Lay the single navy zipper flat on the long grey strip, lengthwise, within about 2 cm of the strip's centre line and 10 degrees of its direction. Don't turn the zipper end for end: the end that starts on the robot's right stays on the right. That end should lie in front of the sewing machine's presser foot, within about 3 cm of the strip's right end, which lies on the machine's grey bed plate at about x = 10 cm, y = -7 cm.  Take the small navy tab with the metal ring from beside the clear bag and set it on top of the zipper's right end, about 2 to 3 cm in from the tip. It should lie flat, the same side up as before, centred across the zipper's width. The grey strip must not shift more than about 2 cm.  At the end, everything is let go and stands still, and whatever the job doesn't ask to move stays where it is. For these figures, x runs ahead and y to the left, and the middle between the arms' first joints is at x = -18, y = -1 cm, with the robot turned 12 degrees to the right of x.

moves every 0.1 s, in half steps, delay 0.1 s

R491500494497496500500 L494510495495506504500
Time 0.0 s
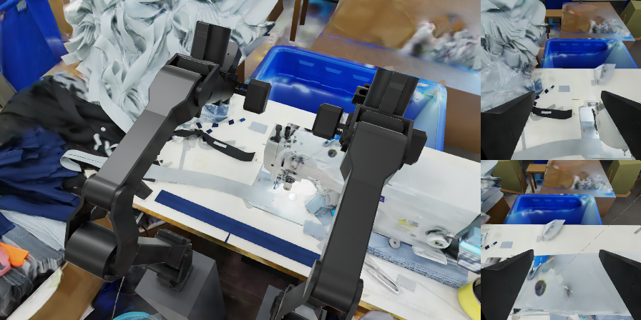C554 R561624356531564570592499460085 L496621385531562572592499461086

R484502489496492501500 L487518490493510508500
R482500486493490500500 L485522486492512509500
R480498487493488500500 L485524486490512510500
R484498489496490501500 L487518490493510508500
R484500489496492501494 L490516490493510508494
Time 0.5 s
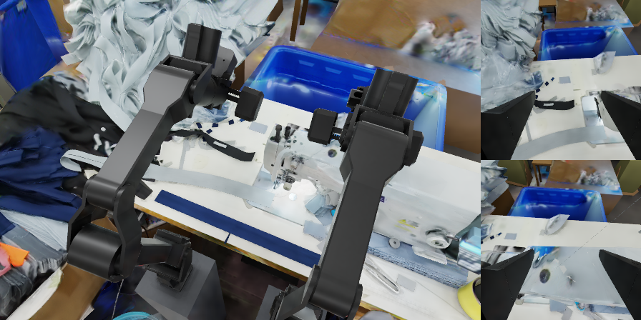C554 R557624354526568569594498467085 L493626383533568565589502454086

R483498488496492501494 L487520490490512507494
R480500487493490500500 L485520486489512508500
R480500487493488500500 L485522486490514510500
R484498489496492501500 L490516490493510508500
R486498488496492501500 L488518491493510508500
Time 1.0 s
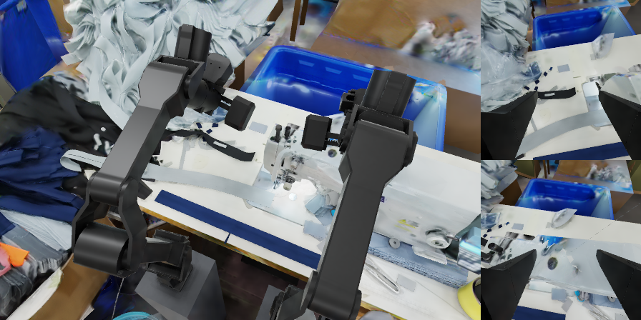C554 R553624351519571567597497476078 L489631380534575556583503445080

R485500486494490499500 L486520488493512508500
R479498486493488500500 L483522488492514509500
R479500486493490500500 L485522486490514510500
R484498489496492501500 L490516490492510506500
R487500490496492501496 L488516491493510508495
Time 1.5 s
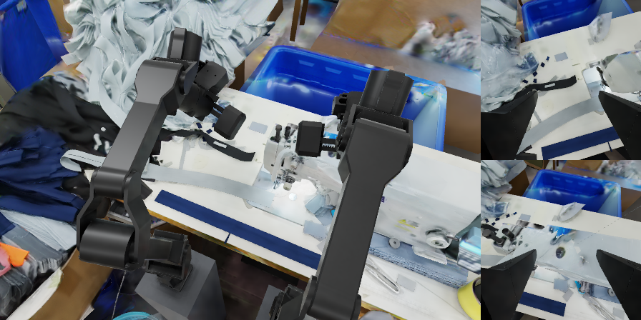C554 R548625348513575564599497484078 L486636377534581547577504437080

R484498489496490501500 L486520488492512509495
R480500487494490499500 L484524485490512510500
R479500486494490499500 L485522486492514509500
R484498489496492501500 L488516491495510506500
R487500490496492501500 L488518491495512506500
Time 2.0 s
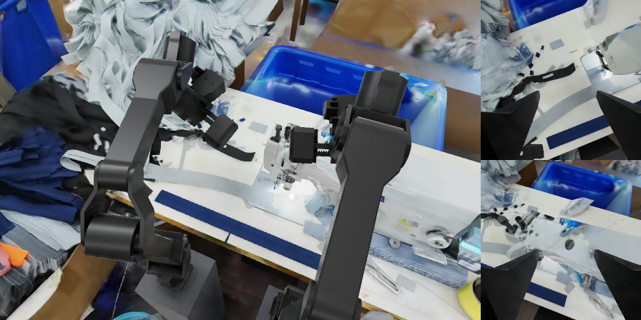C554 R544625345507578562600497492072 L482641374532587538570505429074

R484502489494490499500 L486520488493512508500
R480502487494490499500 L485522486492514509500
R480502487494490499500 L485522486493514510500
R486502491496492501500 L489518488496512508500
R484502492496490501496 L489520488495512506495
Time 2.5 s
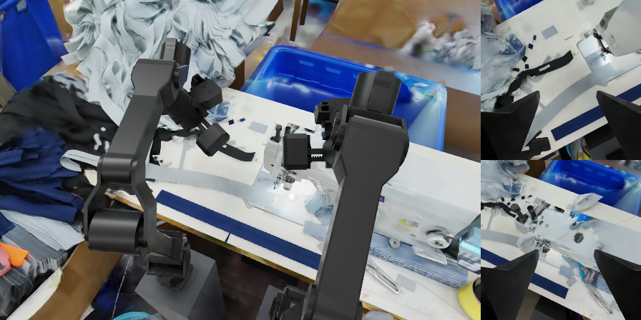C554 R540626342502581558600497501072 L479646371530591529562505421074

R482504489494490499500 L488520487493514508495
R479504488494488499500 L486522485494516509500
R479504488494488499500 L485522486494516509500
R486502491496492498500 L488518491495512506500
R484502492496492498500 L489518488496512508500
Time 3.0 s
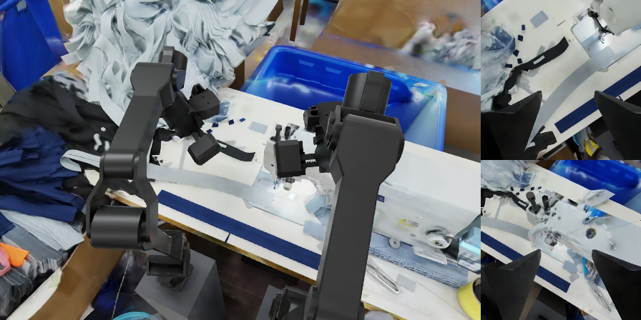C554 R535627339497584554599497510067 L475651368527594521552504414069

R483504490494490499500 L488520487496514508500
R479506488494488499500 L486524485496516508500
R479508488494488499500 L485524486496518508500
R485504494497492500500 L490518490498512507500
R487506492496492498496 L490516490498512507495
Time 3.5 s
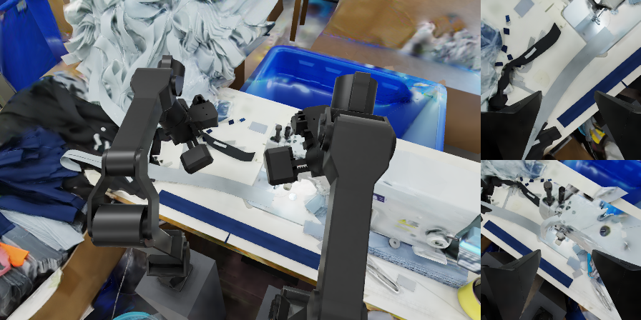C554 R530628337493587550598497519067 L472656365524596515540504408069

R481508492496490498500 L489518488498516507495
R477508490493488498500 L486522485499518508500
R479508488493488498500 L486522485499518508500
R487506492496492498500 L491514492499512506500
R485508494496492498500 L491514492498512504500
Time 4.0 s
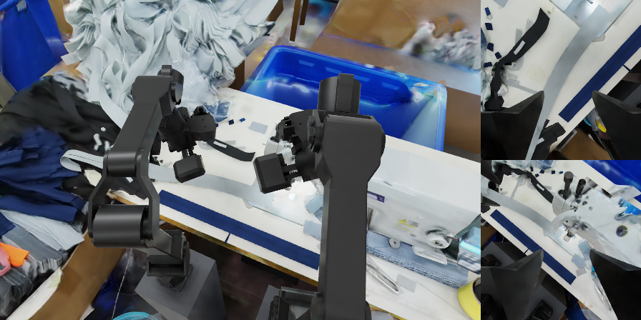C554 R525630335490589545596497528061 L470661362520597510528504404063

R481510492496490498500 L489518488499516506500
R477510490496488498500 L486524485499520508500
R478510491496488498500 L488522487499520508500
R477510492495486496500 L486522485499520508496
R476512491493486498500 L489522486500520507500
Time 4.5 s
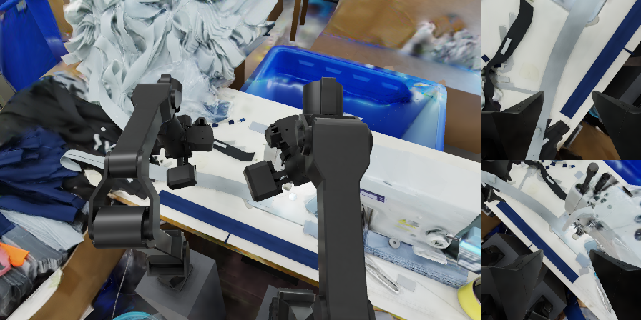C554 R520633333487591540593497537061 L467666359516599506513504401063

R476514491493486498500 L488524484500520507500
R478512491496488498500 L488520487499518506500
R478514491495488496496 L488520487499520506500
R478514491495488496500 L488522487500520507500
R477512492495488496500 L488524484500520507500
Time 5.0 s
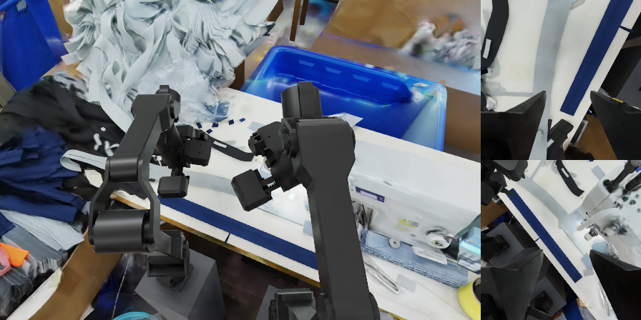C554 R514636330484593534587497549058 L464671355512599503496504400058

R480512493495488496500 L489522486500518507500
R481512492496490498500 L489518488500518507496
R482510493496492498500 L490516490499516506500
R484510495496492498500 L493514490499514506500
R485508496496492498500 L494514492501512504500
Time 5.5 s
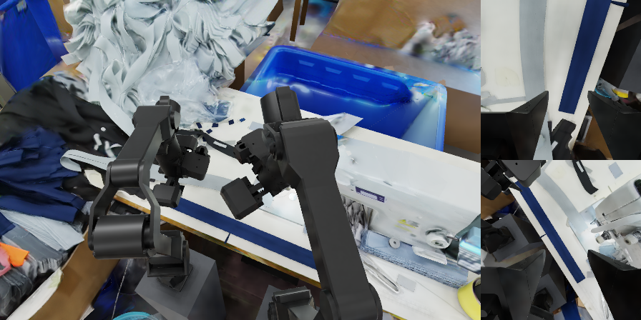C554 R509639328483594528582497557055 L461676352507600501481503402052

R489508496497492500500 L492512493501510504500
R490506497499494498500 L492510493501510504500
R493504498499496498500 L495508494500508503500
R490504497499496498496 L496508495500508503500
R493506498497496500500 L496506495500508503500
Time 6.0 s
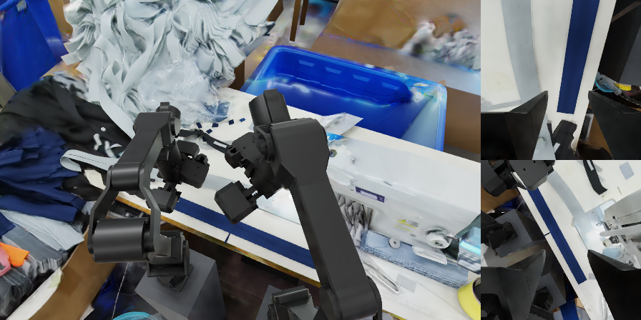C554 R506640327483595525579498562055 L460679350504600501473502404052

R492504496 L495508496500506503500
R493504498499496498500 L496506495500506503500
R492504499 L496506495501506502500
R493504498499496498500 L495506496501508502500
R494504499 L498508497500508503500
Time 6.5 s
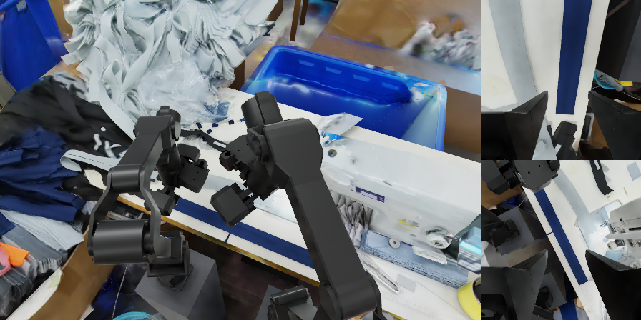C554 R504642327482596523576498565049 L459680349503600500467501405052

R493504498497496500500 L498506497500506503500
R493504498 L496506495500506503500
R493504498499496498500 L495506496500506503500
R493504498499496498500 L495508496501506502500
R493504498499496498500 L496508495501506502500
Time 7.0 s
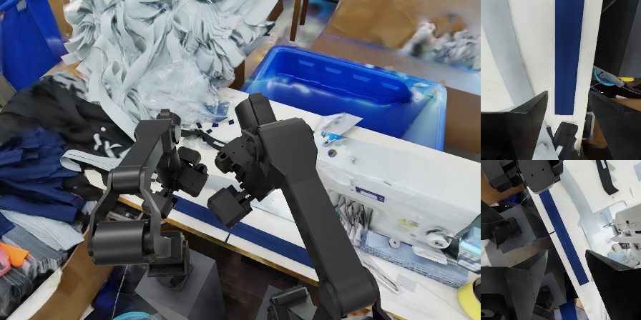C554 R502643326482596521574499567049 L458682348501600500462500407052

R497502500 L498504497
hold
hold
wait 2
L501512502
L502524503
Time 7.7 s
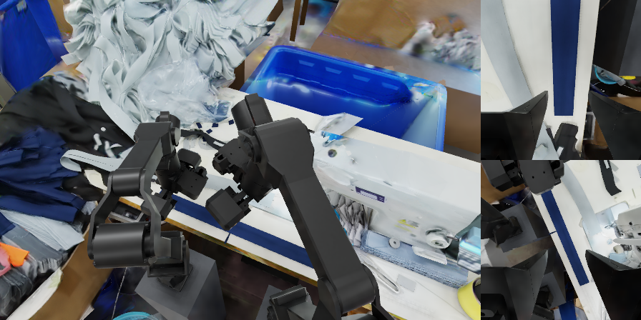C554 R501643326483596520573499568049 L458683347500600500460500408052

L502530503
L501528504
L502524503
L501524502
L500526500
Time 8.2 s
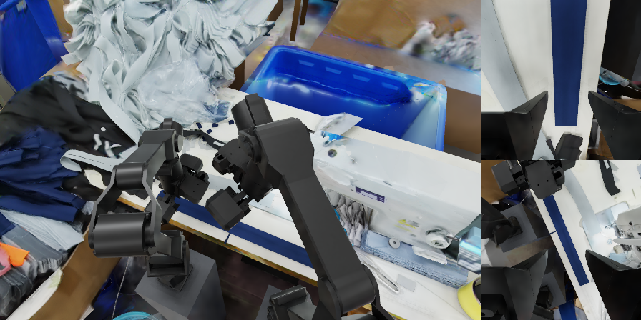C554 R501643326483596520573499568049 L458690348500600501460501408052

L500522500
L500516500
L500512500
L500510500
L500504500498500501495
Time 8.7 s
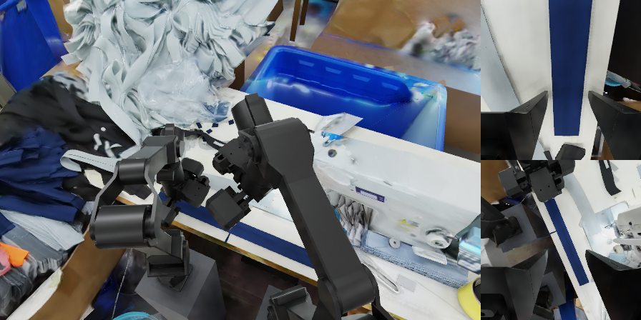C554 R501643326483596520573499568049 L458694348500600501460501408052

L500504497498500501495
L499504498500500500495
L499502498500500500492
L500502500500500500495
L500502500500500500492
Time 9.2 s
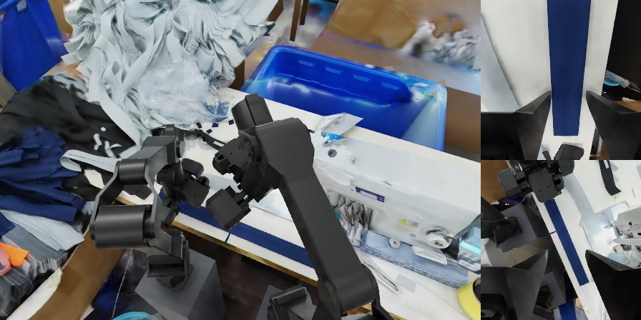C554 R501643326483596520573499568049 L458694348500600500460500408042

L500502500500500500492
L500500500500500500492
L500502500500500500492
L500502500500500500495
L500502500500500500495
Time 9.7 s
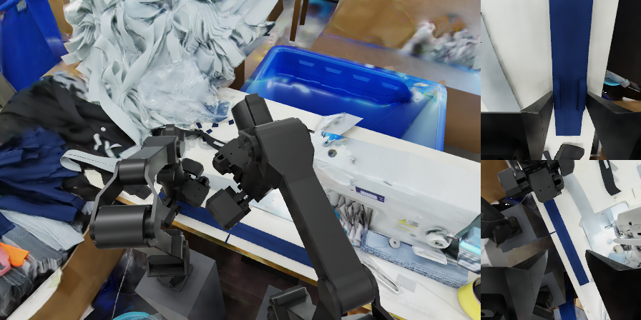C554 R501643326483596520573499568049 L458694348499600500460500408037

R491504502499496498500 L496490501500500500506
R482506503498492497500 L491480504
R479506506498490497500 L488472507501500502500
R479506508498490497500 L488472507502500503500
R480506507496488498500 L486472505
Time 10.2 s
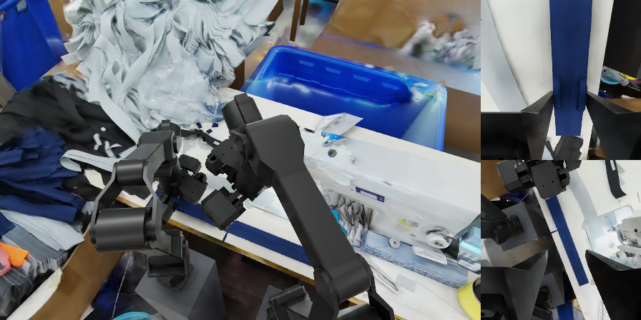C554 R498644326483597518569499572049 L457690349499600501460500408037

R479506506496488498500 L486474505501500504500
R485504504499492498500 L491482504
R485506504498494497500 L488486507
R485510506498492497500 L479488508
R482512506498490497500 L474486512502500503500
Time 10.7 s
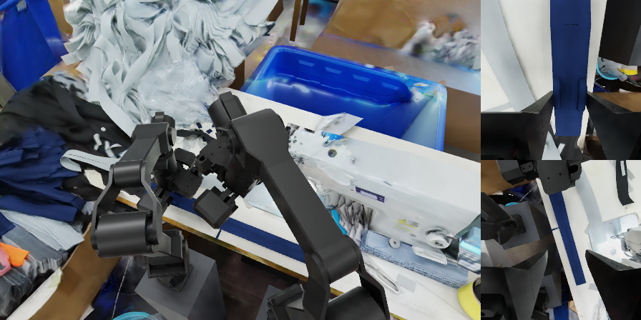C554 R494646328484598514563499577049 L453685350497600501460500408037

R482512506498490497500 L474488512
R482512506498490497500 L476488511
R482510506498490497500 L473488510501500504500
R488508504498494497500 L485492506
R494514505498494497500 L486496508
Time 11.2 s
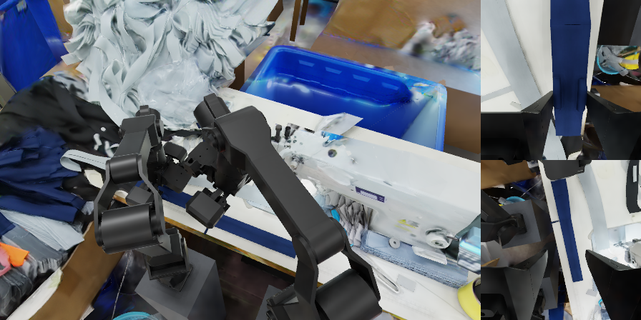C554 R490649329486598510557499582049 L447682353495600503460500408037

R495522506498494497500 L479496508
R493528508498494497500 L476496511501498502500
R493528508499494496500 L476498511
R495528506499492496500 L476498511501500502500
R495530506498492497500 L476496511501500502500
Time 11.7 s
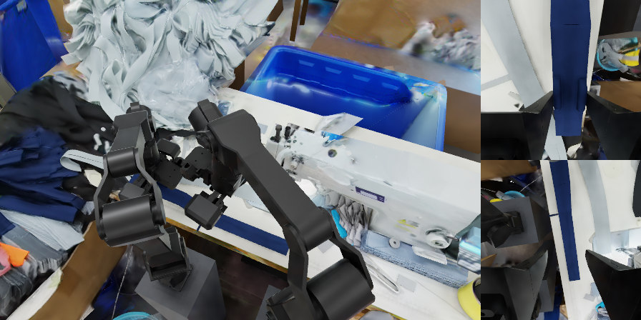C554 R488655331489599508553499585049 L442682355494600503461500408037

R493528508498492497500 L476496511501500504500
R495520504 L483498508
R498520504498496497500 L483498508
R499524506 L482498509
R499530506498496497500 L477496512501500502500
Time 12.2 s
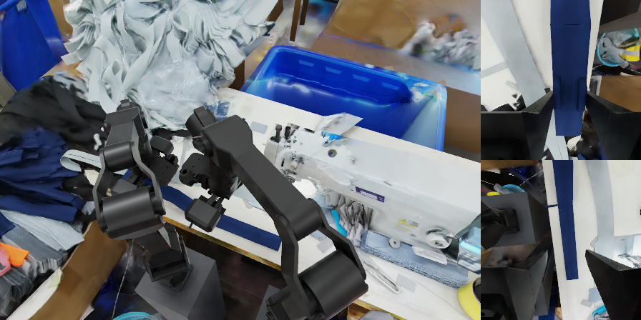C554 R487661332491599506548499587049 L437681357492600503461500408037

R499530506499496496500 L477496510
R499528506499496496500 L477496510502500503500
R499530506498496497500 L477498510
R499530506498494497500 L477498510
R499524506 L480498510501500502500
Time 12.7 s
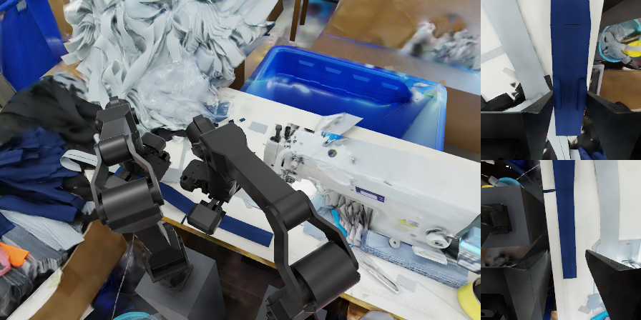C554 R487668333494600505545499589049 L432681360490599505461500408037

R499520506499496498500 L483498508
R500520503 L483498508
R500520503499498498500 L483498508500500503500
R500518503499498498500 L486498508
R500518503498496497500 L489498506
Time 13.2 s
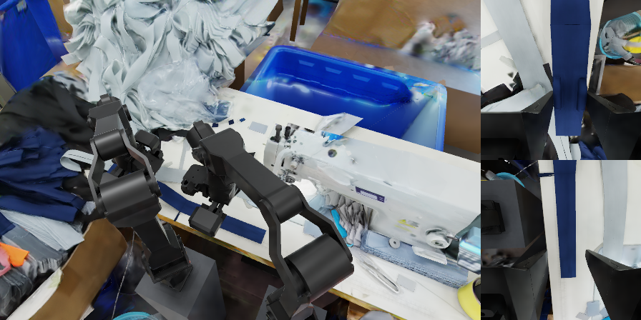C554 R487673334495600504543499590049 L428680361489599505461500408037

R500516503 L488498504
R500512503 L489498506501500502500
R500512503 L491500504
R500512503499498498500 L491498504
R500510503 L491498504
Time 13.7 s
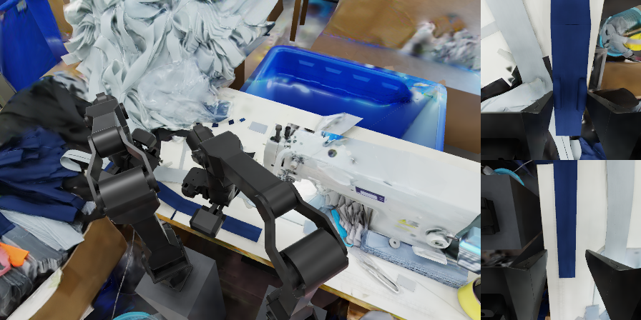C554 R487677335496600503542499591049 L425680363488599505461500408037

R498508501 L492498503
R498508501 L495500504
R501510502499498498500 L494498505501500502500
R500510503 L492498503
R498510501 L492498503
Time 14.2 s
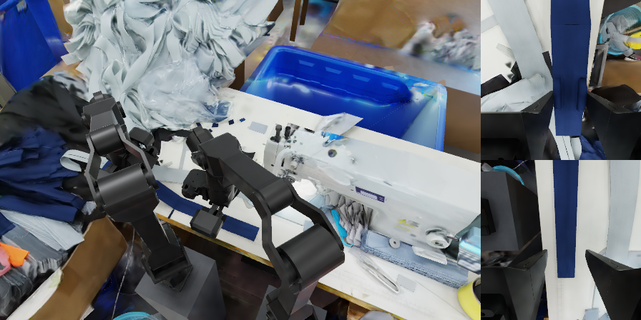C554 R487679335497600502540499591049 L423680363488599506461500408037

R500510503 L492500503
R501510502499498498500 L492500503
R501510502 L492498503
R500508500 L492498503
R500504500 L497500502
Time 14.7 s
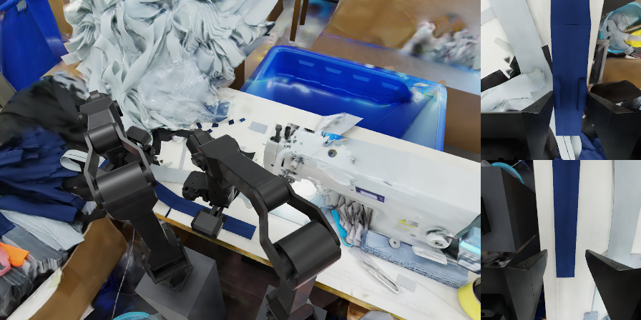C554 R487681336498600502539499592049 L422680364487599506461500408037

hold
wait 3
R503512500502498499500
R504524499
R506530498
R508530497
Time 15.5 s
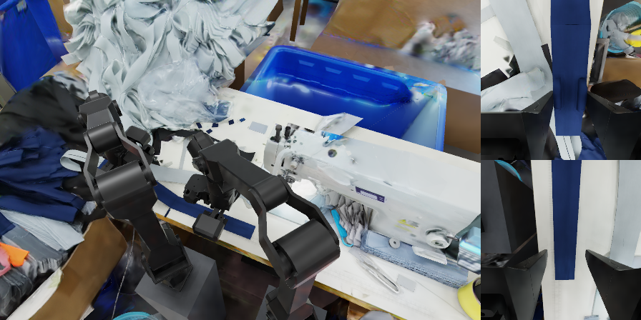C554 R488684336498600502539498592049 L421680364487599506461500408037

R506528498500498500500
R506520498
R503520500
R500524500
R500522500
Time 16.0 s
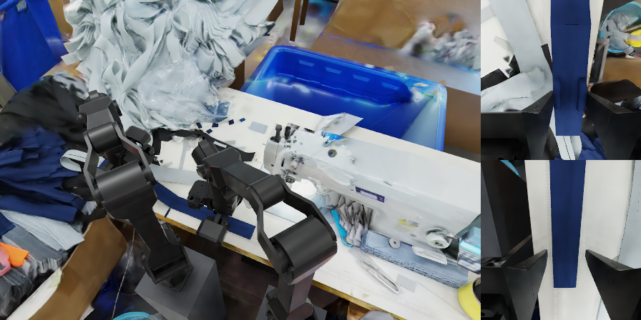C554 R489690335498600502538498592049 L421680364487599506461500408037

R500516500
R500510500
R500508500
R500504500498500501495
R500502500498500501495
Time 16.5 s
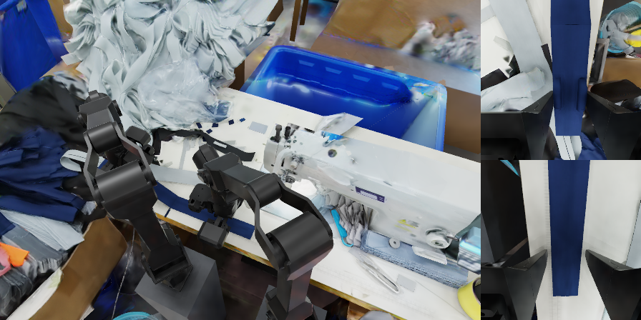C554 R489694335498600502538499593049 L421680364487599506461500408037

R499502498499500498495
R500502500500500497492
R503500500502500496495
R500500500502500499492
R501502502500500500492
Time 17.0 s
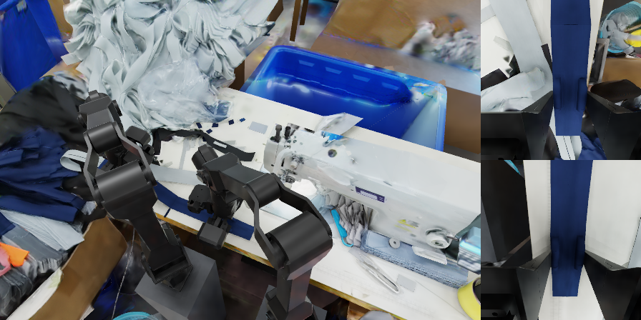C554 R488694335498600502537499593039 L421680364487599506461500408037

R501500502500500500495
R501500502500500500492
R500500503500500500495
R501500504500500500495
R504490505500500500506 L498498501501498502500
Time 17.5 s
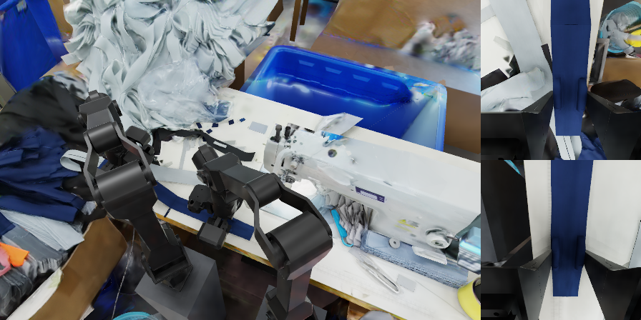C554 R488694335498600501537500593037 L421680364487599506461500408037

R503476508 L496496505
R503470508 L499498506500498500500
R503470508 L499498506
R504482505
R504488512500496500500 L502498506500496500500
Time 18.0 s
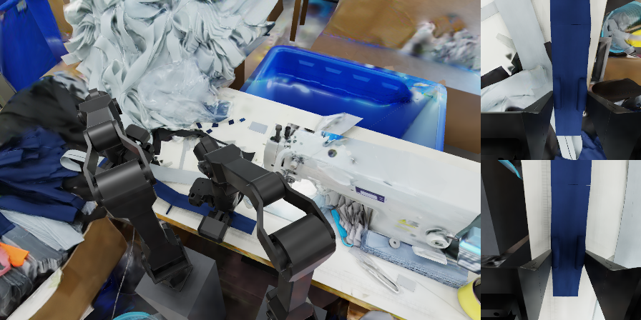C554 R489689337498600502537499593037 L421679365487599506462501408037

R507490520500494500500 L504500509500492500500
R511488524500494500500 L504500512500492500500
R509486526502494499500 L504500512500494500500
R508488521 L503500510500494500500
R510494523500494500500 L504502509500494500500
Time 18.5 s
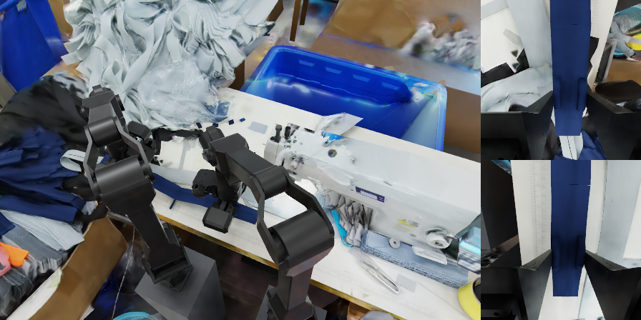C554 R492686342499600502534498594037 L422679368487599505466501406037

R510498523500492500500 L504502509500494500500
R509498528500492500500 L506500511500494500500
R508498527500494500500 L506500511500492500500
R509500526500494500500 L506500511500494500500
R508500521 L504502509500496500500
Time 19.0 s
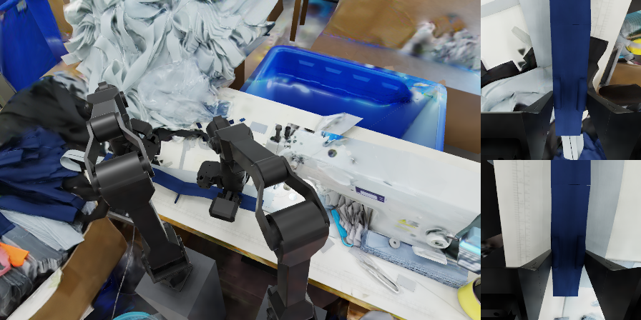C554 R494685349499600502528498596037 L423679370486599504471500404037

R507502520500496500500 L503502508500496500500
R506502518500494500500 L505502506502494499500
R506500515 L505502506
R506502515500496500500 L505504506
R506502515 L503504508500496500500
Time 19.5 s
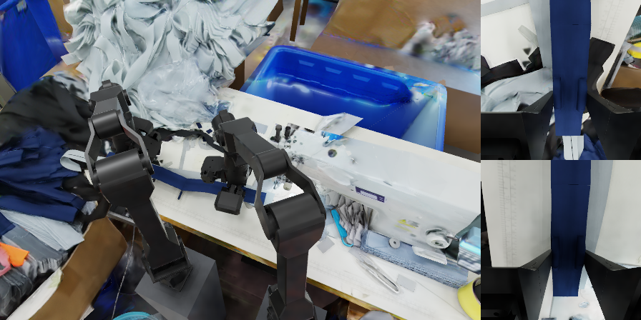C554 R496686353499600503524498597037 L424680372486599504475501403037

R504502512498496501500 L502502506
R503500510 L502502506
R503500510 L501500504
R503500510500498500500 L502502503500498500500
R500500507
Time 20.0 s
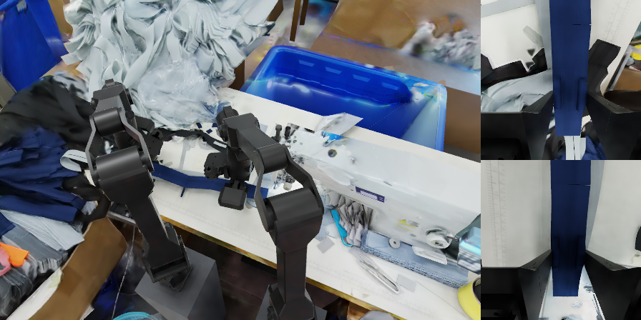C554 R498686356499600502522498597037 L425681373487599504476501403037

R501502504 L501504502
R501506504 L501506502
R500508503 L501510502500498500500
R500508503 L501508502
R502508503 L501508502
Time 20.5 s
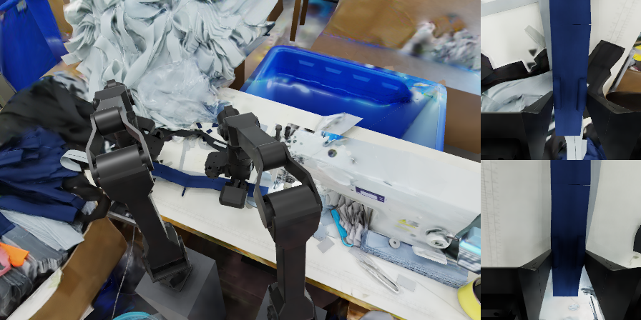C554 R498688358499600502522498598037 L425682374486599504477501403037

R502508503 L501508502
R500508503 L501510502
R500508503 L501510502500498500500
R500506503 L503508500
L502504499
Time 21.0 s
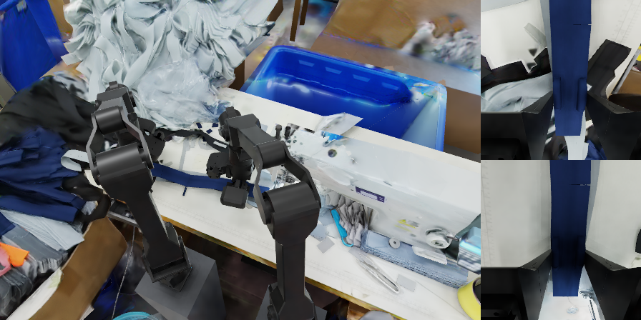C554 R499690359500600502522498598037 L425684375486599504478501402037

hold
hold
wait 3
R500500500501498502514 L502502499499500498514
R500500500501498502512 L502502499497500500513
R500500500500500500507 L501500502500500500508
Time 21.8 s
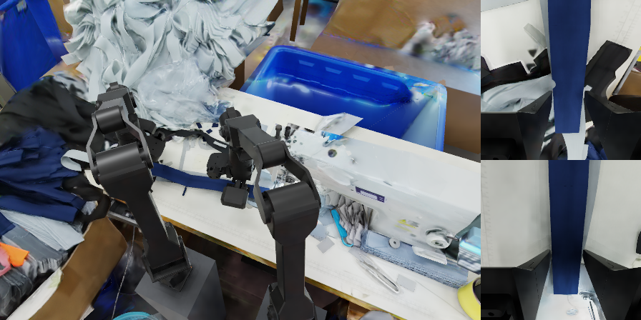C554 R498690359499600502521498598047 L425684375486599504478501402047

hold
hold
hold
hold
R496490495 L503488500
R493480490 L506478501499498498500
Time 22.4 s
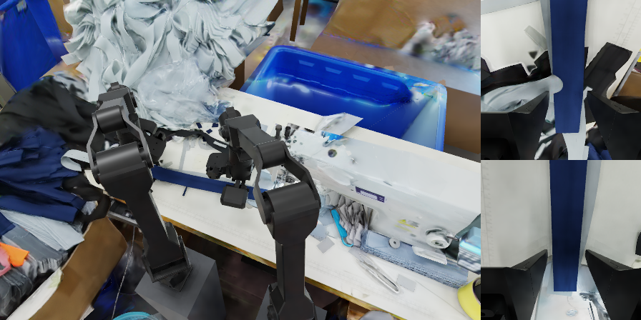C554 R498690359499600502521498598049 L425684375486599504478501402049

R491474484500502500500 L510472503
R492474486 L511472504
R492476486500504500500 L510472503502498499500
R492476486 L510472503
R492474486 L510472503502496499500
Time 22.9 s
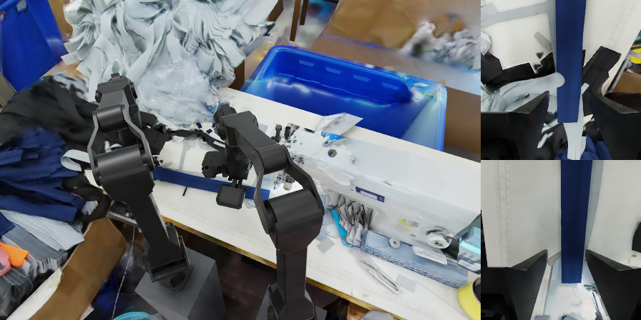C554 R496684355499600502523498597049 L427678375487599503480500402049

R493480488500502500500 L508478501
R492488483498506501500 L513486508500496497500
R490492477500510503500 L521494512501494494500
R490494473500510503500 L528498514501492494500
R491496472500510500500 L528498511501492494500
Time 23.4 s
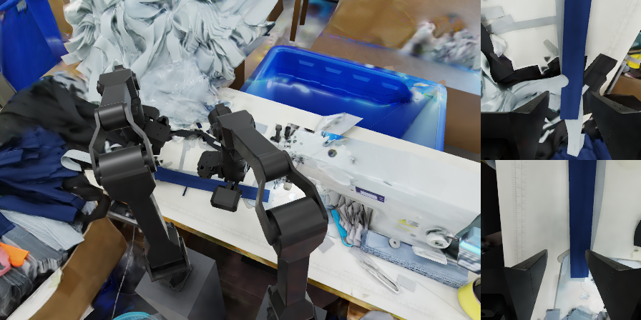C554 R494680351498600502527498596049 L431674377489599503484501401049

R490496470500510500500 L527496512501492494500
R491496472500510500500 L528496514502492493500
R491494472500510503500 L528496514501492494500
R494496475500510503500 L523498510501492494500
R495498474500510500500 L524498512501492494495
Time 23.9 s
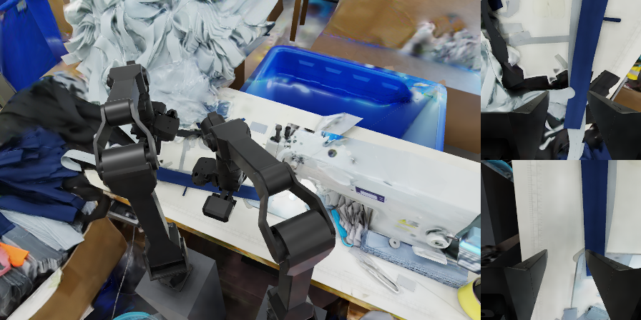C554 R492679344497600503535498594049 L438673380493600503491502400049

R497498472500510500500 L527500512501492494495
R498498471501510502500 L529500516501492494500
R498498471500510503500 L528500514501492494500
R497498470498510501500 L528500514502492493500
R498496471500512500500 L530500513501492494500
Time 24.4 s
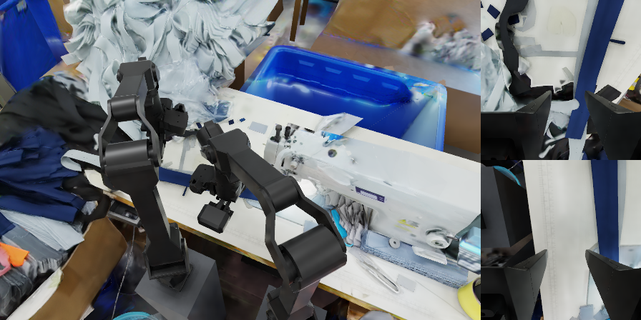C554 R491678338496600503543498590049 L444673383497600503499503400043

R498498471501512502500 L528500514501492494500
R499498476501508502500 L522500513502494496500
R502498476500508503500 L523500510501494494500
R504496475501510502500 L527498512501492494500
R504498472501512502500 L528500514501490494500
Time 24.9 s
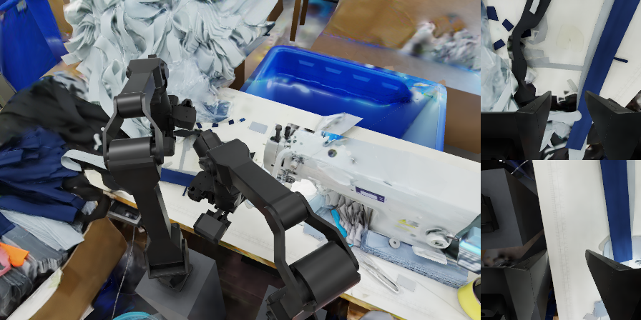C554 R490677331495600504550499587049 L450673386501600503505503400043

R504498472501512502500 L530500513501492494500
R507498472498510501500 L528500514501492494500
R507498472498510501500 L528498514502492493500
R505496474500510503500 L528500514502492493500
R506498478501510502500 L523500510501492494500
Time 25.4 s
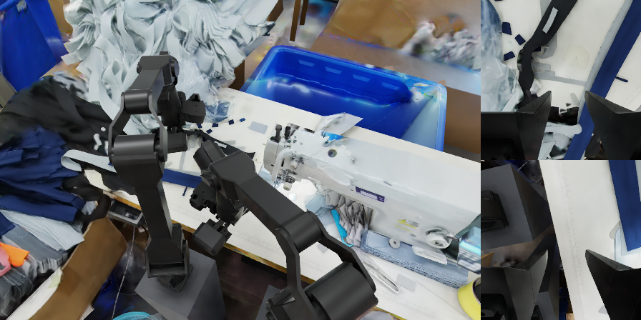C554 R492676324494600505558499582049 L457673389506600504513504401043

R508498481501510502500 L524500512501492494495
R511496482501510502500 L527500512501492494495
R513494480501510502500 L528500514501492494500
R514496482500510500500 L526500515501492494500
R514496482501510502500 L526500515501492494500
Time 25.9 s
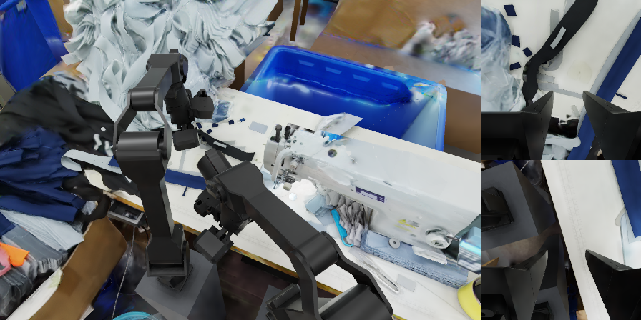C554 R494675320493600507564499576049 L463673392510599505520503402038

R514494482501512502500 L529500516501492494500
R514496482501512502500 L531500514501492494500
R512496486500510500500 L524500512502494496500
R515496486501508502500 L521500514502492496500
R519494488501508502500 L524500515501492494500
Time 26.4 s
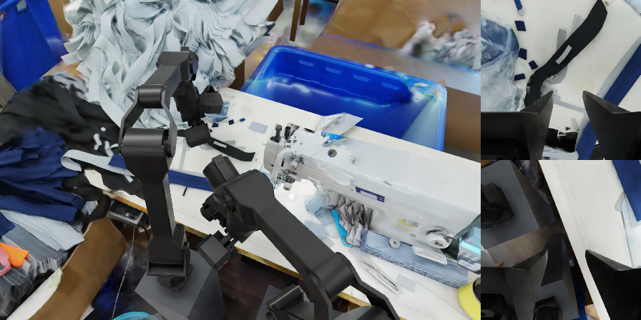C554 R497674316493599508571499570049 L470674395513599507527503404038

R522494489501510502500 L528502517501492494500
R522494489500512500500 L528502517501492494500
R522494489501512502500 L526502518501490494500
R522494489501510502500 L526500518501490494500
R520494490503510500500 L526500518502492496500
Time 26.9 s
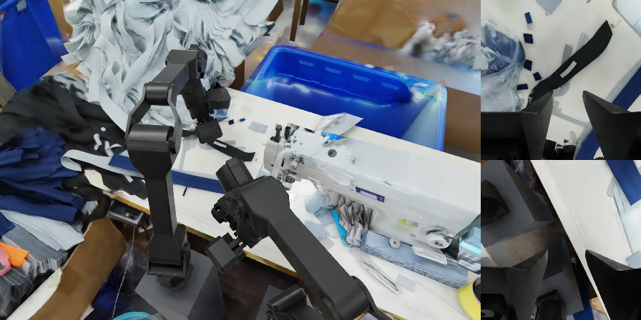C554 R502672313492599510577499563049 L476674399516598508535502406038

R516494491502508499500 L522502513502494496500
R518494491501508502500 L521504514502494496495
R520494490501510502500 L522502519502492496495
R523494490501510502500 L523504520499492496500
R522494489501510502500 L523504520499492496500
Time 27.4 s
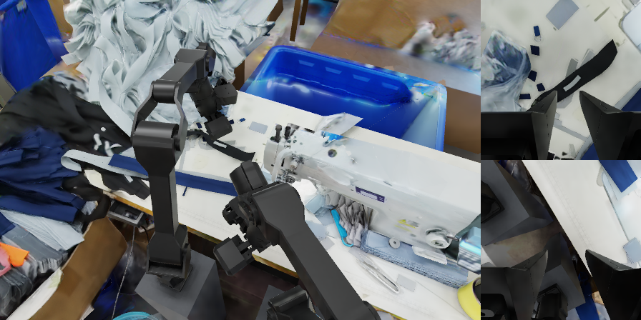C554 R507670311493599513582499557049 L481675403519598510541502409031

R523494490501512502500 L526502521502492496500
R520492490501510502500 L524504519502492496500
R523494490501510502500 L524504519502492496500
R518494491500508500500 L519504518500492497500
R518494491500508500500 L516504521500492497500
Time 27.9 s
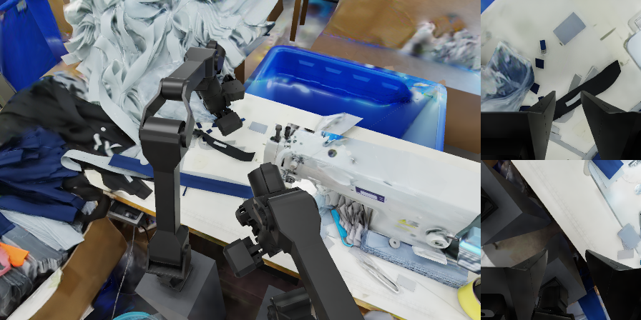C554 R512669309493599515587499550049 L487676407521597512547501412032

R518494491503510500500 L518506521500494497500
R521494492503512500500 L520506523502492499500
R523494490501510502500 L518508524502492499500
R523492490501510502500 L518506524502492499500
R521492492501510502500 L516506525500492497500
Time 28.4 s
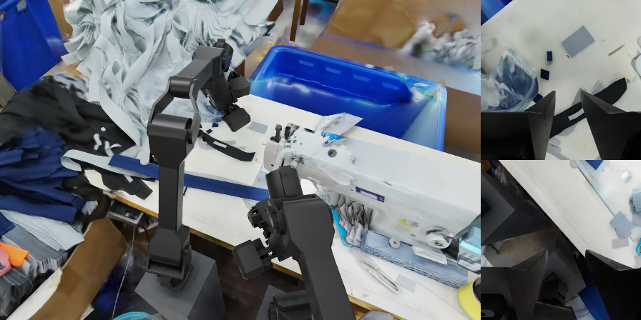C554 R518667307494598517591499542049 L491678413521597514553501415032

R520492490501510502500 L518506524500494497500
R517494492501508502500 L516504521502494499500
R509496496 L513506518502494499495
L512506516502494499495
L512504516502496499494
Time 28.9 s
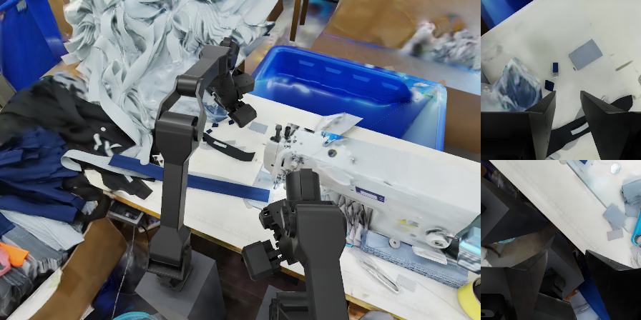C554 R521666305494598518593499536049 L495680418521596516558501419027

L512504516
L509504516500496500500
L508504511
L507504510502496499500
L507504510
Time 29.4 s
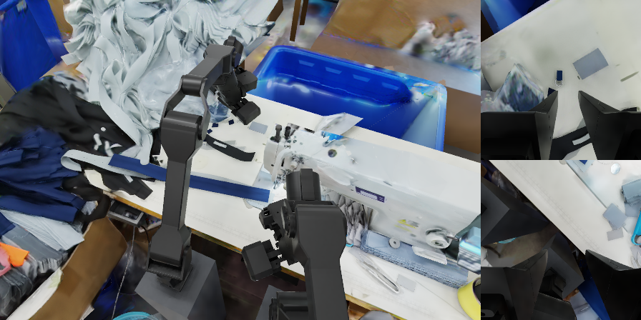C554 R521666305494598518593499536049 L497681421521596517561501421026

L507502510500496500500
L507500510
L506502508
L503502508502498499500
L504502509
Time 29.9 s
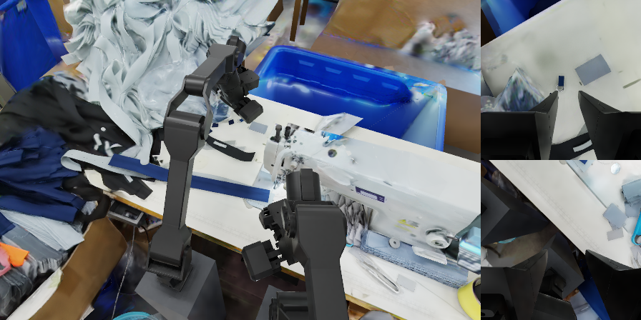C554 R521666305494598518593499536049 L498682423521596518563501422026

L504502509500496500500
L506502508
L506502508
L506502508502498499500
L505502506
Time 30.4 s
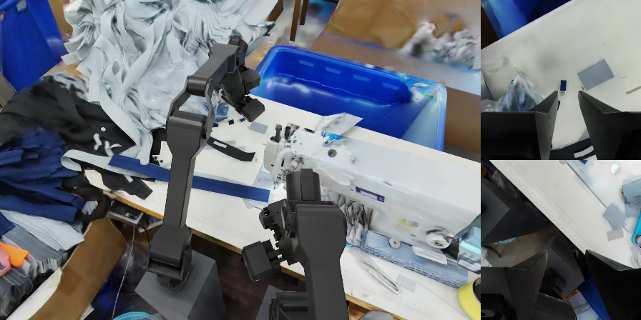C554 R521666305494598518593499536049 L499683425520596518564501423026

L505502506
L504502505
hold
hold
hold
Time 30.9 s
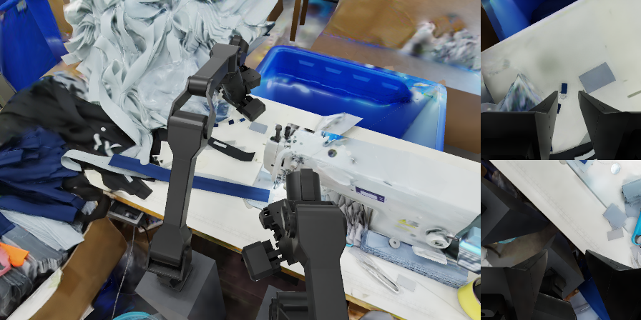C554 R521666305494598518593499536049 L500683426521596519565501424026

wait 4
L502510503507494492500
L503520508514492485500
L504526512516490481495
L502524513517492480495
L503524508512496489500
L502526503
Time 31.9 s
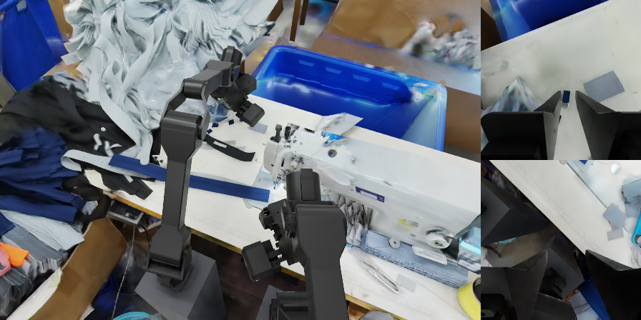C554 R521666305494598518593499536049 L501689428531590531570500429019

L501518502
L500516500
L500512500
L500508500
L501504502500500500495
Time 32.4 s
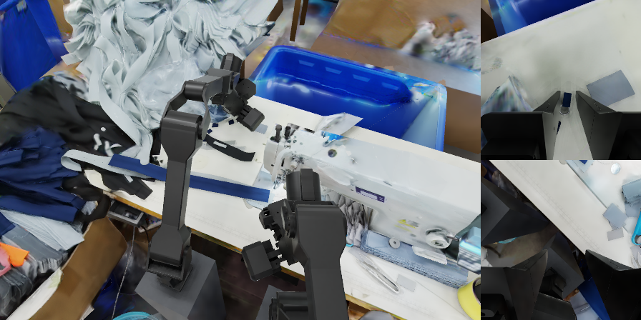C554 R521666305494598518593499536049 L501693428531590532570501429020

L500502500500500500495
L500500500500500500495
L500500500500500500495
L500500500500500500495
L500500500500500500495
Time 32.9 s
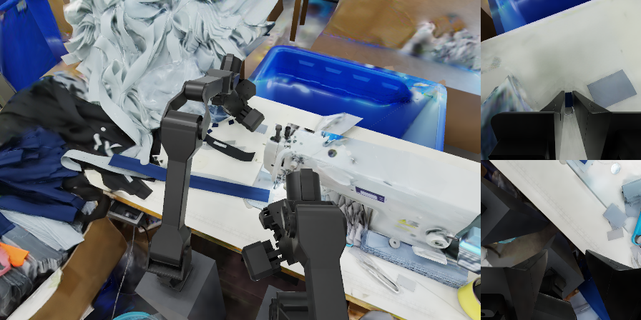C554 R521666305494598518593499536049 L501693428531590532570500429009

L500500500500500500495
L500500500500500500495
L500500500500500500495
L502490493500504500508
L502480486502506499500
L502474483502508499500
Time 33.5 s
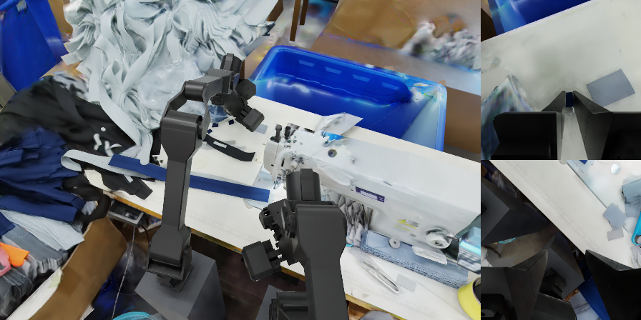C554 R521666305494598518593499536049 L501692427532590531570500428007

L502474483503508498500
L502474486503510498500
L501474484502508499500
L503480490
L498492484500502497500
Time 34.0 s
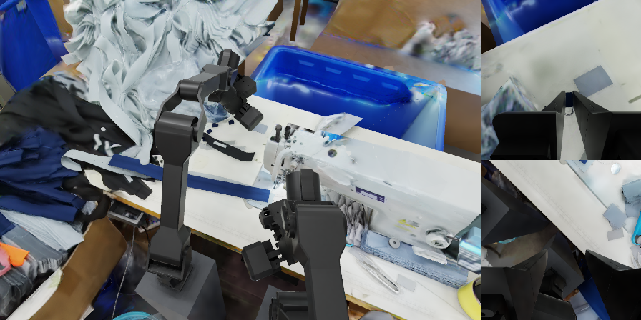C554 R521666305494598518593499536049 L501686424535588531564501423008

L493496478
L493496470
L492494473
L492496473502500499500
L494496472
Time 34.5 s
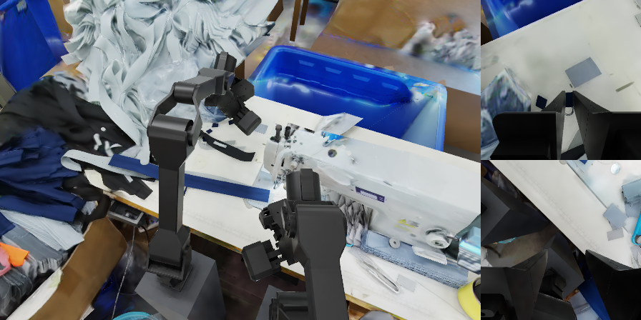C554 R521666305494598518593499536049 L500685418537588530564500423008

L493494470503500498500
L493496478
L494498479
L492498476
L491498472
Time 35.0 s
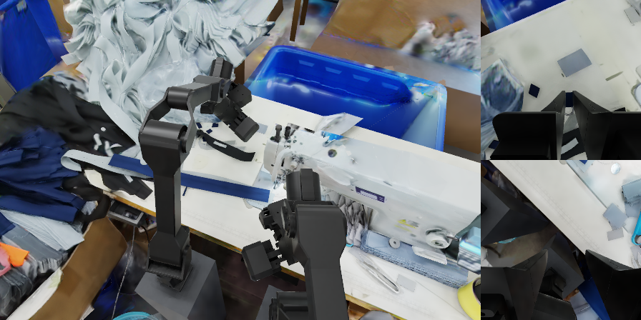C554 R521666305494598518593499536049 L498684411538587532564500423008

L491500472502498499500
L492500473
L492500473
L491498472500498497500
L492500476
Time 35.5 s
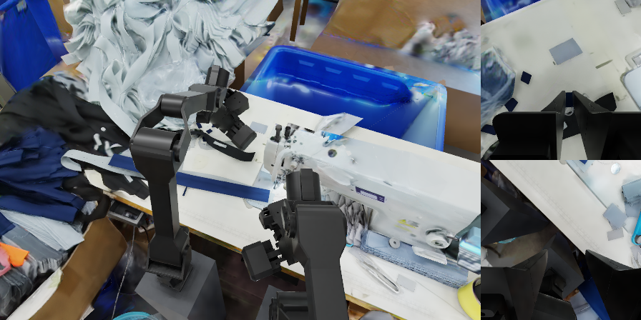C554 R521666305494598518593499536049 L496683404538587533565501424008

L492500476
L494500475502498499500
L492498473
L491498472
L491498472502500499500
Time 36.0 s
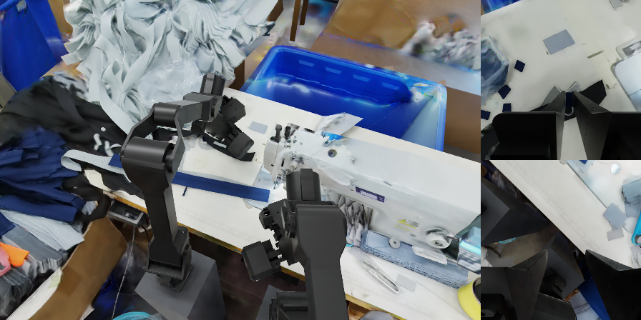C554 R521666305494598518593499536049 L494683398539586534566500425008

L491500472
L491500472502498499500
L493500478
L495500476500498497500
L495500474
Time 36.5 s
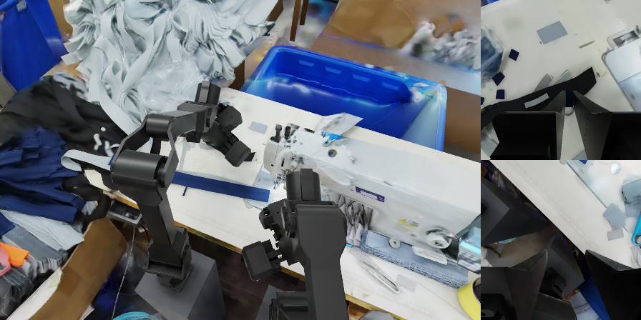C554 R521666305494598518593499536049 L492683391539585535566500425008

L494500469503500498500
L496498471
L494500472
L496500471500500497500
L496498471
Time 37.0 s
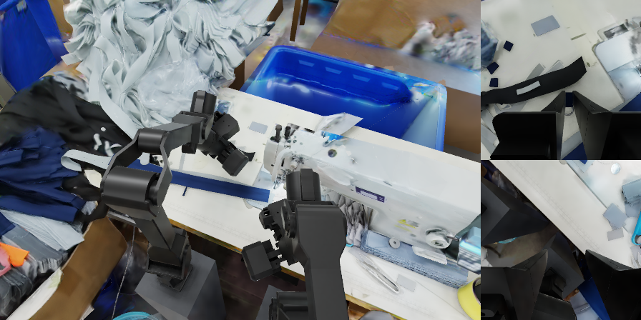C554 R521666305494598518593499536049 L491683384540584536567500425008

L496498475500500497500
L499498478503500498500
L502500473503500498500
L503500470505502496500
L503500470
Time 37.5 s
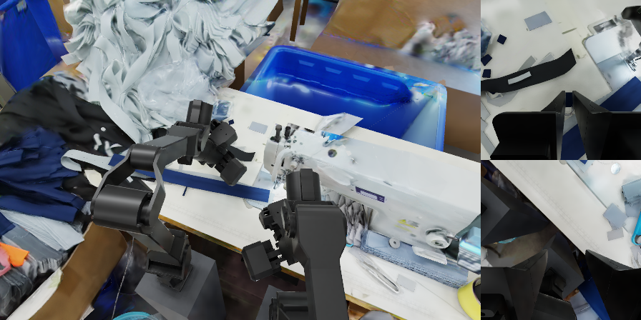C554 R521666305494598518593499536049 L491683377542582538566500425008

L503500470502502496500
L504498472504502495500
L503500470
L502500476502502496500
L506500478502504496500
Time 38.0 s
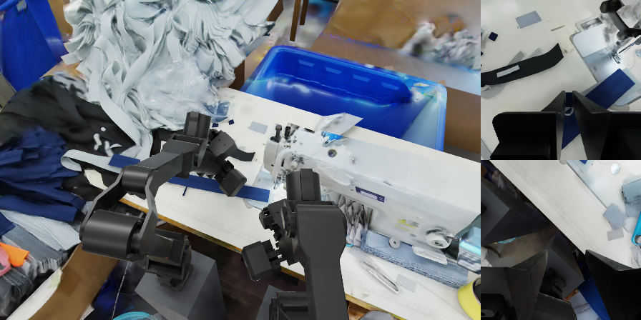C554 R521666305494598518593499536049 L491683370546580539565500424008

L509502476502504496500
L512500473504504495500
L512500473504504495500
L512500473504504495500
L514500472504506495500
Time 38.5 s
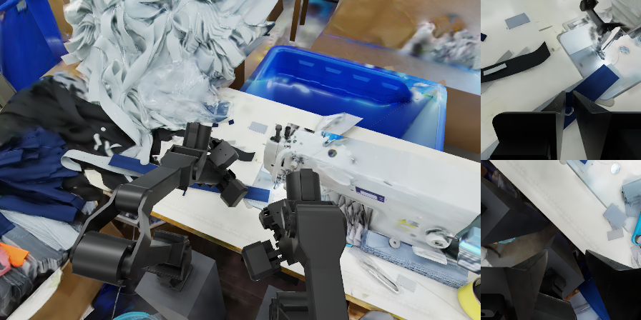C554 R521666305494598518593499536049 L494683364550577539562499422008

L512498473505506494500
L510500477504504495500
L510500480504502495500
L511500482503504498500
L510500483503504498500
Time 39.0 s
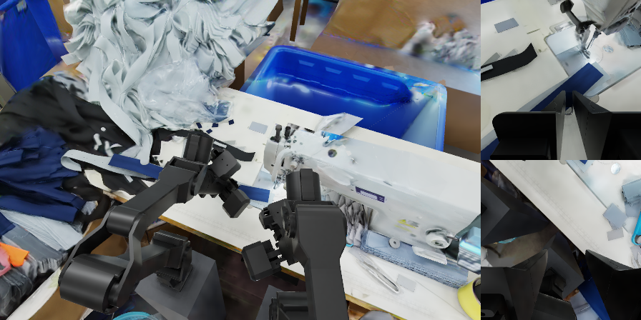C554 R521666305494598518593499536049 L496683358555574539559499420008

L508498484
L506500485502502496500
L506500488
L504500489503502498500
L507498490
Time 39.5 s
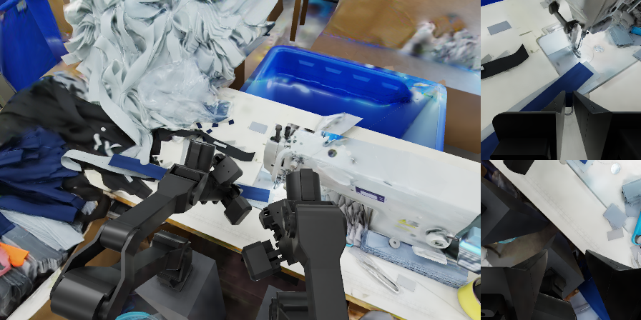C554 R521666305494598518593499536049 L498683354557572540557499418008

L506500491502502499500
L504500492
L504500492500502497500
L506500491
L506500491502502499500
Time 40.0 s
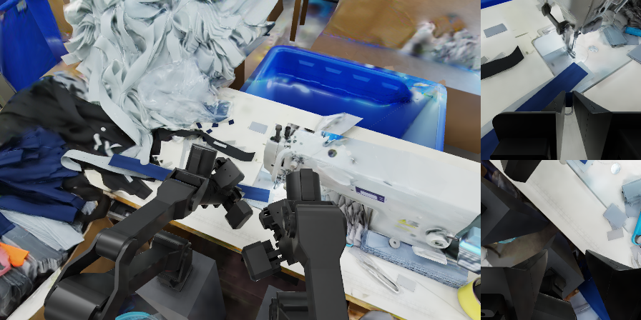C554 R521666305494598518593499536049 L499683352559571539556499417008

L504500492
L504500492503502498500
L504498492
L504500492
L505498494500502497500
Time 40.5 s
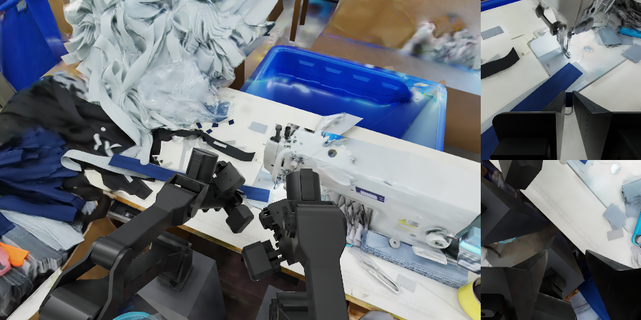C554 R521666305494598518593499536049 L500683350560569540555500416008

L504500495
hold
hold
hold
hold
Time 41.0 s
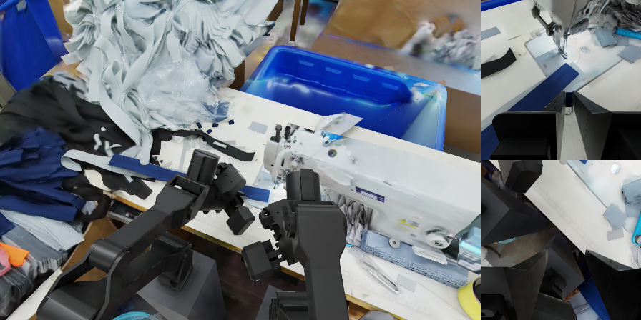C554 R521666305494598518593499536049 L501683349562568539554499416008

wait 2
L509504506
L520506513
L524508515
L513504510
L512504509
L514506509
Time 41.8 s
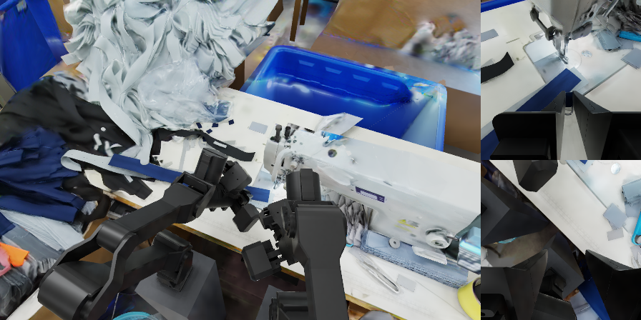C554 R521666305494598518593499536049 L505684351561568539554499416008

L518508511
L516506511
L510504507
L508502507
L510504507
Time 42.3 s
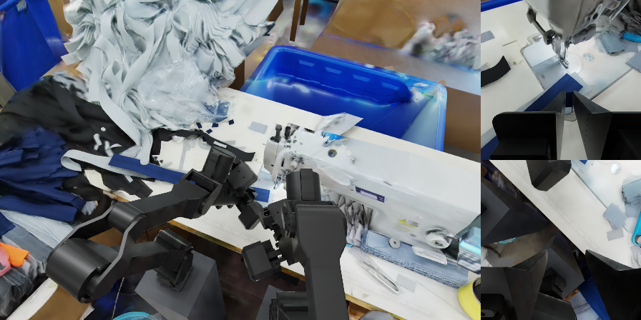C554 R521666305494598518593499536049 L508685353561569539554500416008

L512504509
L510504507
L509502506
L509502506
L506504505
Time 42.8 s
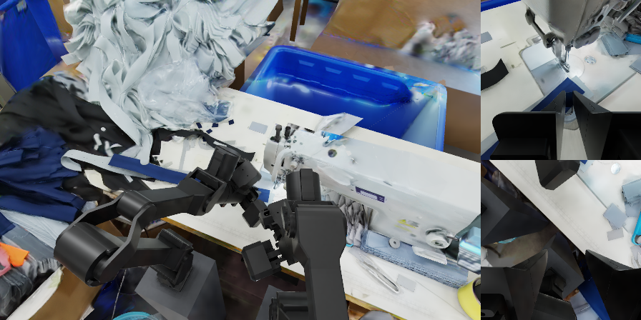C554 R521666305494598518593499536049 L510686355561569539554500416008

L505502504
L505504504
L506504505
L506504505
L506504505
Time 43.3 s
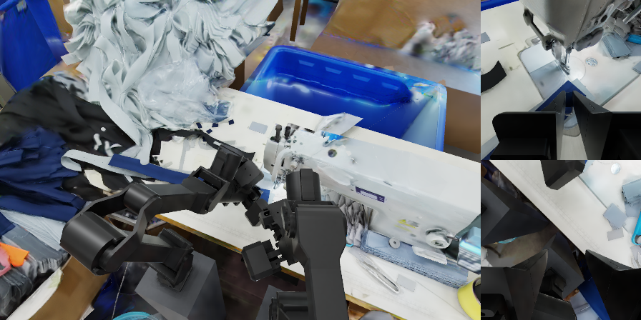C554 R521666305494598518593499536049 L512687356561569539554500416008

L508504504
L505504504
L505504504
L505504504
L505504504
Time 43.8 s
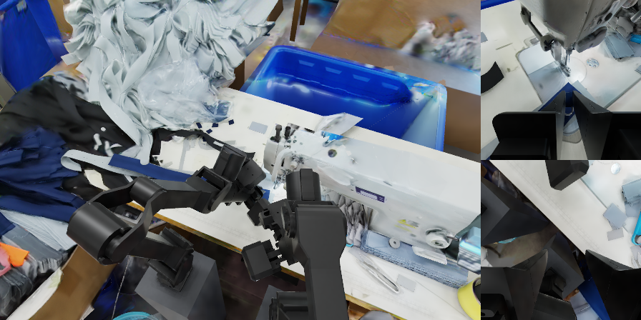C554 R521666305494598518593499536049 L513688357561569539554500416008

L504502502
hold
hold
hold
hold
L500500500502500499514
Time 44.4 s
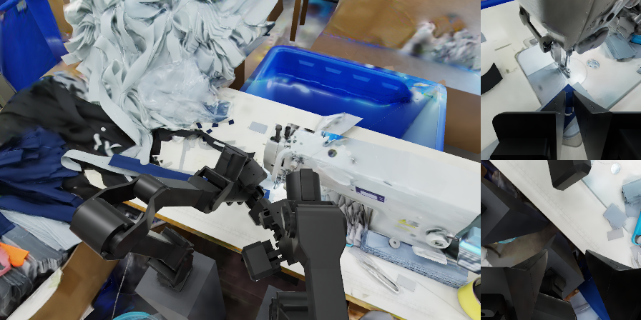C554 R521666305494598518593499536049 L514689357561569539554500416008

L500500500500500500511
L499502498500500500506
L500500500500500500495
hold
hold
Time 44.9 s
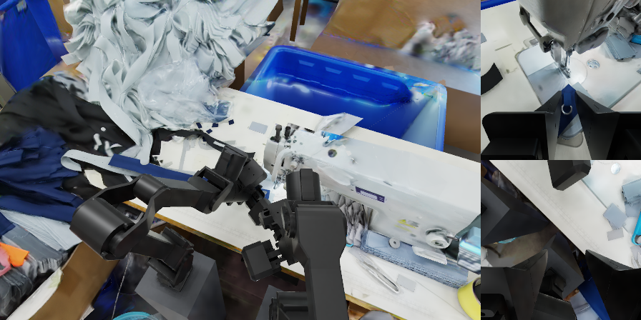C554 R521666305494598518593499536049 L514689357561568540554500416017

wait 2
L493490498
L486480495
L484476492
L488482491
L485484494498498501511
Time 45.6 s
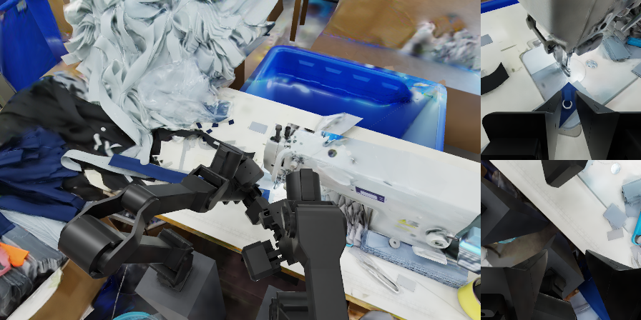C554 R521666305494598518593499536049 L511685356561569540555500416017

L478484494498496504511
L475484494498496504505
L477484492498496504500
L475484494
L481488494498498501500
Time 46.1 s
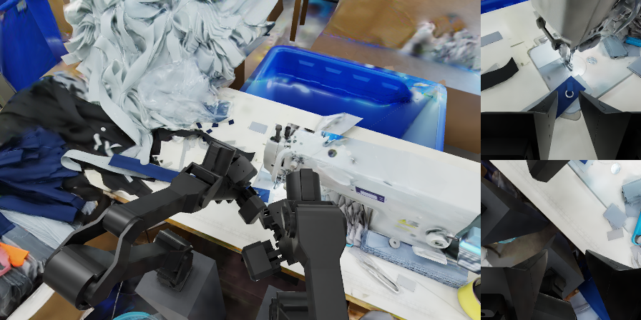C554 R521666305494598518593499536049 L506681355558571540557500418027

L486490495498498501511
L489492496500498503511
L488492497500498503506
L488494497
L490494497498498501500
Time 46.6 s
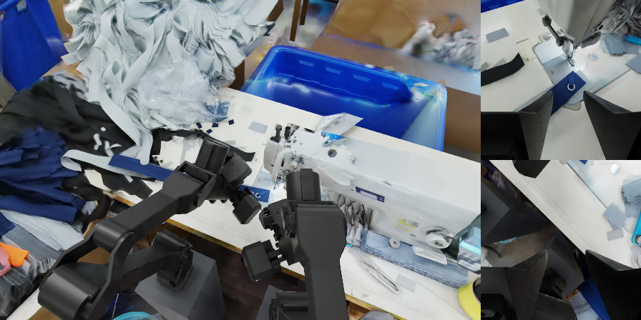C554 R521666305494598518593499536049 L503679353556572540559500419039

L490494497
L492494499
L492494499501498502500
L493494498
L492496496498498501500
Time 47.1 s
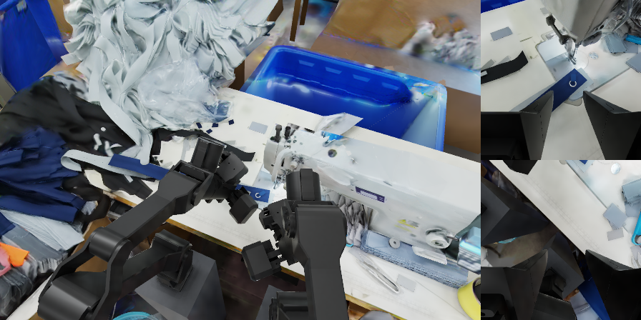C554 R521666305494598518593499536049 L500678353555573541560500420038

L490496497
L493494498
L493494498500500503500
L493496498
L492494499498498501500
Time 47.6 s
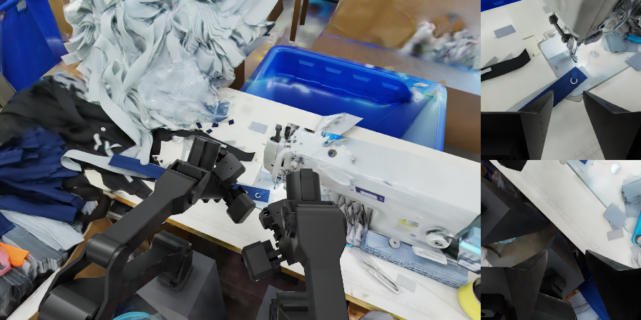C554 R521666305494598518593499536049 L498677352554574541561499421038

L493496498
L497496500
hold
hold
hold
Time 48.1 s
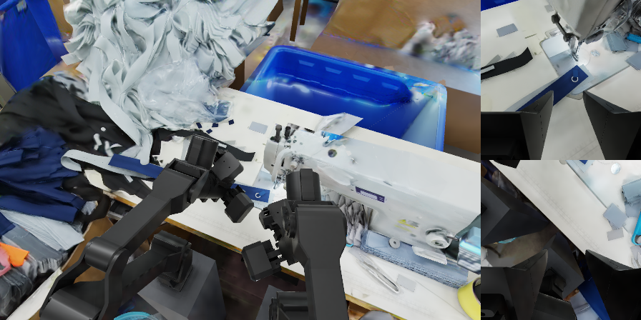C554 R521666305494598518593499536049 L497676352553574541562499421038

hold
hold
hold
hold
hold
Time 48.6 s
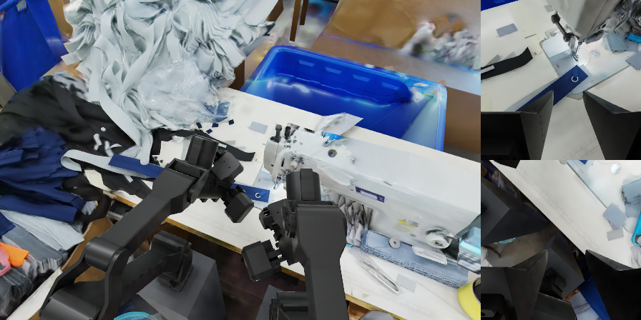C554 R521666305494598518593499536049 L497676352553574541562499421038

hold
hold
hold
hold
hold
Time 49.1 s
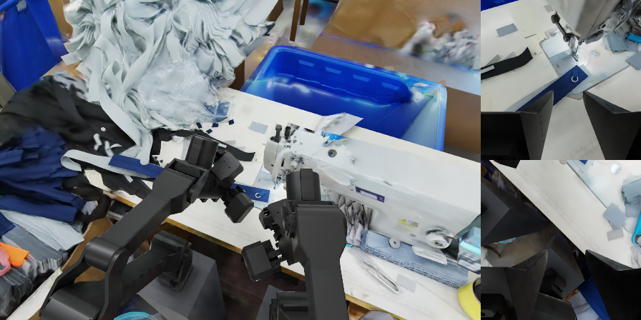C554 R521666305494598518593499536049 L497676352553574541562499421038

done
